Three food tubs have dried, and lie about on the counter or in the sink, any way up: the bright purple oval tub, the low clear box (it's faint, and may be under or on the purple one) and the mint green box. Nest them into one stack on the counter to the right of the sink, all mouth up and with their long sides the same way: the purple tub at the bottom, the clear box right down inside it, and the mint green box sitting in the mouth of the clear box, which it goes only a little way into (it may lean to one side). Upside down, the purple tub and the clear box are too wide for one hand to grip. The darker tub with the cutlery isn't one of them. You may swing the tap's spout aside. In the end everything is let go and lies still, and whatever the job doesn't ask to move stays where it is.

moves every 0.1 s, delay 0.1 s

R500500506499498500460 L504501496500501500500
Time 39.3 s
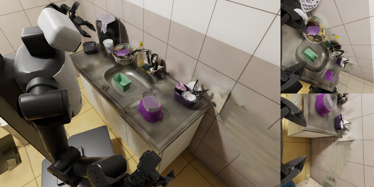C548 R529686316559558556568502426093e422678313 L416654537579560486484498401093e331648478

R500500511499497501460 L508503491500502501500
R500500515498496501460e497495482 L510504488500503501500
R501500515498495501467e495494477 L510504488501503500500e492492498
R499501514497494501482 L510504488501503500500e490491498
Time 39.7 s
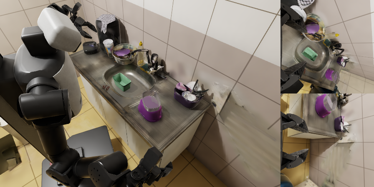C548 R529686321556559558571501430048e422678311 L420654533579560484481499402093e331647478

R499501514498495501490 L508505488500503502500
R500500515498496501500 L510503488501503501500
R500500514498496501500e499492479 L510503489
R500499515498495501500e499490475 L509504488500503501500
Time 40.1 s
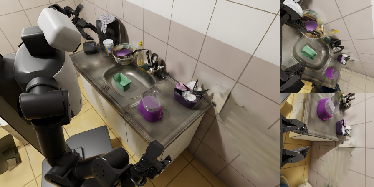C548 R530686327552561560575501434038e422676306 L423656529577561482478500402093e329646477

R498502512497495501500 L510504488500503501500e498496501
R499501515498495501500 L511503488500503501500e498495502
R500500515499495501500 L510504488501503501500
R501499515498495500500e506494489 L510504488501503501500
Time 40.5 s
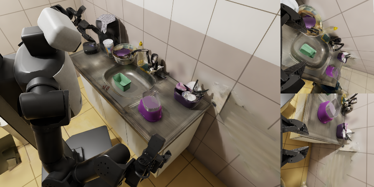C548 R529686332547563561579500439038e424674300 L427657525576562480474500403092e329645478

R501500514498496501500e506494488 L510504487500503501500
R499501514498496501500 L510503488500503501500
R500500515499496501500 L510503488501503501500
R500500515498495501500 L511503488501503500500
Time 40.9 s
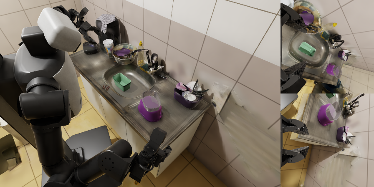C548 R530686339542565563583500444038e427672297 L431659520574563477471500404092e330645478

R500499514498495501500 L511503488500503500500
R500500514498496501500 L511503488500503501500
R501500514498496500500 L511503488501503501500
R501500515498495500500 L511503487501503501500
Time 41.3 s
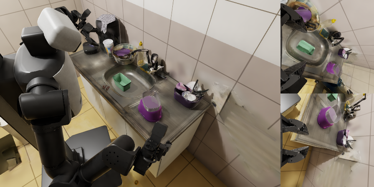C548 R530686344538567564586499449038e431671296 L435660515573564475468500405092e331646479

R501500514498495501500 L510503487500503501500
R501500514498496501500 L510503488501504500500
R501500513498496501500 L510503489501503500500
R500500514499496501500 L510503488500503501500
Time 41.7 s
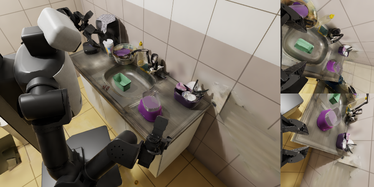C548 R530686349534569564589499454038e435670295 L438662512572564473465501406092e332646480

R500500514498496501500 L511503487500503501500
R500500514498495501500e512493494 L511503488501503500500
R501500514498495500500e513493494 L510503487501503500500
R501501513498496501500 L510503487501503501500
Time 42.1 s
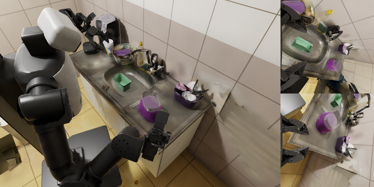C548 R530686354529571564591499459038e440668294 L442663507570565471461501408092e333646482

R500501515498496501500 L511503487500503501500
R500500515498495501500 L511503488500504501500
R500500514499495501500 L510503489501503501500
R501500513499496501500 L510503488501503500500
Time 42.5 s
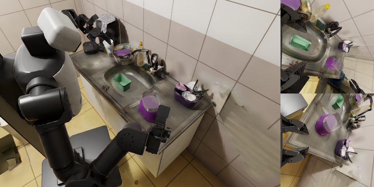C548 R530686360524573564594499465038e445666294 L446664503568566469458501409092e335646484

R500500514498496501500 L510503487500503500500
R500500514498495501500 L510503488500503501500
R501500514498495500500 L510503488501503501500
R501500514498496501500 L510503487501504501500
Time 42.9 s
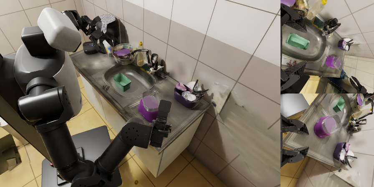C548 R530686366520574564596500471038e450665295 L450666499567567467455501411092e337645486

R500500515498496501500 L510503487501504501500
R501499514498495500500 L510503488501503500500
R500500513498496501500 L510503488500503500500
R501500512498496501500 L510503487500503501500
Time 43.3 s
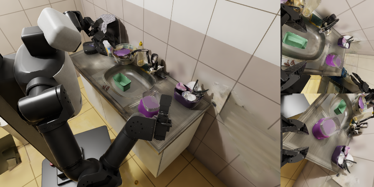C548 R530686372515576563597500476038e455663297 L453667494565567465451501413092e340645488

R501500513498496501500 L510503488501503501500
R501500514498496501500 L510503487501503501500
R501500514498495500500e514491501 L510503488500503501500
R501500513498495500500e514491501 L510503488500503500500
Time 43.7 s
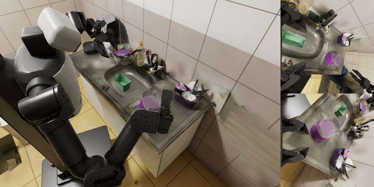C548 R530686377510577562598501482038e460661299 L457668490563568463448501414092e343644491

R501500512498496501500 L510503488501503500500
R500500514498496501500 L509504488501503501500
R500500514499496501500 L509503488501503501500
R500500514499496501500 L509503488500503501500
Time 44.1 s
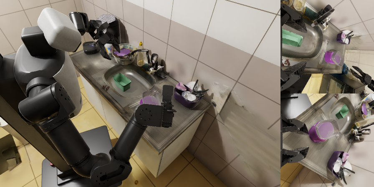C548 R531686383506579561599502488038e466658301 L461670485561569461445501416092e347644494

R500500514498496501500 L510503488500503501500
R500500515498495501500 L510503489501503501500
R501500515498495501500 L510504489501503501500
R501500515498496501500 L509504488500503501500
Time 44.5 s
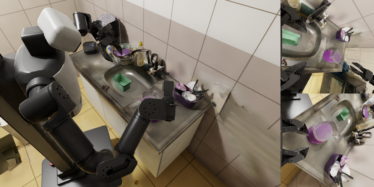C548 R531686388501581559600503494038e470656304 L465671481559570460442502418092e350643497

R500499515499496500500e513490506 L509504489500503501500
R500499515499495500500e512490505 L510504490
R501500511498496501500 L509504490501502500500
R501500512498496501500 L509503489501503501500
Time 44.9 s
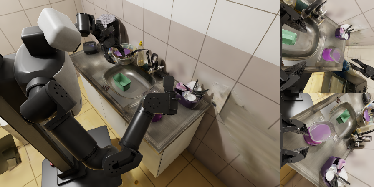C548 R531686394497582557600504500038e475653308 L469673476557571458439501420092e355642500

R500500514498496501500 L509503489500503501500
R501500515498496501500 L510503490501503501500
R501500515498495501500 L510504489501503501500
R501500514498495500500 L510504489501503501500
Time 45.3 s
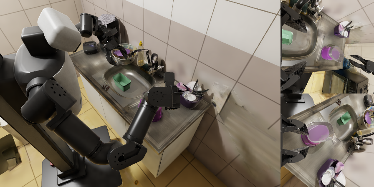C548 R531686399492583555600505506038e478650312 L473673472555572457437502423092e360641502

R501500514498496500500 L509504489
R500500515499496501500e511488509 L509504489500503501500
R500500514499496501500e511487508 L509503489500503501500
R502499511498496500500 L509504490500503501500
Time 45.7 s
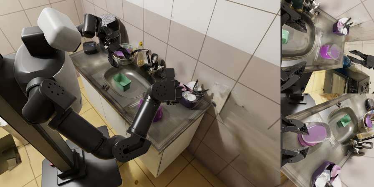C548 R531686405489584553599506512038e482647316 L476675468552572455434501425092e365641503

R501500513498496501500 L509504490
R499500515498495501500 L510504490501502501500
R501500514498496501500 L510504489501503501500
R501500514498496501500 L511503489501503500500
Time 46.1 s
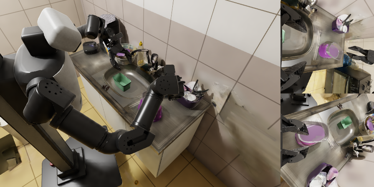C548 R531686410484585550598508517038e485644321 L480676464550573454431501427092e371641504

R501500514498496500500 L510504489500503500500
R500500514498496500500e509487513 L510504488
R500500513498496501500e509486512 L509504489500502501500
R502499507 L509503489500503501500
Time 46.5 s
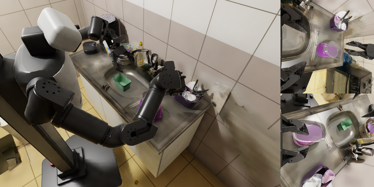C548 R532686415481586547597509523038e488641326 L484678459548574453429501430092e377642504

R500500503 L510503489500503501500
L510504488501503501500
L510504488
L510503488500503501500
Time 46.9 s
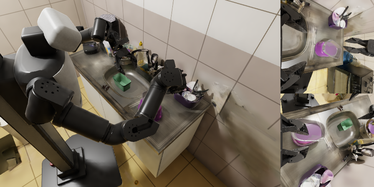C548 R532685416481586547597509523038e489639327 L487679455546575452426501432092e383643503

L510503488
Re503494497 L510503488500503500500
Re503494496 L509504488
R503499497 L506503494
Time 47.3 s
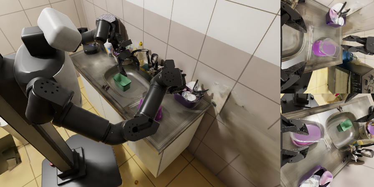C548 R531686416480586547597510523038e489638327 L491680450544575450424501435092e389644502

R502499499 L505502494500501501500e510497500
L507502494501502501500e512496500
L507502493
L506503492500502501500
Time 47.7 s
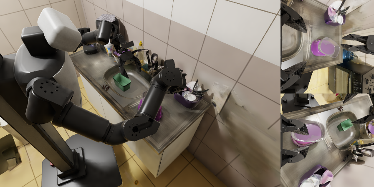C548 R532685416480586547597509523038e489638327 L494681448542575450423501436092e393644502

L505503493
L505502494
L505502495500501500500
L505502496
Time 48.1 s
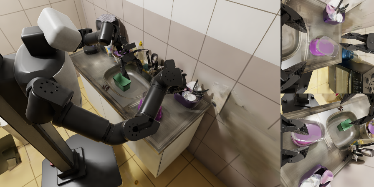C548 R532685416480586547597509523038e489637327 L495682446541576449422500438092e396645501

L504502496501502500500
L504501496
L503501496
L503501496
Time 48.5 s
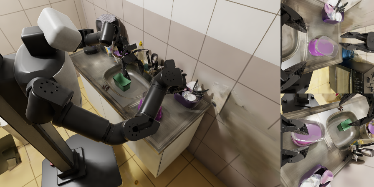C548 R532685416480586547597509523038e489637326 L497682444540576449421501439092e398644500

Re502496497 L503501497500501501500
Re502495497 L503501497
L503501498
L502501497
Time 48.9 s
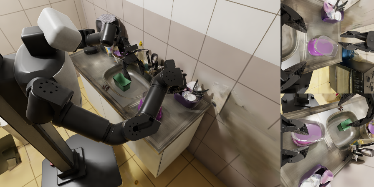C548 R532685416481586547597509523038e490636326 L498683443539576448420500440092e399644500

L503501498
L503501497
L503502497500501500500
L503502497e504495502
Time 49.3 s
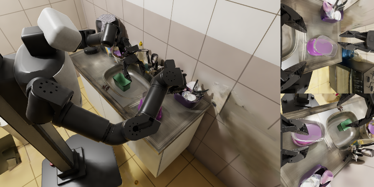C548 R532685416480586547597509523038e490636326 L499683442539576448420500440092e401644500

L503501498e504495502
L502501501
hold
hold
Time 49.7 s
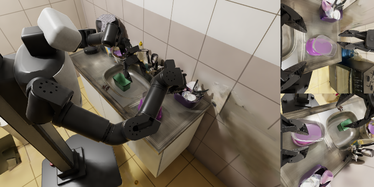C548 R532685416480586547597509523038e490636326 L499683441538576448419500441092e401644500

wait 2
R499506501
R498512502500501500500
R496516502
R496515503500502500500
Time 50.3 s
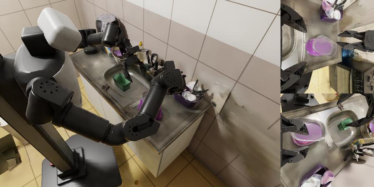C548 R531689416481586547597509522038e489638326 L499683441538576448420500441092e401644500

R497512503
R497511503
R498509503501501500500
R498509503
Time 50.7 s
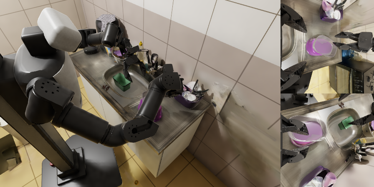C548 R531694417483586547598509520038e488640326 L499683441538576448420500441092e401644500

R497508503
R498505503
R499505502
R499505503
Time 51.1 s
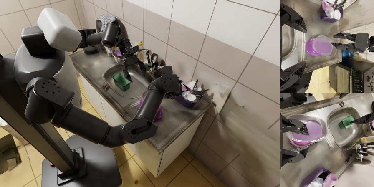C548 R530697418483586548598509520038e487642326 L499683441538576448420500441092e401644500

R498505503
R499505503
R499505503
R499505503
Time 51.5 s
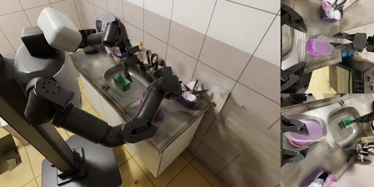C548 R530698418483586548598509520038e487642326 L499683441538576448420500441092e401644500

R498505503
R498505502
R498505502
R499505502
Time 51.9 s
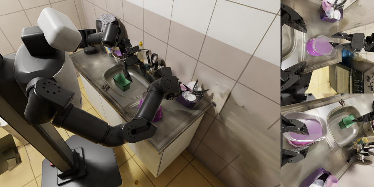C548 R530700419483586548598509520038e486643327 L499683441538576448420500441092e401644500

R499505503
R498505503
R498505503
R498505502
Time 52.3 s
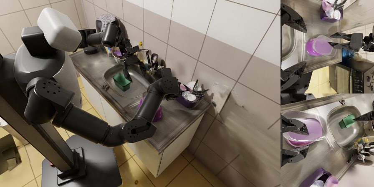C548 R530701419483586548598509520038e486644328 L499683441538576448420500441092e401644500

R499503502500500500461
R499502501500501500461
R499501501500500500471
R499500502500500500490
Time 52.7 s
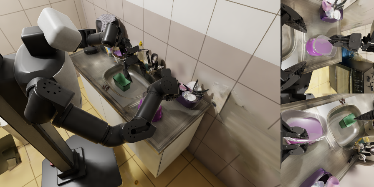C548 R530702419483586548598509519003e486644328 L499683441538576448420500441092e401644500

hold
hold
hold
hold
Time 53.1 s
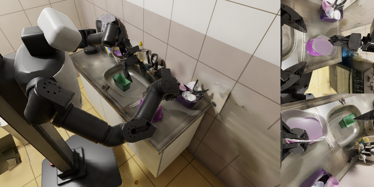C548 R529702420483586548598509519003e486644328 L499683441538576448420500441092e401644500

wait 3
R500494499
R501488499
R502484499
R503484499
R507489497500502500498
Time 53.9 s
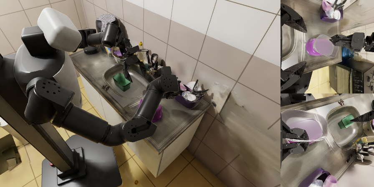C548 R530697420483586548598509519003e487642328 L499683441538576448420500441092e401644500

R512494494499504500498
R514498492499506501498
R514497492499505501498
R514497492500505500498
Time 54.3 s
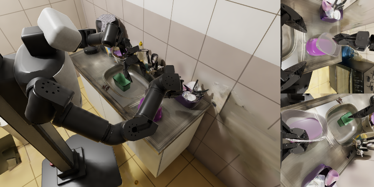C548 R534695417485587548599510513003e488641328 L499683441538576448420500441092e401644500

R514497493500505500498
R511499494499505500498
R512500493499505500498
R513499494500504500498
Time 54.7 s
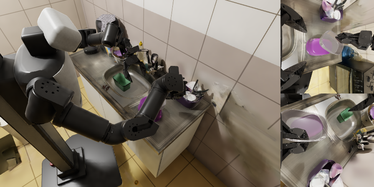C548 R539695415488587548599510506003e488640328 L499683441538576448420500441092e401644500

R515500493500505500498
R514500494499505500498
R513500494499505501498 Le501495503
R514500494499505500498 Le501495503
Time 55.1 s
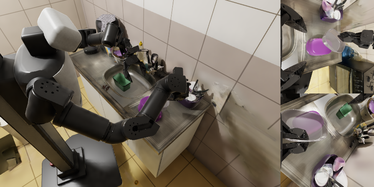C548 R544695413491587548599511499003e489639329 L500683441538576448419500441092e401643500

R514501493499506500498
R510500495500504500498
R511500495500504500498
R513501494500505500498
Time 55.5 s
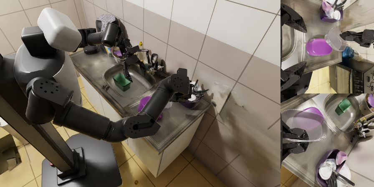C548 R549695410494588548599511493003e489638330 L499683441538576448419500441092e401643500

R514502493500505500498
R514502493499505500498
R514501494499505500498
R514500495500505500498
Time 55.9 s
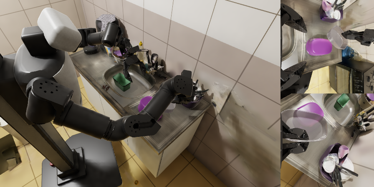C548 R554696408497588547598511486003e490637331 L499683441538576448420500441092e401642501

R514501493500506500498
R509501495500504500498
R508504497500503500498 L501504498
R510507497501504500498 L502508497
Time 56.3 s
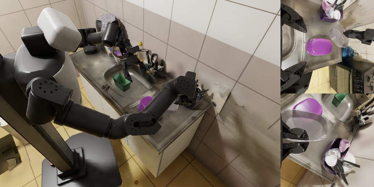C548 R559697405501588548597511479003e490636333 L500684441539576448420500440092e401643500

R512508495501506500498 L502511495
R512509495501506500498 L502511494
R510509496501506500498 L503511493
R510509496501506500498 L503511494
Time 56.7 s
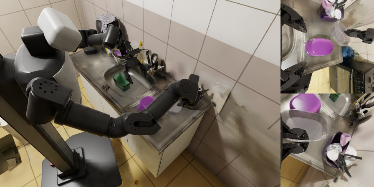C548 R564700404505587548595510472003e490636335 L501688440539576448420500440092e402644499

R508508497501504500498 L502509494
R507510498501503500498 L502510494
R506513498501504499498 L503510494
R505515498501504500498 L502512494
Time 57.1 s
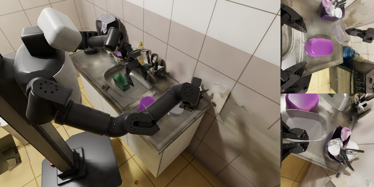C548 R568703402509587549594509466003e489637336 L502691438539576448420500440092e403646498

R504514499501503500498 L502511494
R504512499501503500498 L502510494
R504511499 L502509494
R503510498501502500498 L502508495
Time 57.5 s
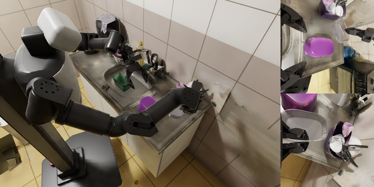C548 R570708402511586549592509463003e489638337 L503695437539576448420500440092e403647497

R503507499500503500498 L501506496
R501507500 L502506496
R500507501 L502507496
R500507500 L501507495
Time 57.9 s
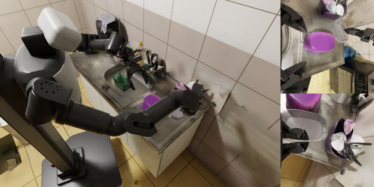C548 R570711402512586549592509461003e488639338 L504697436539576448420500441092e403648496

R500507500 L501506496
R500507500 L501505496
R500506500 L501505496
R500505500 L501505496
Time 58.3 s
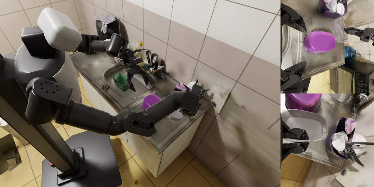C548 R571714402512586549592509461003e488639339 L504700435539576448420500440092e404649495

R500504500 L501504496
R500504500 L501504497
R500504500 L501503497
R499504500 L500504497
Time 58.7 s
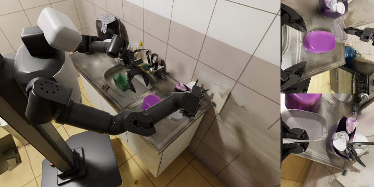C548 R571715401512586549592509461003e488639340 L505701435538576448420500440092e404650495

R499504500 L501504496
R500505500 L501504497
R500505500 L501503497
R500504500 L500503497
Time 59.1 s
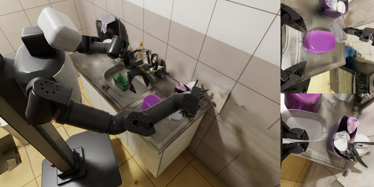C548 R570717401512586549591509461003e488639340 L505702434538576448420500440092e404650494

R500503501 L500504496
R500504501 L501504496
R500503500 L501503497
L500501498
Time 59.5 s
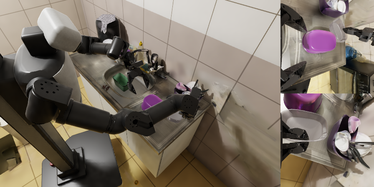C548 R570718401512586549592509461003e488639341 L505703434538576448420500441092e405651494

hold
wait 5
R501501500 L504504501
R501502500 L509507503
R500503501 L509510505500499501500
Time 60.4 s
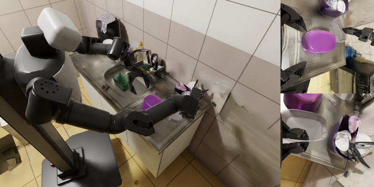C548 R571719401512586549591509460003e488639341 L507705434539576448419500441092e405651493

R500502503 L509509504
R501502502 L508508503
R501502501 L507507503500499501500
R500502501 L506507504
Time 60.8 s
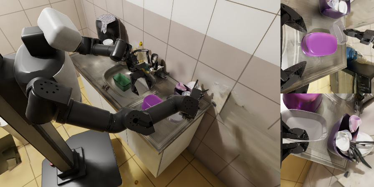C548 R571720401512586549591509461003e488639342 L510708435539576448420500440092e407652492

R500502502 L506506503
R500502502 L505505503500499500500
L503503502
L502504501
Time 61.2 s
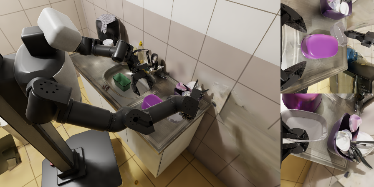C548 R571720402512586549591510460003e488638343 L512709436539576449421500439092e408652491

R500501501 L502505500
R500502501 L502506499
R500503501 L501506499
R501502501 L501505499
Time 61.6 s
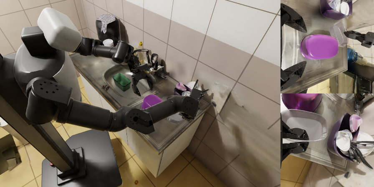C548 R571721402512586549591510461003e488638344 L513711435539576449421500439092e409652490

R501501500e502497498 L501505499
R501501500e502498496 L501505499
R501502497 L501505499
R501502497 L501505499
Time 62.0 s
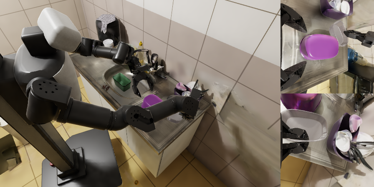C548 R571721403512586549592509461003e489637345 L513712435539576449421500439092e409653489

R501502498 L501505499
R501502499 L500505500
L500505500
R500501501e500500498 L501504500
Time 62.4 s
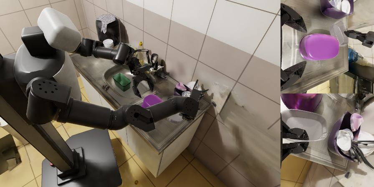C548 R571722402512586549591509461003e489636345 L514714434539576449421500439092e410653489

R500502500 L501504499
L501504499
R500502500500500500532 L501503500
R499502500500500500532 L500502501
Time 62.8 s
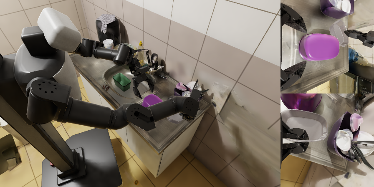C548 R572722402512586549592509461007e489636345 L514715434539576449421500439092e410654488

R499501500500500500526
R500500500500500500510
R501501498
hold
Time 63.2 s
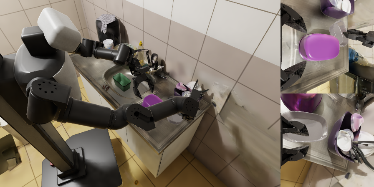C548 R572723402512586549591509461033e489636345 L514715434539576449421500439092e410654488

R499499502
hold
hold
R501501497
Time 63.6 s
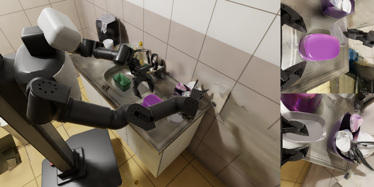C548 R571722403512586549592509461033e489636345 L514715434539576449421500439092e410654488

hold
hold
hold
hold
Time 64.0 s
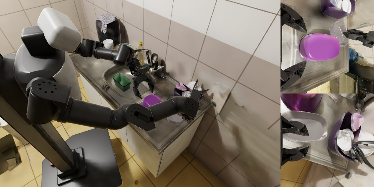C548 R571722402512586549591509461033e489637343 L514715434539576449421500439092e410654488

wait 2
R498495499501500500500 L501500498
R497489497 L502501497
R497487495502500500500 L503501495
R497487496 L504500495
R496487495502500500500 L504500495
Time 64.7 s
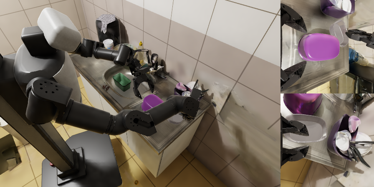C548 R570718401512586550591510461033e489639338 L515715433539577449421499439092e411654487

R496486496 L504500495
R496487495502500501500 L504501495
R497488497 L504500495
R494491497505499501500 L503500497501499500460
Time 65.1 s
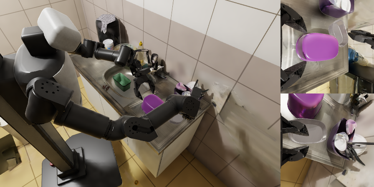C548 R569712399512585552591511461033e488640331 L516716432539577449421499439092e412654486

R489493499508499501500 L501499498501499500460
R486496496509500502500 L500498497500500499460
R486495498509500502500 L501498497499501499460
R490496498507500502500 L500499498500501500460
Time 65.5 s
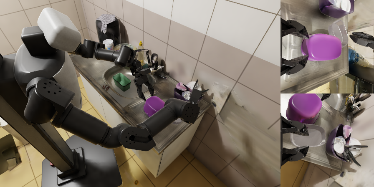C548 R564709399509578562591518464033e485644324 L516715431540577449421500439047e413654486

R490497499507500501505 L500497501500500500460
R489496500507500501505 L501494499500500500466
R489497498507500502500 L501492499500500500480
R491497498507500502500 L501492499500500499494
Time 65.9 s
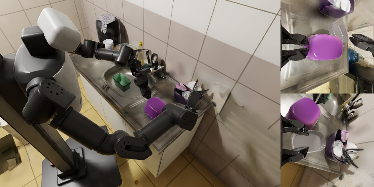C548 R560707399507572569591523466037e482648318 L516715432539577450422500438000e413654486

R491497498506500501500 L501492498
R491498498505500501500 L500494500
R495499499503500501500 L500496500
R497499498503500501500 L501494500
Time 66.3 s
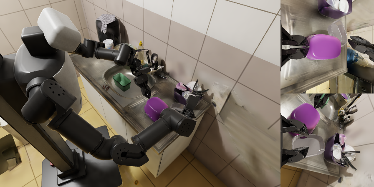C548 R557706398506567574591527468037e479650315 L516713431540577450421500438000e413654486

R496498500504500501500 L501492500
R495499498503500501500 L501491500
R495499499503500501500 L500492500
R496498499503500500500 L500493499
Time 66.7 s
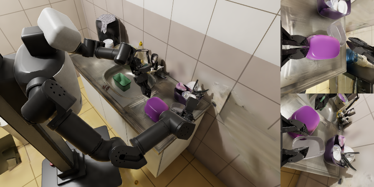C548 R555705398505564577591529470037e478651313 L516710431540577450422500438000e413653487

R496499499503500500500 L501494499
R497499499 L501494499
R497499499502500501500 L500494499
R497498499503500501500 L500494499
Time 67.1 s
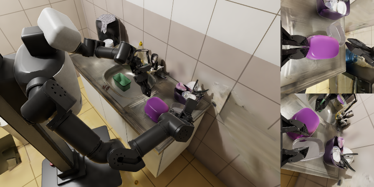C548 R554705398505561579591530471037e477652312 L516709431540577450422500438000e413652487

R497499499 L501494500
R497500498502500501500 L501494500
R497498499 L500494500
R498499498502501500500 L500495500
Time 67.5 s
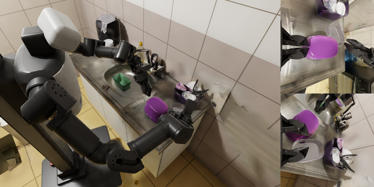C548 R552704398504559581590532472037e475653310 L516707431540577450421500438000e414652487

R497499499503501500500 L501495500
R497500499 L501494499
R497499499502500501500 L500494499
R499499499 L500495499
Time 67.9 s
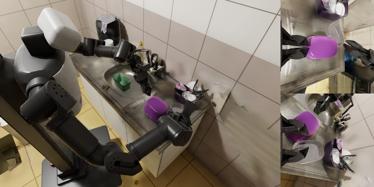C548 R551704398504556582590533473037e474654310 L516706431540577450422500438000e414652488

R500500499 L500497500
L500498500
L500498499
hold
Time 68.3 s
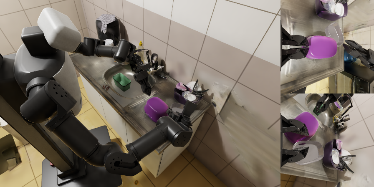C548 R551704398504556583590534473037e474654309 L516705431540577450421500438000e414651488

hold
hold
R497502499498493497540 L500499500500500500540
R494503500495486494540 L500500500500500500540
R494504500493484492540 L500500500500500500540
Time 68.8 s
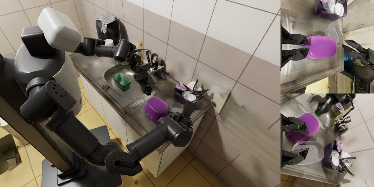C548 R550704398498558581594530481064e476652310 L516705431540577450421500438025e414651488

R494503501493483492528 L500500500500500500540
R494504499493483493516 L500500500500500500540
R495504500493483493508 L500500500500500500540
R494504501493484492500 L500500500500500500531
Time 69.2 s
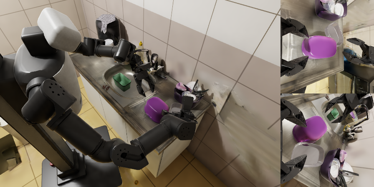C548 R547705398486566574598518502091e481648313 L516705431540577450421500438073e414651488

R493504502494484492500 L500500500500500500518
R493504501494483493500 L500500500500500500508
R494504501493483493500
R495503502493483493500
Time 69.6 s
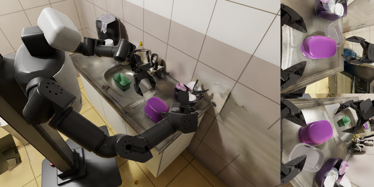C548 R544707398477574563596509525092e484644317 L516705431540577450421500438092e414651488

R494503502494483492500
R496502502495488494500 L502504499
R497502501496492497500 L503508498500501500500
R498501501497494497500 L502510497
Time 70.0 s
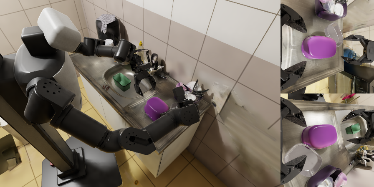C548 R542708398472580553591504541092e486642321 L517706431540577450421501439092e414652487

R498501501498494497500 L501510497
R497501501498494498500 L502509497500501501500
R498501501498496498500 L502509497
R499501502499497498500 L502506497
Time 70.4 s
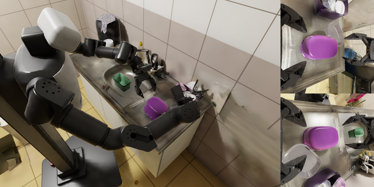C548 R542708398471582549588502548092e487641323 L518709430539577449420500439092e415652486

R499501501499496498500 L501505498
R499501500498496498500 L501506498
R498500501499497499500 L501506498500501500500
R498500502499497499500 L501506497
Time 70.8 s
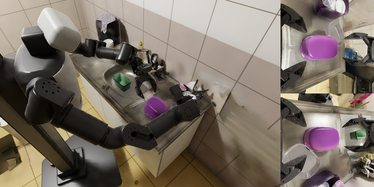C548 R541708398471584547586501551092e488640324 L519711430539577449420500440092e416652486

R499501501499497499500 L501506498
R499501502499497498500 L501505498
R499501501499497498500 L501505498
R499500501499497499500 L501505498
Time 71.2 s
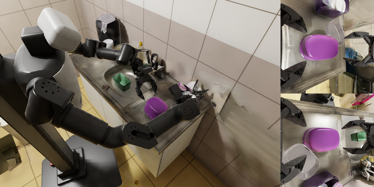C548 R541709398471584545584500554092e488640324 L519712429538577449420500440092e416653485

R499501500499498499500 L500506498
R499501501499498499500 L500506498
R499501501498497498500 L501506498
R499501501498497498500 L501505498500501500500
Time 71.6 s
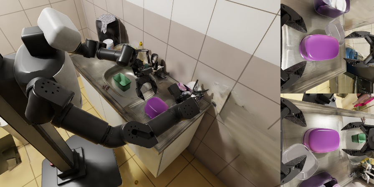C548 R541709398471586543583500556092e488640325 L519713429538577449420500440092e416653485

R498500502499497499500 L501505498
R498500501499497499500 L500505499
L500503499
L500502499
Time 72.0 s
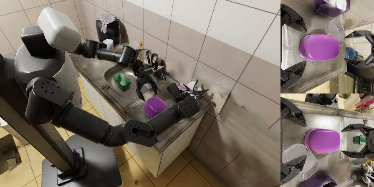C548 R540709398470586541581500559092e488639325 L520714429538577448419500441092e416653484

L500502499
L500502499
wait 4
R499503502 L500501499
R499506503 L501502498
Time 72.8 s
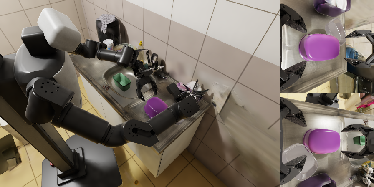C548 R540709398470587540580500559092e488639326 L520715428538577448419500441092e417653484

R498508503 L501502498
R498508502 L501502498
R498507502 L501502498
R499506502 L501502498
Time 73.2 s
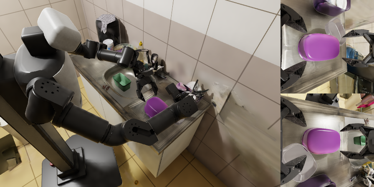C548 R539711400470587540580500559092e488640327 L520715427538577448419500441092e417654483

R499506501 L501502499
R499506501
R499506500500501500500 L501501499
R499505500 L501501499
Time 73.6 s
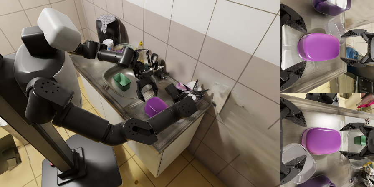C548 R539713400471587541581499559092e488641328 L520716427538577448419500441092e417654483

R499505500 L501501499
R500504500 L501501499
R499505501
R499505501 L500501499
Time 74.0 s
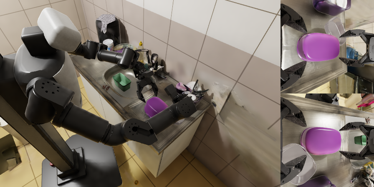C548 R539714401471587541581499559092e487641328 L521716426538577448419500441092e418654482

R499505501 L501501500
R499504500 L501502499
R499504501
R499505501
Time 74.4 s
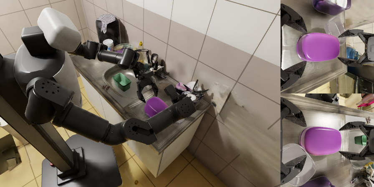C548 R538716401471587541581500559092e487641329 L521717426538577448419500441092e418654482

R499504501 L500501500
R500503500500501501460 L500501500500501500460
R500502499500501500460 L500501500500501500460
R500500499500501500460 L500500500500500500460
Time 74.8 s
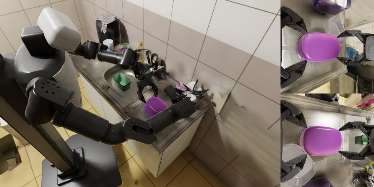C548 R540716400472587540582499557071e487641328 L521717428537577449419500441076e418654482

R495501504501499501460 L500500496499500500460
R492502507502498502460 L500498494499501499460
R500500500500500500460 L500500500500500500460
R500500500500500500460 L500500500500500500460
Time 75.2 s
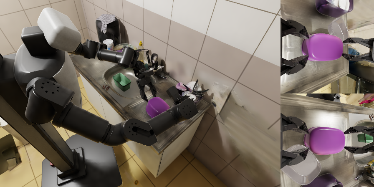C548 R543716396475589539583499556038e488641327 L520717430538578450420501440046e417654483

R498500503501500500462 L499500499500500500460
R496500503501499501479 L500499498500500500468
R496500504501499501494 L500498496499501500481
R496500505 L500497495499501499494
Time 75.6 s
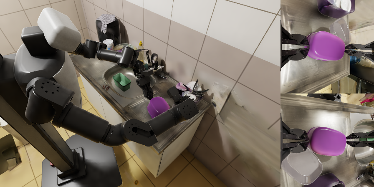C548 R543716396475589539583499556000e488640327 L520718432538579451420500439000e416653484

R497500505 L501496495
R497500505 L500496495
R497500505 L500496495
R497500504 L501496495
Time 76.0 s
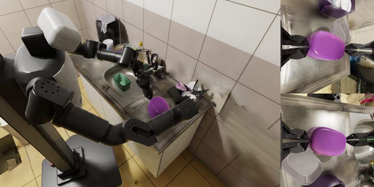C548 R544716396475589539583499556000e488640327 L519718432538579451420501439000e416654484

R497500504 L501497495
R497499504 L501497495
R495499506 L501497495
R494500508 L501497494
R494500508 L502497494
R491496511 L498494498
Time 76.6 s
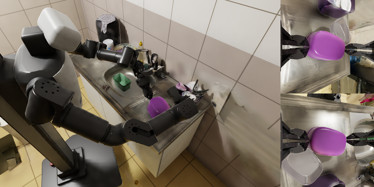C548 R543716396475589539583499555000e488641326 L519718432538579451420501439000e416653485

R487493514 L494490501
R485491516 L492488502
R489494511 L497490497
R493497508 L500493494
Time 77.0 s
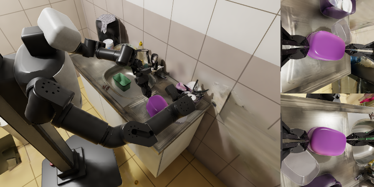C548 R541714399476589539583499555000e487641325 L517716435538579452421501439000e414653486

R495498506 L501494492
R495498506 L501494492
R495498507 L501494493
R495498507 L501495493
R495498507 L502495493
R495498507 L502495493
R495498507 L502495493
R495498507 L502495493
R495498507 L502495493
R495498507 L502495493
R495498507 L502495493
R492497511 L497494496
R488496515502498501500 L492493499498500499500
R488496516502497501500 L491493500
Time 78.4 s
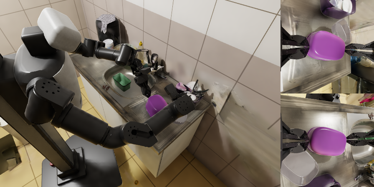C548 R540713400475589539583499555000e487642325 L515715435538579451421500439000e412653487

R487497516502497501500 L491494500
R486497518502497501500 L489495502499500499500
R485497519502497501500 L488495504500499499500
R485498519501497501500 L489495503
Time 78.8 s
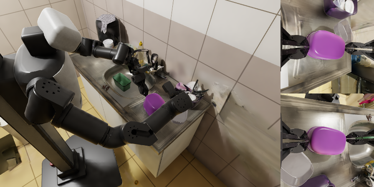C548 R537712404474589539582499557000e487642325 L510715438539579452422500438000e407653490

R487498516501497501500 L491495501499499499500
R487498516501497500500 L491495502
R486498517502497500500 L490495502
R485499519502496501500 L489496504499499499500
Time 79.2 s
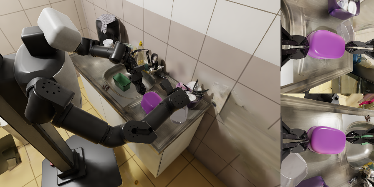C548 R534712408474589538581498559000e487643327 L506715440539579452423500436000e402653493

R485500518501497501500 L489496504
R485499518501497501500 L489495504499499499500
R487498515501497501500 L493495502
R486499515501497501500 L492496502
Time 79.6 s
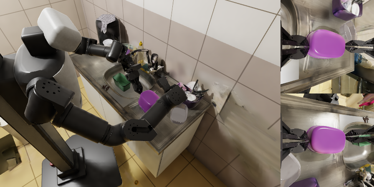C548 R530712412473589538580499560000e486643329 L501715443540579453425499434000e397653495

R486498516501497501500 L491496503499499499500
R485498518501497501500 L489496504e484503502
R485499518501497501500 L489495504500499498500e485503501
R485499517501497500500 L490495503
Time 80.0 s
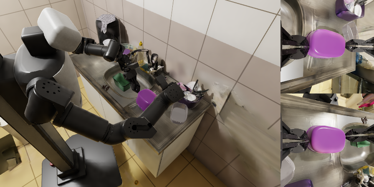C548 R527712416472589537578499562000e486644331 L496715446541579454426500433000e392652496

R487498515502497500500 L492496502499499499500
R487499514502497501500 L494496502
R487500514501497501500 L494496502
R487500513 L494496502
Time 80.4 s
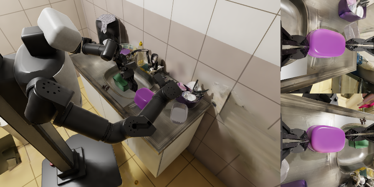C548 R524712420471589537577498564000e486644332 L493715449542579455427499432000e387652497

R489500512 L495496500499500498500
R490499512 L496496500
R489500511 L497496500500500499500
R489500510501498501500 L498496500
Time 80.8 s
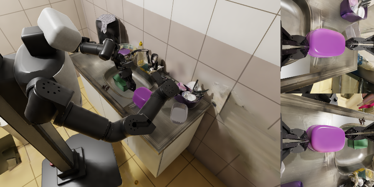C548 R522712422472589536577498564000e485645334 L490715450542579455428500431000e384651498

R490500510501497501500 L498496499499500499500
R490500510501497501500 L498496499
R491499508 L500495498
R492499507 L500496498
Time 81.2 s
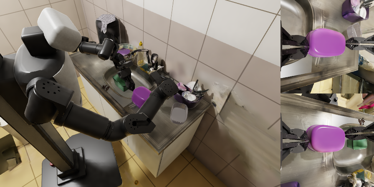C548 R521712424471589536576498565000e485645335 L488716451542579455428499431000e383651499

R492500507 L500496498500500498500
R491501508 L500497498
R491501508 L500497498
R491501508 L500497499
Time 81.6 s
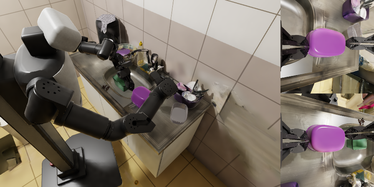C548 R520713425471589536576498565000e485645335 L487716452543579456428500430000e381650499

R491501508 L500497499
R491501508 L500497498
R491501508 L500497498499500499500
R491501508501498501500 L500497498
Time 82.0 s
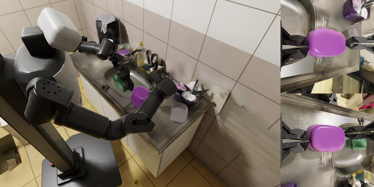C548 R520713426471589536576498565000e485645336 L486717452543579456429499430000e380650499

R491501508501497501500 L500497499
R491501508 L500496499
R492500507 L501495498
R493500505 L503495497
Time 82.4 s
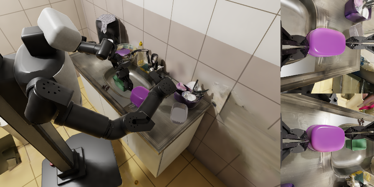C548 R519714427470589536575498566000e485645337 L485717453542579456429499430000e379650500

R494500505 L504495496
R494500505 L504495496
R494499505 L504495496
R494499505 L504495496
R494499505 L504495496
R494499505 L504495496
R494499505 L504495496
R494499505 L504495496
R494499505 L504495496
R494499505 L504495496
R494499505 L504495496
R495501503 L502495498
R496502502 L500495500
R499499499 L497493504499500498500
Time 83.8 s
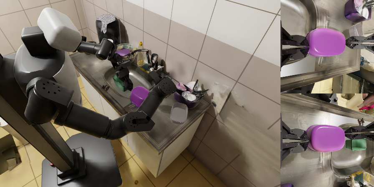C548 R519714427470589536574498567000e485645337 L485716453543578455429499430000e377649500

R501495496 L494493509498499498500
R505492493 L492494513498498499500
R510491491 L490497516499498500500
R510489490500501500538 L493499511497498500500
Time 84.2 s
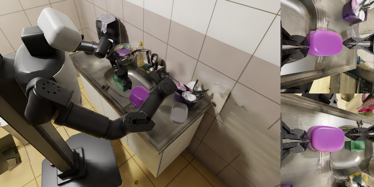C548 R519712426469588536573499568000e485645336 L482714455545576453429498429000e374647501

R508488490500501500538 L496501506496497499500
R507487490500501500532 L497503506495497500500
R507487490500501500513 L498503506495497500500
R507487491 L499503507495497500500
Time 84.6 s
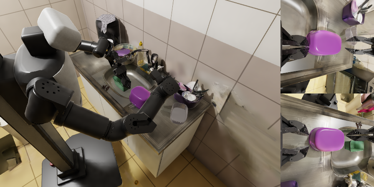C548 R520707422468588536573499568036e486643333 L482713455548571448431493428000e370646501

R507488491 L498504506495497500500
R506487492 L498504505496497500540
R505486491 L498503504496497500540
R505485491 L499502504495497500540
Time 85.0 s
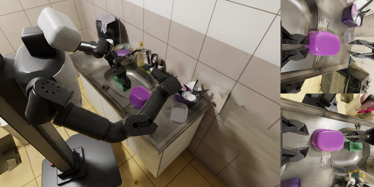C548 R521702420468588536573499568036e487641330 L481713455550566444433489426025e368646501

R505486491 L499503505495497500540
R505486492e505489489 L498504504496498500540
R504487492e505488489 L498503503496498500540
R505489491 L499503503496498500531
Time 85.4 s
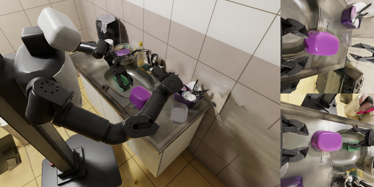C548 R522696417468588536574499568036e489639327 L481713456553561440435484426079e366648499

R504493494 L499503504498498500518e496505495
R503497496 L498503503492496499508
R503499497 L499502502485494498500
R503499497 L497506504483492499500
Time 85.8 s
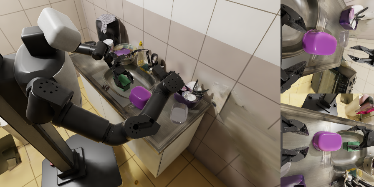C548 R522695416469588536573499568036e489637326 L482712455557551436437476426092e364650497

R503499497e503493496 L498505504483492498500
R503499497e503492495 L498505503483493500500
R503501497 L499506504482493502500
L501505504483493503500
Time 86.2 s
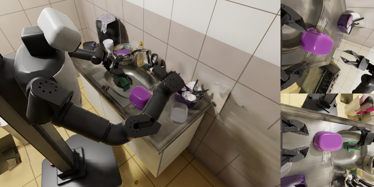C548 R523695416469588536574499568036e490636325 L481712455564533430444458429092e362656492

L501506504483493505500
L502506503483495508500
L504505504484496510500
L506504504485497511500
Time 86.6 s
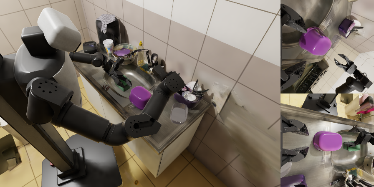C548 R523695416469588536574499567036e490635325 L483714455566521428456434440092e365661488

L505505503485497511500e515509494
Re502494498 L505505503485497512500e516509494
Re503493497 L506503503486497511500
L505502504492499506500
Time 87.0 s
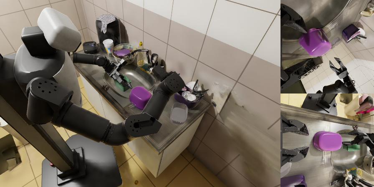C548 R523695416469588536574499567036e490635325 L484715455566517427468418453092e370663486

L504503504493499506500
L502504502490499509500
L503504502491498508500
L503504502492498507500
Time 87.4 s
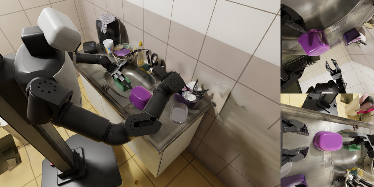C548 R523695416469588536574499567036e491634325 L486715456566513426476410463092e375664486

L502504502491499508500
L503504502491499508500
L503503502494499505500
L502504502494499505500
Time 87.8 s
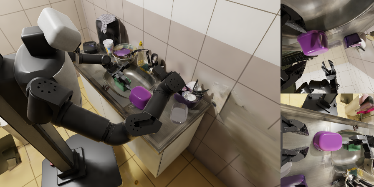C548 R523695416469588536574499567036e491634325 L487715456566511426485405473092e380664486

L501504502492499507500
L502504502491498508500
L502503501493499506500
L502503501493499506500
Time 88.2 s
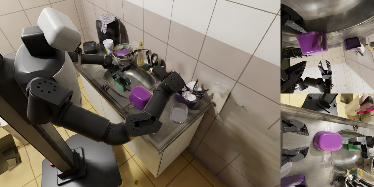C548 R523695416469588536574499567036e491633324 L488716456566508426493402484092e384665485

Re502495498 L502503502492499507500
Re502495498 L502504502491499508500
L502503502494499506500
L501502501497499502500
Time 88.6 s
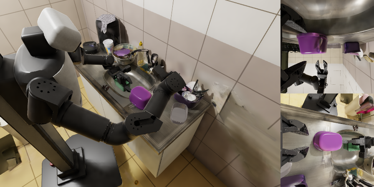C548 R523695416469588536574499567036e491633324 L489717457567505426502400495092e389665485

L499502501
L498503501
L498503500
L498502500
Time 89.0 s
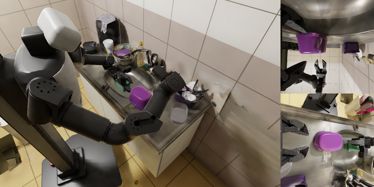C548 R523695416469588536574499567036e491633324 L489717457567505426502400496092e389665484

hold
hold
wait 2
L501505500
L502509499
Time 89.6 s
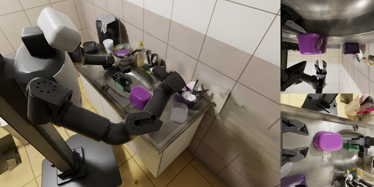C548 R523695416469588536574499567036e491632324 L489717457567505426502400496092e390665484

L502510498
L503505495
L505502494
L507500492
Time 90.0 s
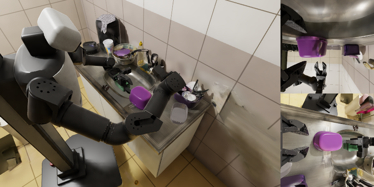C548 R523695416469588536574499567036e491632324 L490720456567505426503400496092e392665483

L507499493
L506499494
L506499495
L505498496
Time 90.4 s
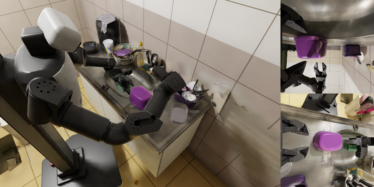C548 R523695416469588536574499567036e491632324 L492720453567505426503400496092e393666482

L505498496
L504499496
L504499496
L504499497
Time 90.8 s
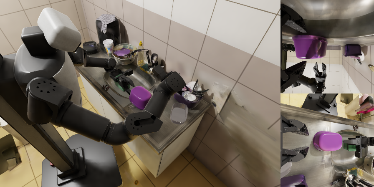C548 R523695416469588536574499567036e491632324 L493720452567505426503400496092e393666481

L504499497
L504499497
L504499497
L504499497
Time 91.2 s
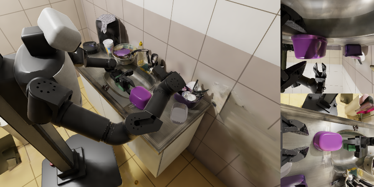C548 R523695416469588536574499567036e491632324 L494720451567505426503400496092e394666481

L504499496
L504499497
L504499497
L504499497
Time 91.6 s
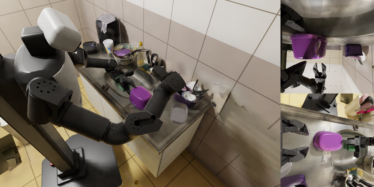C548 R523695416469588536574499567036e491632324 L495720450567505426503400496092e394667480

L503500497
L502500498
L502499499
hold
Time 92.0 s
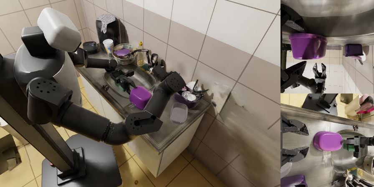C548 R523695416469588536574499567036e491632324 L496720449567505426503400496092e394667480

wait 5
L499500501502500502500
L498500502503500503500
L496500504503500503500
L496502505504500503500
L496501505504500503500
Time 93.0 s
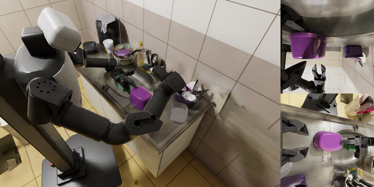C548 R523695416469588536574499567036e491632324 L495720450567511426507401491092e392667481

L496500504503500503500
L496501504503500503500
L496501503502500502500
L497500503501500501477
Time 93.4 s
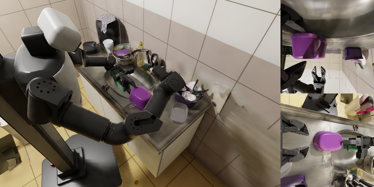C548 R523695416469588536574499567036e491632324 L495720451566516427510401487092e390667481

L498501502501500500477
L499501501501500500480
L498501501500500500490
L498501501500500500488
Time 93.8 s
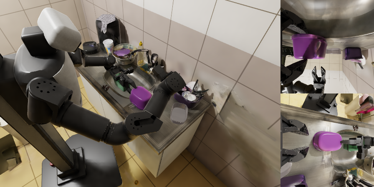C548 R523695416469588536574499567036e491632324 L494720451567517427510401487081e390667481

L499501501500500500488
L499501500500500500488
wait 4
L500494500
L500489500
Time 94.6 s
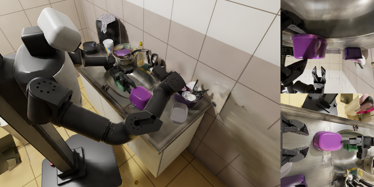C548 R523695416469588536574499567036e491632324 L494720451566517427511401487081e389667481

L501484501
L501483501
L501482501
L501486501
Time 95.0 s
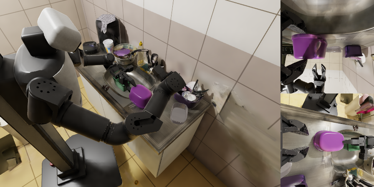C548 R523695416469588536574499567036e491632324 L494714451566517427511401487081e387667482

L501493501
L500497500
hold
L501498500
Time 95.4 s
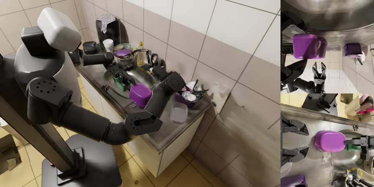C548 R523695416469588536574499567036e491632324 L494713451566517427510401487081e386667482

L501498500
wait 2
R500494499 L501496495
R501488497 L502493491
R501484496 L502492487
R501484496 L502492487
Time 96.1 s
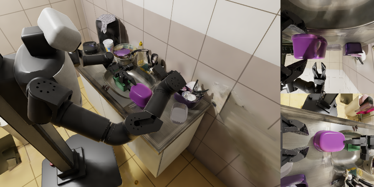C548 R523692414469588536574499567036e492631323 L495711449567517427510401486081e385668481

R500484496 L501492487
R500484497 L501492488
R500484497 L501492488500501499490e496501499
R500485497 L502492488e496500500
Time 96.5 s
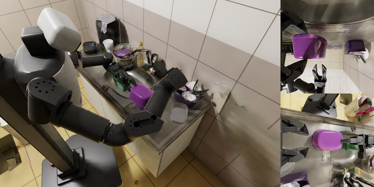C548 R523686413469588536574499567036e492629321 L495707444567516427510401487081e384669479

R498486496500500502500 L501494489501501498490
R495486496 L501494490501501497490
R494486497499500502500 L501493490501501496490
R494485497499500503500e503487497 L502491490500501496490
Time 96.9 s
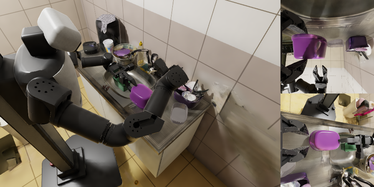C548 R521680411466587535574502567036e493626320 L496704440566514427505401485081e382670478

R494485498499500503500e503486497 L502492490500501496490
R496486495499500502500 L503492490501501496490
R493487496499499502500 L502492489501501496490
R494488497499499502500 L502492490500501496490
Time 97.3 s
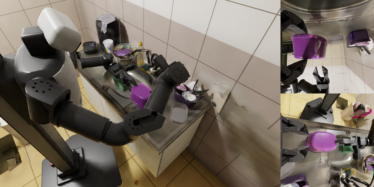C548 R519675410463586534574506567036e494623319 L497701438566512426500401484081e382670477

R493487498499499503500 L502493491500501496490
R492487497499500504500 L502493492501501496490
R491486498500500503500e502486496 L502493492501501496490
R492486498500500503500e502484496 L502493492501502496490
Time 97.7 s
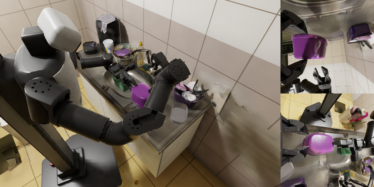C548 R516670409458585533573510568036e494620318 L498698435566509426494402483081e382671477

R494488495498500503500 L502493491500502496490
R492489496498499503500 L503492492500501495490
R492489497499499503500 L503493492501501496490
R492489497499500503500 L502494493501501497490
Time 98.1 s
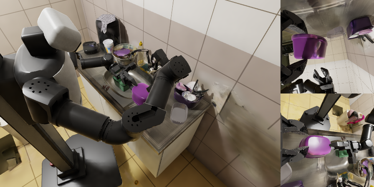C548 R513666407454583531572514568036e495616317 L499695433565506424488402482081e382671476

R495492498e501487498 L501496494
R497495500e501486498 L501498496512501484490
L500500498524502471490
L496498495528504467490
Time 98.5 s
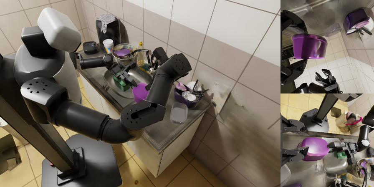C548 R512664407453583531572516567036e495613316 L500694433566505425467412465081e380671476

L496500494528504467490
L496501494528503468490
Re501491500 L496502495528503468490e488505489
Re501490500 L496501495528503468490e492507486
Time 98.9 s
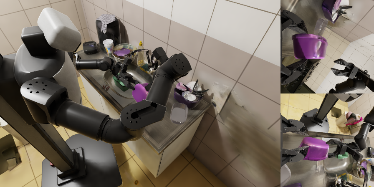C548 R511664407453583531572516568036e495612316 L500694432565506424430467437081e374671475

R502500498 L498500496527503467490
L498502497527503468490
L499505498527502468490
L500503499527502468490
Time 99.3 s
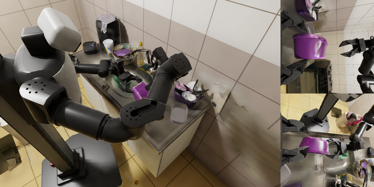C548 R512664407453583531572516567036e495610316 L499693431565505424425523438081e375673472

L501503499527502468490
Re501490500 L501501500527502467490e522505491
Re501490500 L502501502527502468490e524504491
R500504500 L504499504517500479490
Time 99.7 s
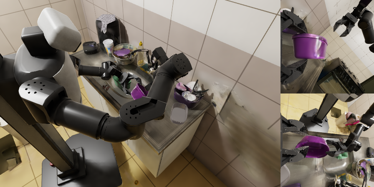C548 R512664407453583531572516567036e495609316 L498695430564506423447576462081e381674470

R497507502 L504497505507499489490
R495509502 L501499501504500493490
R495508502 L501500500504500495490
R495507501 L502499501504500495490
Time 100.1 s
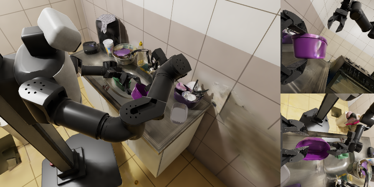C548 R511666407453583531572516567036e495610316 L499694431565505424457585470081e384675469

R496507501 L501498500503500495490
R496506501 L501499501503500496490
R497506501 L500500500503500497490
R497505501 L501499500502500497490
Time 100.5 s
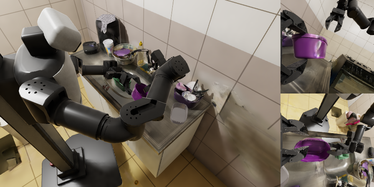C548 R509668408453583531572516567036e495610316 L499695432565506424462589474081e385675469

R497505501e501494501 L501498499502500497490
R497505501e501494501 L501498500502500497490
R498504500 L500498500501500497490
R497503501 L500498499501500497490
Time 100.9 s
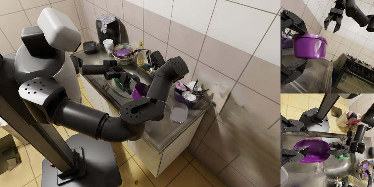C548 R509670408454583531572516567036e495610316 L499694431565505424466591477081e386675469

R497503501 L501500499502500497490
R497504501 L501499500502500497490
R497504501 L501498500501500497490
R496504501 L500499500502500497490
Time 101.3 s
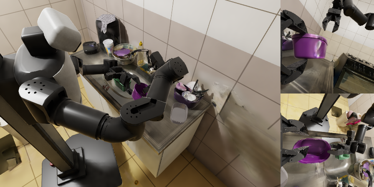C548 R508671408454583531572515567036e495610316 L499694431565505424469593480081e386675468

R496504501 L500500499502500498490
R497504501 L501498499501500497490
R497504500 L500499499501501497490e500497506
R498503500 Le500497506
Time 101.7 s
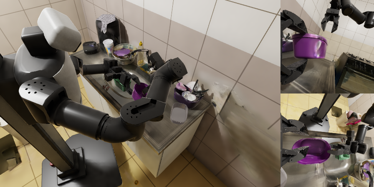C548 R508672409454583531572515567036e495611316 L499693431565504424473595482081e387675469

R498502500
L499501498
L500501499
hold
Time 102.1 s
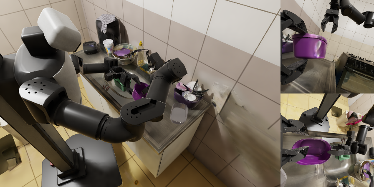C548 R507672408454583531572516567036e495611315 L499694431565505424473595483081e387674470

hold
hold
hold
hold
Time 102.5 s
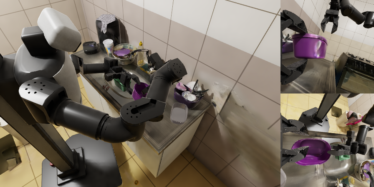C548 R507673409453583531572516567036e495611315 L499694431565505424473595483081e387674470

hold
R497504501
R494509502
R491513502
R491514502500501501500
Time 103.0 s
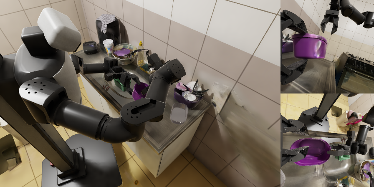C548 R506675409454583531572515567036e495611315 L499694431565505424473595483081e387674470

R492513502
R493512501
R493510501
R494509501499501501500
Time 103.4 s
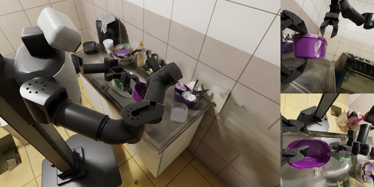C548 R503680410454583532573515567036e494613315 L499694431565505424473595483081e387674470

R495509501
R495507502
R495506502
R495506502
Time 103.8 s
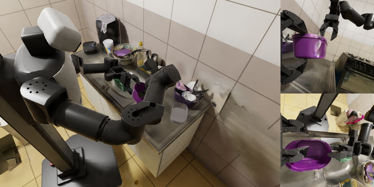C548 R502682411453583532574516566036e494615315 L499694431565505424473595483081e387674470

R495506502
R495506502
R496505502
R497505501
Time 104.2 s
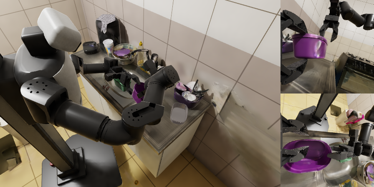C548 R500684411453583532574516566036e494615315 L499694431565505424473595483081e387674470

R497505501
R497505502
R496505502
R497505502e499507500
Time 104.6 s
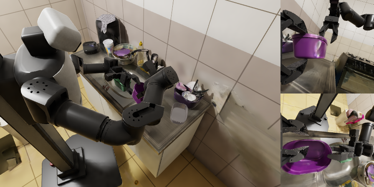C548 R500685411453582532574516566036e494616315 L499694431565505424473595483081e387674470

R497506501e499508500
R496504502
R496504502
R497504502
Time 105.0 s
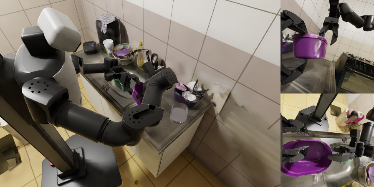C548 R499687412453582532574517566036e494618315 L499694431565505424473595483081e387674470

R498503502
R499502501500500500463
R499501501500500500463
R500500501500500500472
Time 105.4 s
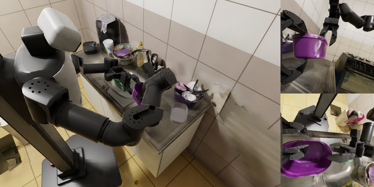C548 R498688412453582532574517566008e494619316 L499694431565505424473595483081e387674470

R500500501500500500492
hold
hold
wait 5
L500500500500500501514
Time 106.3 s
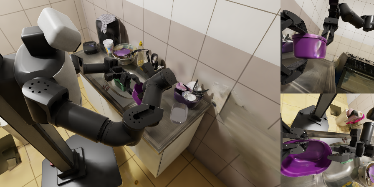C548 R498688412453582532574517566004e494619316 L499694431565505424473595483081e387674470

L500500500500500500512
L499500499500500500509
L498501499
hold
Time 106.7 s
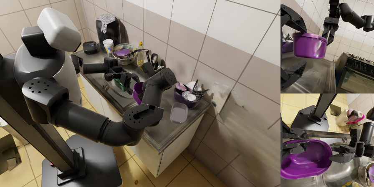C548 R498688412453582532573517566003e494619316 L499694431565505424472595482092e387674470

hold
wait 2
L496499504
L492499509
L490500512
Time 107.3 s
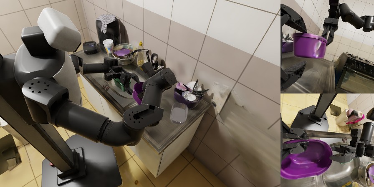C548 R498688412453582532573517566003e494619316 L498694433564505424472595483092e386674471

L491500512
L491500512
L491500512
L492503513500498502500
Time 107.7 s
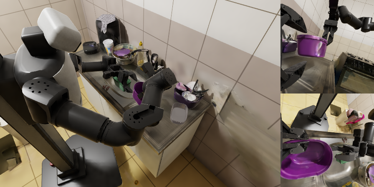C548 R498688412453582532574517566003e494619316 L494693437564505424473595483092e383672473

L492504513499497504500e486494511
L491505512499498505500e484494511
L489506510500499505500
L490506510500498505500
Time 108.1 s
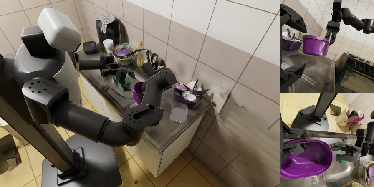C548 R498688412453582532574517566003e494619316 L491695442567508426468593481092e378671477

L491505511500498505500
L494504508500498503500
R500503499500502498498 L495505508500498504500
R499505499500503495498 L493506510499497505500
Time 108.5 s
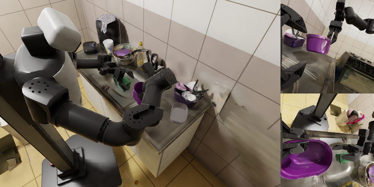C548 R498689412455583532575516565003e494619315 L488696446568511428463591479092e373669478

R498506498500503495498 L492506512499497506500
R498506499500503495498 L492507511499497507500
R499506499499504495498 L492507511499497507500
R498504499499503497498 L493506508500498505500
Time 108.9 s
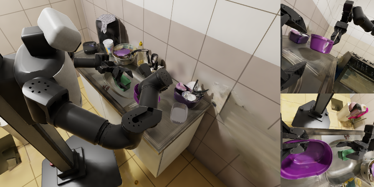C548 R498691412463586534579510560003e493619312 L485699451570517431455586476092e368668480

R499504499500503497498 L493505509500497505500
R500505499500504495498 L493505510499497506500
R498505499500503495498 L492507511499497507500
R497504500500503495498 L492507512499497507500
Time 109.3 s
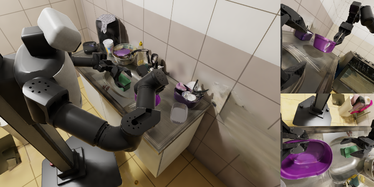C548 R498693411470588536582505557003e492619311 L482701454571522433450582473092e364666481

R499505499500504495498 L492506512499496507500
R498503500500502497498 L494505509500497505500
R499504500500503497498 L493504508500498505460
R500505500500504496498 L493505510499497506460
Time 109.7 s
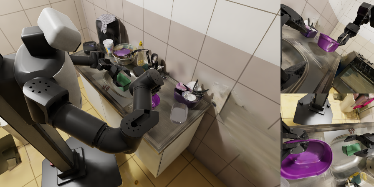C548 R498695411477590537585500552003e492619309 L480703458572527436444577470088e360664482

R498505499500503496498 L492506512499497506460
R498505499500503495498 L491507511499497507467
R498505499500504495498 L492507512499496507482
R498503500500503497498 L494504508500497505490
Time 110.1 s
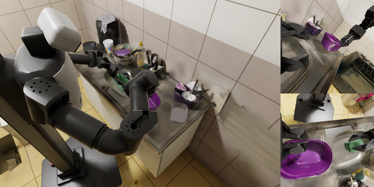C548 R497698410486592537588494547003e491621308 L476706463572533439438571466040e356661483

R499504500500503497498 L494505509500498505500
R500506500500503495498 L493505511499498506500
R497507500500503495498 L492507513499497507500
R497506501500503496498 L492506512499496506500
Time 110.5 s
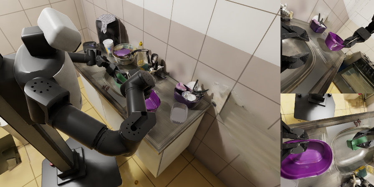C548 R498700410493593537590489543003e491623308 L474708467571538441434565463038e353659484

R497506502500503496498 L492506511499496506500
R497505502500503497498e497512502 L494505508500498505500
R496507501e497512501 L494504509500498505500
R498509502501500499498 L493505511499497506500
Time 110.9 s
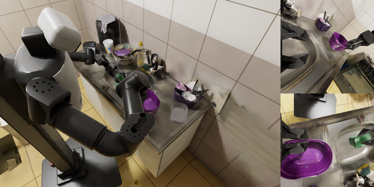C548 R497703410499593537591486540003e490626309 L471710470570543443431560459038e350657485

R499512501 L492506512499497507500e493497499
R500513500500501499498 L492506512499497507500e494497499
R501513500 L493504512499496506500
R500509501 L494504508500497505500
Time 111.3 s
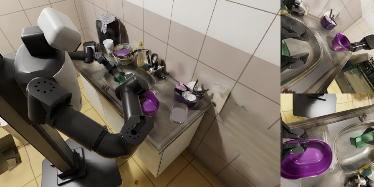C548 R497707410500593538591484539003e489629309 L468713475568549446427552455038e348655486

R500505501 L494504508500497505500
L493505510499497506500
L492506512499497506500
L492506512499497506500
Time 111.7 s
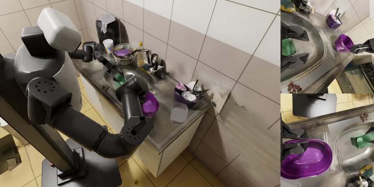C548 R497709410500593538591484539003e489629309 L465715479566554448425545451038e346653487

L492506512499497507500
L494504509500497505500
L495503509500497505500
L493505510499497506500
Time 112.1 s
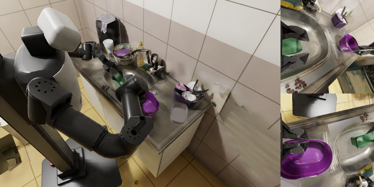C548 R497709410500593538591484539003e489629309 L463717482564558450424539448038e345651488

L492506512499497506500
L492506512499497507500
L492507513499497507500
L495503510500497505500
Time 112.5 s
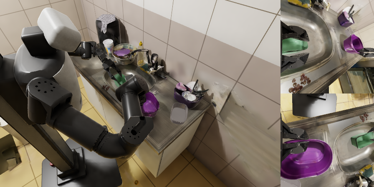C548 R497709410500593538591484539003e489629309 L460719487560563451423531444038e345649489

L494505510500497505500
L493505510499497506500
L493505512499497506500
L493505511499497506500
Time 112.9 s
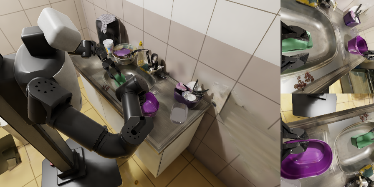C548 R497709410500593538591484539003e489629309 L457721490557567453423524441038e345648490

L493505511499497505500
L494505510500497505500
L495505508500498504500
L496503506500499503500
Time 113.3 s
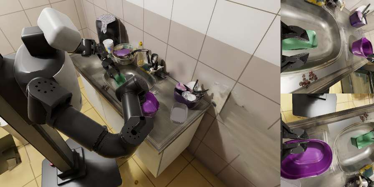C548 R497709410500593538591484539003e489629309 L455723494554571454424518438038e345646491

L496503507499498503500
L496503507499498504500
L497503507500498503500
L498502506500498502500e501502499
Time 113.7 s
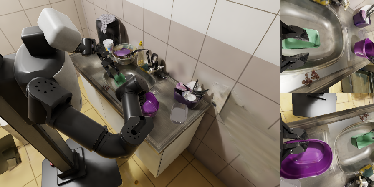C548 R497709410500593538591484539003e489629309 L453724496552573455424515437038e346646492

L497503505500498502500
L498502505500499502500
L498502504500499502500
L498502505
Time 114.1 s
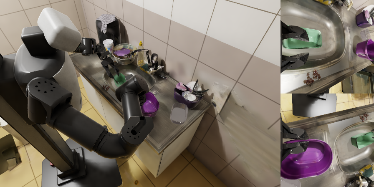C548 R497709410500593538591484539003e489629309 L452725497550574456425512435038e346646492

L498502504499499502500
L497502504
L498502504500499502500
L498502504500498502500
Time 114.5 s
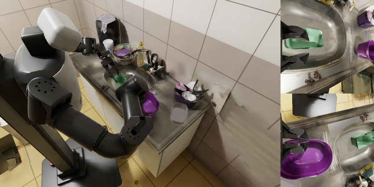C548 R497709410500593538591484539003e489629309 L451725499549575455425510435038e346646493

L498502503500499502500
L498501503500499502500
L498502503
L498501503500499502500
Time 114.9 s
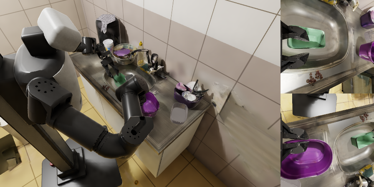C548 R497709410500593538591484539003e489629309 L450726500548576456426508433038e346645493

L498501503
hold
hold
hold
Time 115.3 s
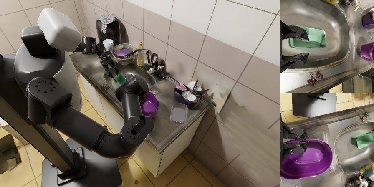C548 R497709410500593538591484539003e489630309 L450726500547577456426507433038e347645493

hold
R500501500 L502506498
R500503500 L504511496
R500505500 L504514494
R499506499 L504515494499499500500
R499505499 L504515494
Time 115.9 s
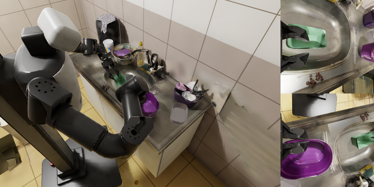C548 R497710410500593538591484539003e489630309 L452731499547577457426507433038e349647493

R500505499 L504515494
R501504500 L503511495
R500505499 L504511495
R499507500 L505513495
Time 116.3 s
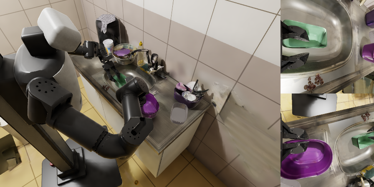C548 R497712410500593538591484539003e489631309 L453735497547577457426507433038e351650492

R500508499 L505515494
R500508499 L505515494
R500505500 L503509496
R499503500500500499532 L501504497500499500462
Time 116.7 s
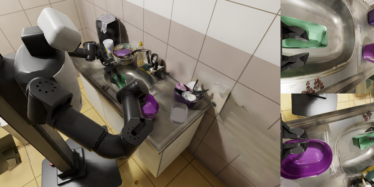C548 R497714410500593538591484539003e488632309 L455740495547577456426507433038e353653491

R499502499500500500532 L501501499500499500462
R498501498499500500526 L500501498500500500471
R499500498499500500510 L500500499500500500491
R499500500
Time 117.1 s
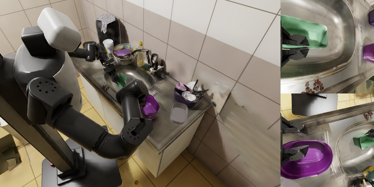C548 R497715410501593537591483539032e488632309 L455740495547577457427507432003e353653491

hold
hold
hold
R501494498
R501489496
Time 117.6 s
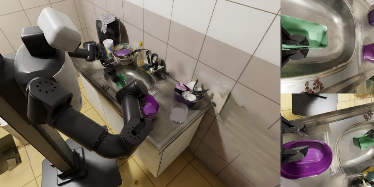C548 R497714410500593537591484539033e488631309 L455740495547577457427507432003e353653490

R502485496
R503484496
R503484496
R504484496500499499500
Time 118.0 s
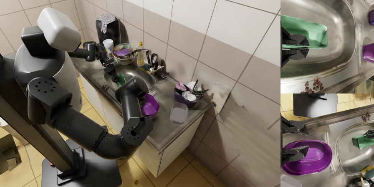C548 R497708408500593537591484539033e489629308 L455740495547577457427507432003e353653490

R503484495
R503489497
R507494496499498499500
R512497495498496498500
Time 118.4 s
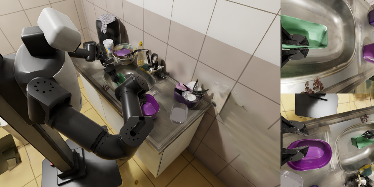C548 R498704407500593537589484542033e489626306 L455740495547577457427507432003e353653490

R518498493497496497500e501494498
R517499493497496497500e501495498
R516499494498496497500
R516499493497496497500
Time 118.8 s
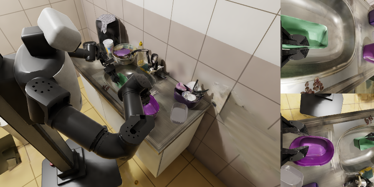C548 R504703405501594534585482549033e490623306 L455740495547577457427507432003e353653490

R511500494498498498500
R511500495498497498500
R513501495498496498500
R518500494498496497500
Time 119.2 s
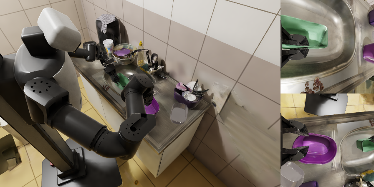C548 R508703404502595531582481554033e491621306 L455740495547577457427507432003e353653490

R517501493497496497500
R517501492497496497500
R516500494497495498500
R515500494497495498500
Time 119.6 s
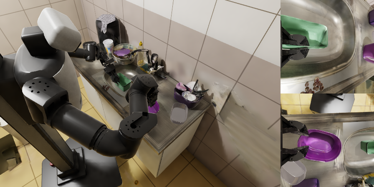C548 R514704401502596528577481560033e491618306 L455740495547577457427507432003e353653490

R517500495497496497500
R515501495497495497500
R515500495498495497500
R516500494498496497500
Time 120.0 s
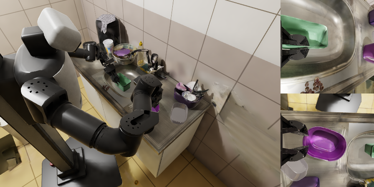C548 R520704399504597524571480567033e492616307 L455740495547577457427507432003e353653490

R516500494497496497500
R516501494497495497500
R515501495497495497500e500503502
R516501494497496498500e500503501
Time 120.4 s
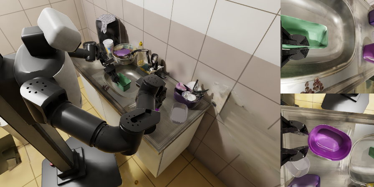C548 R526704397507598520566480572033e492615308 L455740495547577457427507432003e353653490

R515501496498496498500
R516500495498495497500
R515500495497495497500
R515500495497496498500
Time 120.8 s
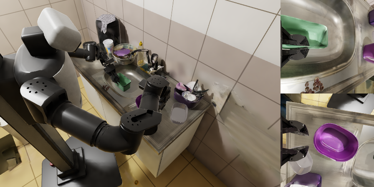C548 R532704395508598517560481578033e493615309 L455740495547577457427507432003e353653490

R515500495498495498500
R517500494498495497500
R516500494497496497500
R515500495497496497500
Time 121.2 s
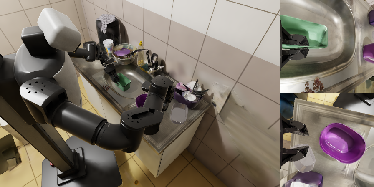C548 R537704393510598515554482582033e493614310 L455740495547577457427507432003e353653490

R515500495497495497500
R516501494497495497500
R516500495497495497500
R515500495497496498500
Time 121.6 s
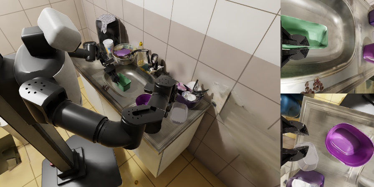C548 R543704391513598512547483587033e494614312 L455740495547577457427507432003e353653490

R515500495498496498500e501503504
R514500495498496497500e500504503
R512501496498497498500
R510501498498497499500
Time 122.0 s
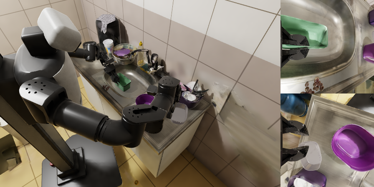C548 R548704390515598510541485590033e494614314 L455740495547577457427507432003e353653490

R510500497499497498500
R509500496499497498500
R508500496499497499500
R509500497498498499500
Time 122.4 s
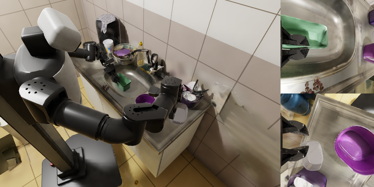C548 R551705388516598509537486592033e494614315 L455740495547577457427507432003e353653490

R508500499499498498500
R506500499
R506500497499499499500
R506499497499499499500
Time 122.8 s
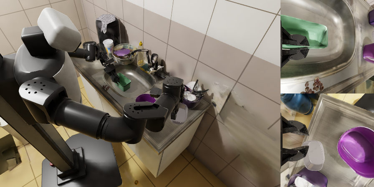C548 R554705388518598508534487593033e495614317 L455740495547577457427507432003e353653490

R505500499499498499500
R504500499
R504500499499499499500
R505500499
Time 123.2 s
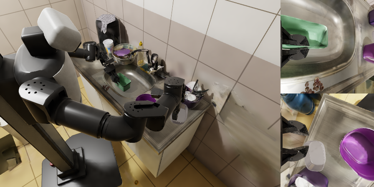C548 R555705387518598507533487594033e495613317 L455740495547577457427507432003e353653490

R504500499499498499500
R505500499
R505500499
R505500499500499499500
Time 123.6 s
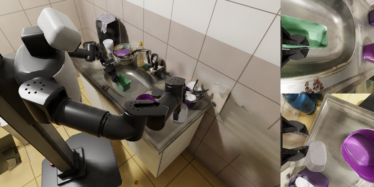C548 R556705387519598506531488594033e495613318 L455740495547577457427507432003e353653490

R504500499499498499500
R504500499
R504499499
R502500499
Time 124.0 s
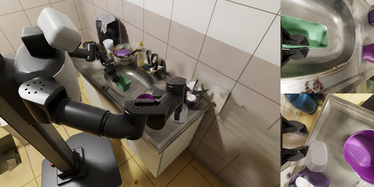C548 R558705386519598506529489595033e495613319 L455740495547577457427507432003e353653490

hold
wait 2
R501506501500499499500
R501512502
R500515502
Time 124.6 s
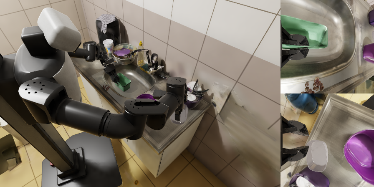C548 R558707387520598506528488595033e495614320 L455740495547577457427507432003e353653490

R500514502
R501513502500499500500
R501512501
R501511500
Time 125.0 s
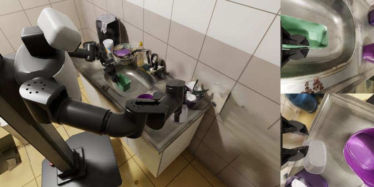C548 R559711388520598506528488595033e495616322 L455740495547577457427507432003e353653490

R500509500
R500508500
R500506500
R500505500
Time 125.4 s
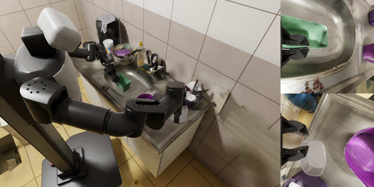C548 R559714388520598506528488595033e495618324 L455740495547577457427507432003e353653490

R501506500
R501506500
R500506500
R500506500
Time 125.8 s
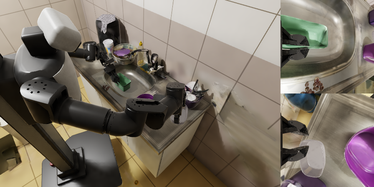C548 R559716388520598506528488595033e495619325 L455740495547577457427507432003e353653490

R501506500
R501505499
R501505499
R500505499
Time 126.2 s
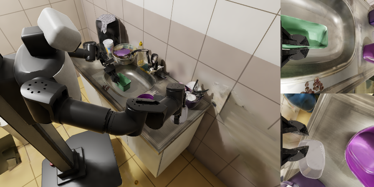C548 R559718388520598506528488595033e495619326 L455740495547577457427507432003e353653490

R500505500
R500505500
R500506500
R500506500
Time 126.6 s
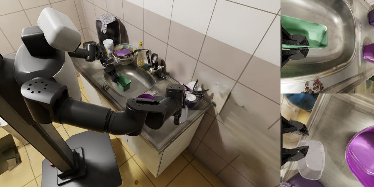C548 R559720389520598506528488595033e495620327 L455740495547577457427507432003e353653490

R501504499
R501502499500499500466
R500501499500499500466
R500501500500500500475
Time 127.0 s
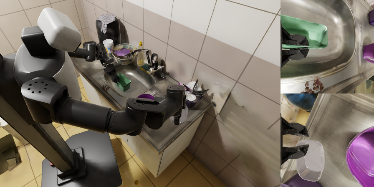C548 R560721388520598507527488596006e495621327 L455740495547577457427507432003e353653490

R500500500500500500494
hold
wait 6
R500495500 L500494500
R500489500 L500488500
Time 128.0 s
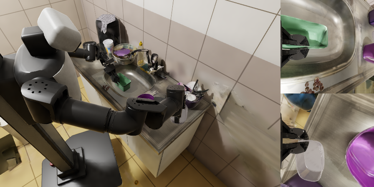C548 R559721388520598506527488596003e495620327 L455740495547577457427507432003e352652491

R501484500 L501484501
R502483501 L501484501
R501484501 L500484501
R501484501 L500484501
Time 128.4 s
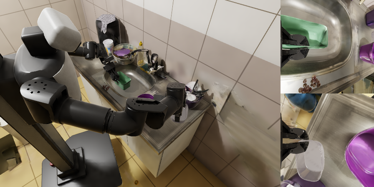C548 R559715388520598506527489596003e495618325 L455734495548577457427507432003e350650492

R501483501 L500484501
R501485501 L500486501
R499486502 L500486500
R497486502500499500497 L500485500
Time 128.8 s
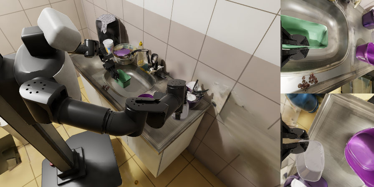C548 R559710388520598506527489596003e496615323 L455728495548577457427507432003e349648493

R496485503500498500497 L501483499
R495485503500497500497 L501484499
R495486503 L501484499
R495486503501498500497 L500484499
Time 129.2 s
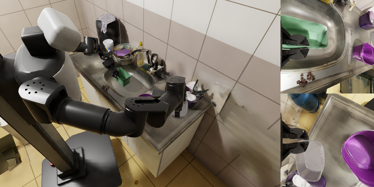C548 R557705389520598506523489597003e496613321 L455722494548577457427507432003e347645493

R496485502e499499493 L501484499
R496487502500498501497e499500495 L501486499
R493491504500497501497 L502488496500502499497
R491493504500496500497 L504490492
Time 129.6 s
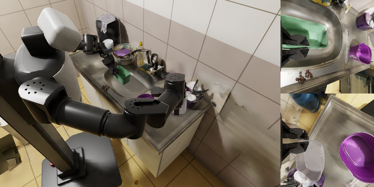C548 R555700390519598507520490597003e495612319 L456717493548576456427507432003e346644494

R489493505500495500497 L505490489
R490492504500495500497 L505489489500502500497
R489492504500495500497 L505489489
R490492503500496500497 L505489490501502500497
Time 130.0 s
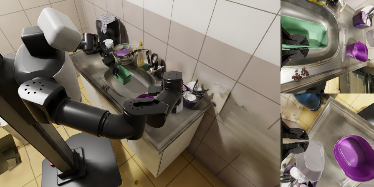C548 R550698392518598508513490599003e495611318 L457714489547576455426507434003e346643494

R490492504500496500497 L506489489
R491493504500496500497 L506490492500502500497
R492494504500496500497 L506491491
R492495503500496500497 L505492490500502500497e503503500
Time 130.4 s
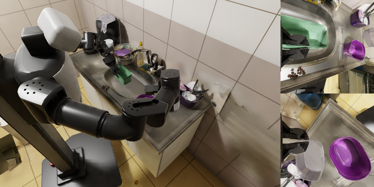C548 R546696393517598508507490599003e495610316 L459710486546577455424506435003e347643495

R491495503500495500497 L505491487e503503500
R491495503500495500497 L506491487500502499497
R491495503500495500497 L506491487
R491495503499495500497 L506492488500502500497
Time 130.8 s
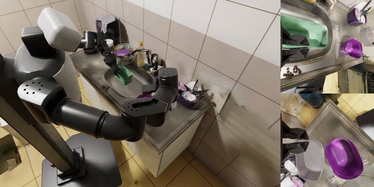C548 R542695394516598509500490600003e495609316 L461707481545576454423507436003e348643496

R491495503499496500497 L506491487500503500497
R492495503500496500497 L505492489
R491496503500496500497 L505492489
R493497502499496499497 L505492488500502500497
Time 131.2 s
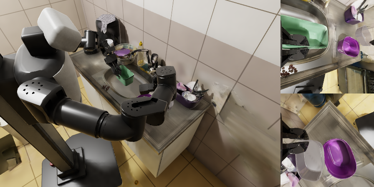C548 R538693395515598509494491599003e495608315 L463704477544576453422507438003e350643497

R492497503499495499497 L505491487
R491498503499495500497e500504499 L505492488501502500497
R491498503499495500497e499504499 L506492488501503500497
R491498504500496500497 L506491487
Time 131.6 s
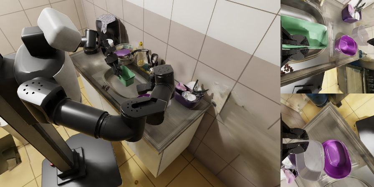C548 R535692396515598509487493599003e495609315 L465701472543577452420507440003e353643498

R491497503500496499497 L505491488
R492497502499496499497 L505492489500502500497
R493498502499496500497 L505493489
R493498503499495500497 L505492488500502500497
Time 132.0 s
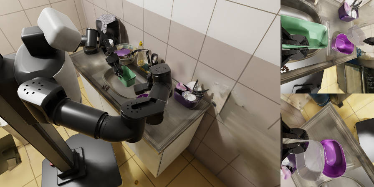C548 R531692397515598509482494598003e495609315 L467698467542577451419507442003e356643499

R492499503499495499497 L505491487500503499497
R491498503499495499497 L505491488
R491499503499495500497 L505492488500502500497
R492499503499495499497 L505492488
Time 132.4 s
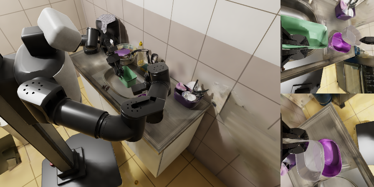C548 R528691398515599509475495597003e495608315 L469695463541576450418507444003e359643500

R492499503499495499497 L505492488500502500497
R492499502500496500497 L505492488
R493499502500496500497 L504493489500502500497
R494499502499496499497 L504493490
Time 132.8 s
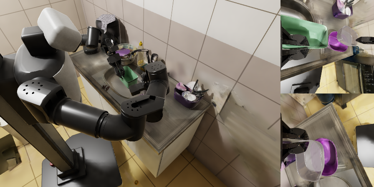C548 R525691399515598509469496595003e495608315 L471692459540576449417507445003e362643501

R495498502499497499497 L504494491500502500497
R494499502499497500497 L503494491
R495499502 L502495492
R495499502500498500497 L503496493500502500497
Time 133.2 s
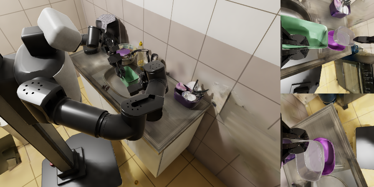C548 R523691399515599508465498594003e495608316 L472690456539577449416507446003e365644502

R495499502500498500497 L503496493
R496499502500498500497 L502497495
R498499501500498499497 L502497496
R497499501 L502497495
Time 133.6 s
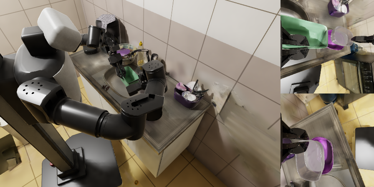C548 R521691400515598509462498593003e495607316 L473689453538577448415507447003e368644502

R497500501500498500497 L502497496
R498500500 L501498496
R499499501 L501498497500501500497
R499499501499499500497 L501498496
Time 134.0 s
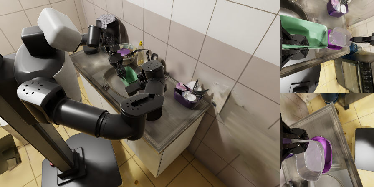C548 R520691400515598509461498592003e495607316 L473688452538577448415507448003e369645502

R498499501 L502498497
R498499501500499500497 L502498496
R497500501500499500497 L501497496
R498500501500498500497 L501497496500501499497
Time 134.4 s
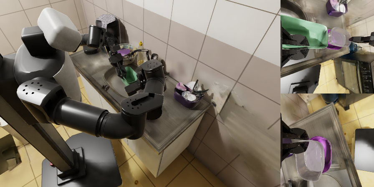C548 R519691400515599508459499591003e495607316 L474687451538577448415507448003e370645502

R498499501 L501498497
R498499501 L501498497
R498499501500499499497 L502498496
L501498497
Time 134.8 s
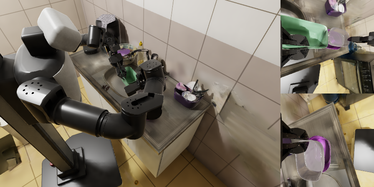C548 R519691401515598508458499591003e495607316 L474686450538576448415507449003e371645502

hold
hold
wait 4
R500506500
R500512501
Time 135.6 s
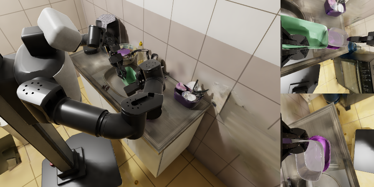C548 R519691401516598508457499590003e495608317 L474686449538576448414507449003e371646502

R499516501500499501497
R499517501
R499516501
R498516501499499500497
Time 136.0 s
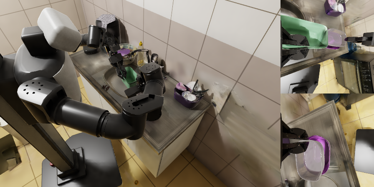C548 R519698400516598508457499590003e495610317 L474686449538576448414507449003e371646502

R499513501
R499513501
R499512501
R498512501
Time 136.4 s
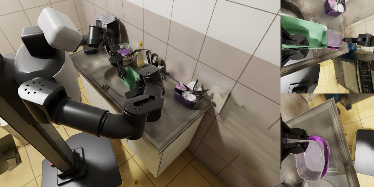C548 R519702400516598508456500590003e495612318 L474686449538576448414507449003e371646502

R498511502
R499510501
R498509501
R499508501e499509500
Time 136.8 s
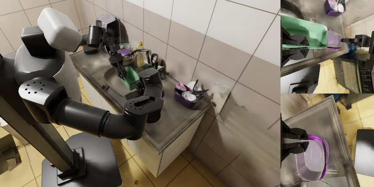C548 R519705400516598508456500590003e495614319 L474686449538576448414507449003e371646502

R498507502e499509501
R499506502
R499505502
R499505502
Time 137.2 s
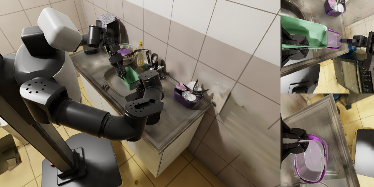C548 R519708400516598508456500590003e495616319 L474686449538576448414507449003e371646502

R498505502
R499505502
R499505501
R499505501
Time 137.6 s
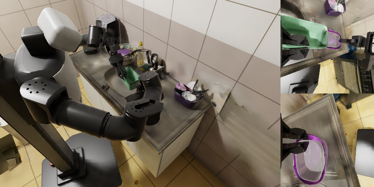C548 R519709400516598508456500590003e495617319 L474686449538576448414508449003e371646502

R499506501
R499506502
R498505502
R498505501
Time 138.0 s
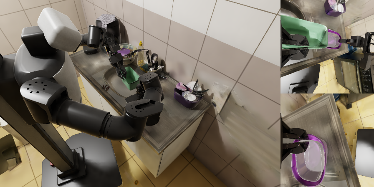C548 R519711401516598508456500590003e495617320 L474686449538576448414508449003e371646502

R499505501
R499503501501499501514
R499502501500499501507
R499501500500500500505
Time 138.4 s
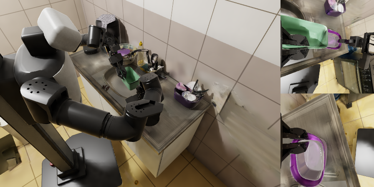C548 R519712401515598508456499590009e495618320 L474686449538576448414508449003e371646502

hold
hold
hold
hold
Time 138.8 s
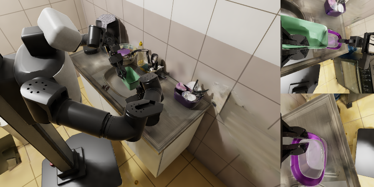C548 R519712401516598509456499590010e495617320 L474686449538576448414508449003e371646502

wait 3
R499495501
R499489501
R500486502
R503483503
R502482502
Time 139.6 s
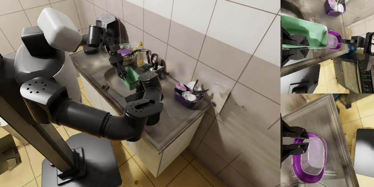C548 R518709401515599508456499590010e495616319 L474686449538576448414508449003e371646502

R502481502
R502482502
R502482502
R503482502
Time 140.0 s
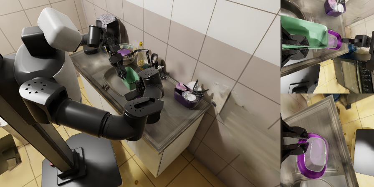C548 R518702401515599508456499590010e495614318 L474686449538576448414508449003e371646502

R503486502
R503488499 L504500496500501500497
R503488496 L508501491
R505486495 L509501487
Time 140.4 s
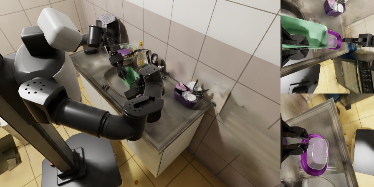C548 R518699400515599508456499590010e495612317 L476686448538576448414508449003e373646501

R505486496 L509501486
R505487495e499500494 L510500486500502500497
R504487495e499500494 L510500486
R503487496 L509501487
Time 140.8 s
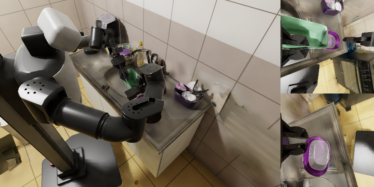C548 R520694398515599508456500590010e495611315 L479686443537577447413508451003e379648500

R503487496 L509501486
R504490498 L507501490
R505492496500500500530 L507500490
R505492492500500500530 L508501490499501500497
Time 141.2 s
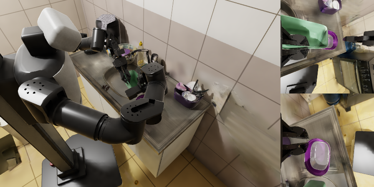C548 R520692396514599508455499589016e494610313 L482686439537577447413508451003e385650499

R508491490500501499523 L509500487
R506491490501501499509 L509501487
R505490491 L510501486
R506490491 L510501486500501500497
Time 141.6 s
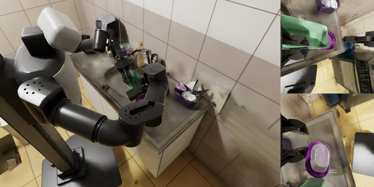C548 R522689391515599508456499590039e494608310 L485686435536576446413507452003e390652497

R506490492 L510501487
R506491492 L509501487
R505493495 L506501491
R505493495 L506500490500501500497
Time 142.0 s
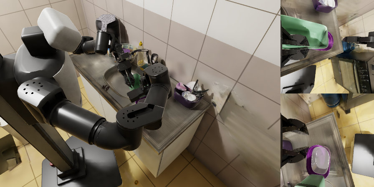C548 R523687388515599508456499590039e493607307 L488687430536576446412507452003e395653495

R505492492 L509500489
R507491490 L510500486
R506491491 L510501486500501500497
R506490492 L509501487
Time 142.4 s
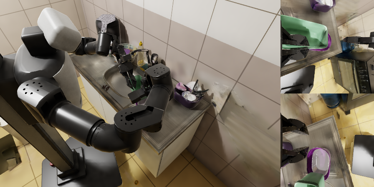C548 R525685384515599508456499590039e492606305 L492687426535576446412508453003e400654493

R506490491 L509501487500501500497
R507490491e498501494 L510501487
R507491491e498502495 L510501487500501501497
R505494495 L506501490
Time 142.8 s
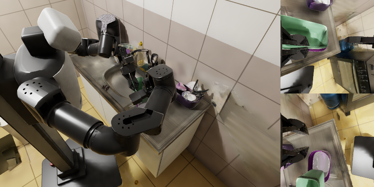C548 R527682380515599508456499590039e491606302 L496687421534577446412507454003e405654490

R503496498 L506500491
R502497500 L506501491500501500497
R502498500 L507500490
R502498500 L506501491
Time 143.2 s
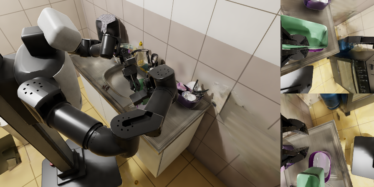C548 R527682380515599508456499590039e491606302 L497687418534577445411507455003e409654488

R501498501 L506500492
R501498501 L506501493
L505500493
L504501493500501500497
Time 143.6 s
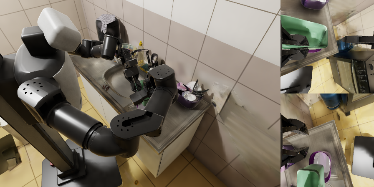C548 R527681380515598509456499590039e491606302 L499687416534577445411507455003e411655486

L504501494
L504501495
L504500495
L503500495
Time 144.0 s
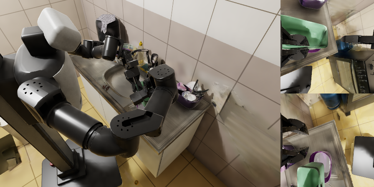C548 R527681380515598509456499590039e491606302 L501687414533577445411507456003e413655485

L503500496
L503501496
L503501496
L503501496
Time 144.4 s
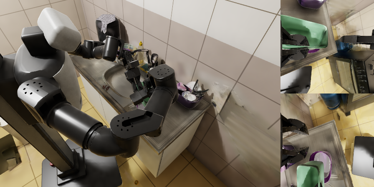C548 R527681380515598509456499590039e491606302 L502687413534577445411507456003e414655484

L503500496
L503500496
L503500496
L503501496
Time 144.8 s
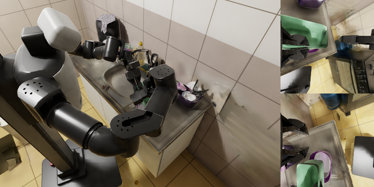C548 R527681380515598509456499590039e491606302 L502687411533577445411507456003e415655483

L503501496
L502501496500501500497
L501500498
hold
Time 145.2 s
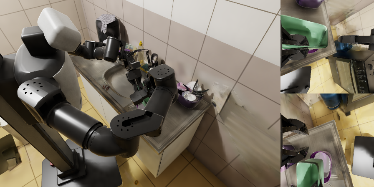C548 R527681380515598509456499590039e491606302 L503687411533577445410507456003e416655483

hold
hold
L500506498
L500512497
L499516496
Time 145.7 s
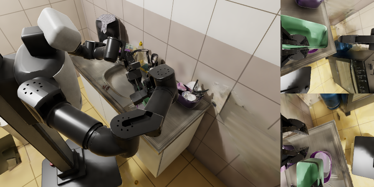C548 R527681380515598509456499590039e491606302 L503689410533576445410508456003e416655483

L499515496
L499513497
L499511497
L500510497
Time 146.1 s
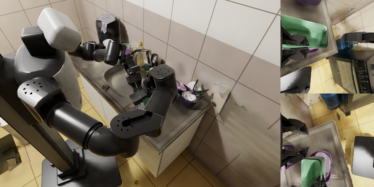C548 R527681380515598509456499590039e491606302 L503694409533577445410508456003e414657482

L500509497
L500509498
L499508498500501500497
L499507498
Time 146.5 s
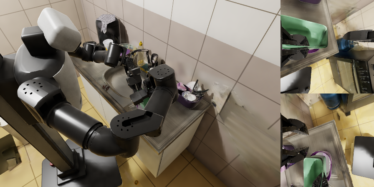C548 R527681380515598509456499590039e491606302 L503697408533576445410508457003e413658481

L499507499
L500507500
L500506500
L500505500
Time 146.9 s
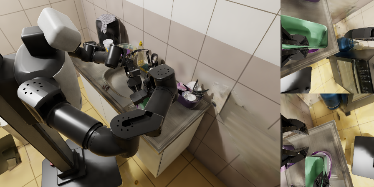C548 R527681380515598509456499590039e491606302 L503699408533576445410508457003e413659481

L499505500
L499505500
L500505500
L500505501
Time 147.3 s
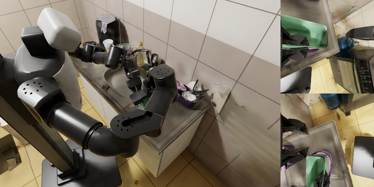C548 R527681380515598509456499590039e491606302 L503700408533576444410508457003e412659480

L500505501
L499506500
L500506501
L499506501
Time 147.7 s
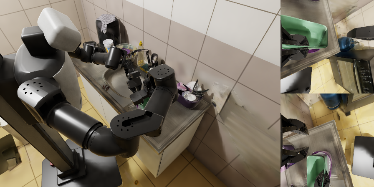C548 R527681380515598509456499590039e491606302 L503701408533576444410508457003e412660480

L500505501
L499504501
L500503501
hold
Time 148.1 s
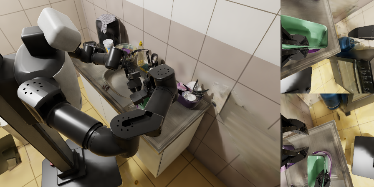C548 R527681380515598509456499590039e491606302 L503702408533576444410508457003e411660480

hold
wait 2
L499501500500500500527
L499501500500500500527
L499500500500500500523
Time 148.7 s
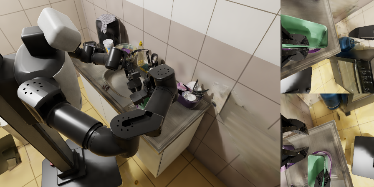C548 R527681380515598509456499590039e491606302 L503703408533576445410507457020e411660480

L500500500500500500510
hold
hold
hold
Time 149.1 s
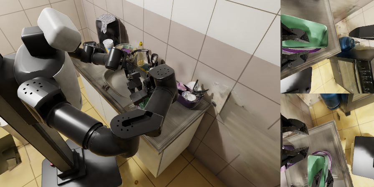C548 R527681380515598509456499590039e491606302 L503703408533576445410507457029e411660480

hold
L499494502
L497489505
L497485506
L498485506
L498484506
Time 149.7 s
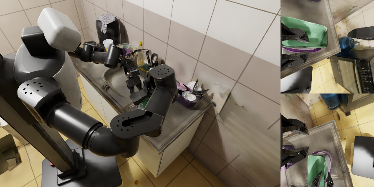C548 R527681380515598509456499590039e491606302 L502699410533577445410507457029e411659482

L497484506
L498486506
L496487506
L494488507
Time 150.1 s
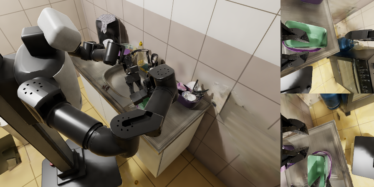C548 R527681380515598509456499590039e491606302 L500694412533577445410507457029e410657484

L494487508
L494488508
L494487508
L493487508
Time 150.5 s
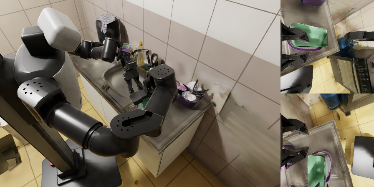C548 R527681380515598509456499590039e491606302 L497690415532577445410507457029e409656487

L494489507
L494490507500500500540
L492490507499500500540
L492489508499500500540
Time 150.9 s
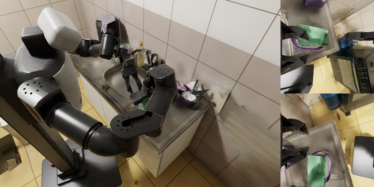C548 R527681380515598509456499590039e491606302 L495686418533576444410507457056e407654489

L492489509500500500536
L492489509500500500524
L492489508500500500515
L493490507500500500505
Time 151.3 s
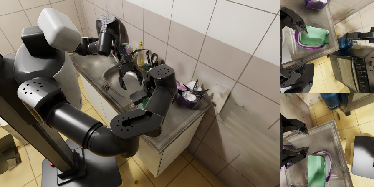C548 R527681380515598509456499590039e491606302 L491682422532577444410507457091e405653492

L496494504
L499497502
hold
hold
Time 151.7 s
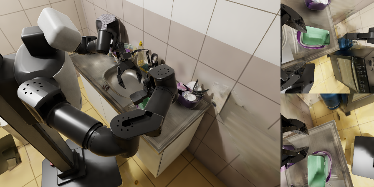C548 R527681380515598509456499590039e491606302 L491681423532577444410507457092e404652493

hold
hold
hold
hold
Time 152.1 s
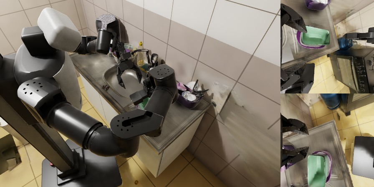C548 R527681380515598509456499590039e491606302 L490680423532576444410507457092e404652493

hold
hold
hold
hold
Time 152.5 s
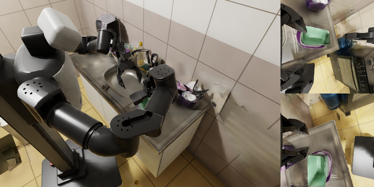C548 R527681380515598509456499590039e491606302 L490680423532576444410507457092e404652493

hold
hold
hold
hold
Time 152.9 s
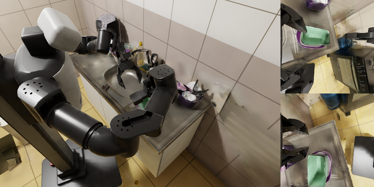C548 R527681380515598509456499590039e491606302 L490680423532576444410507457092e404652493

done
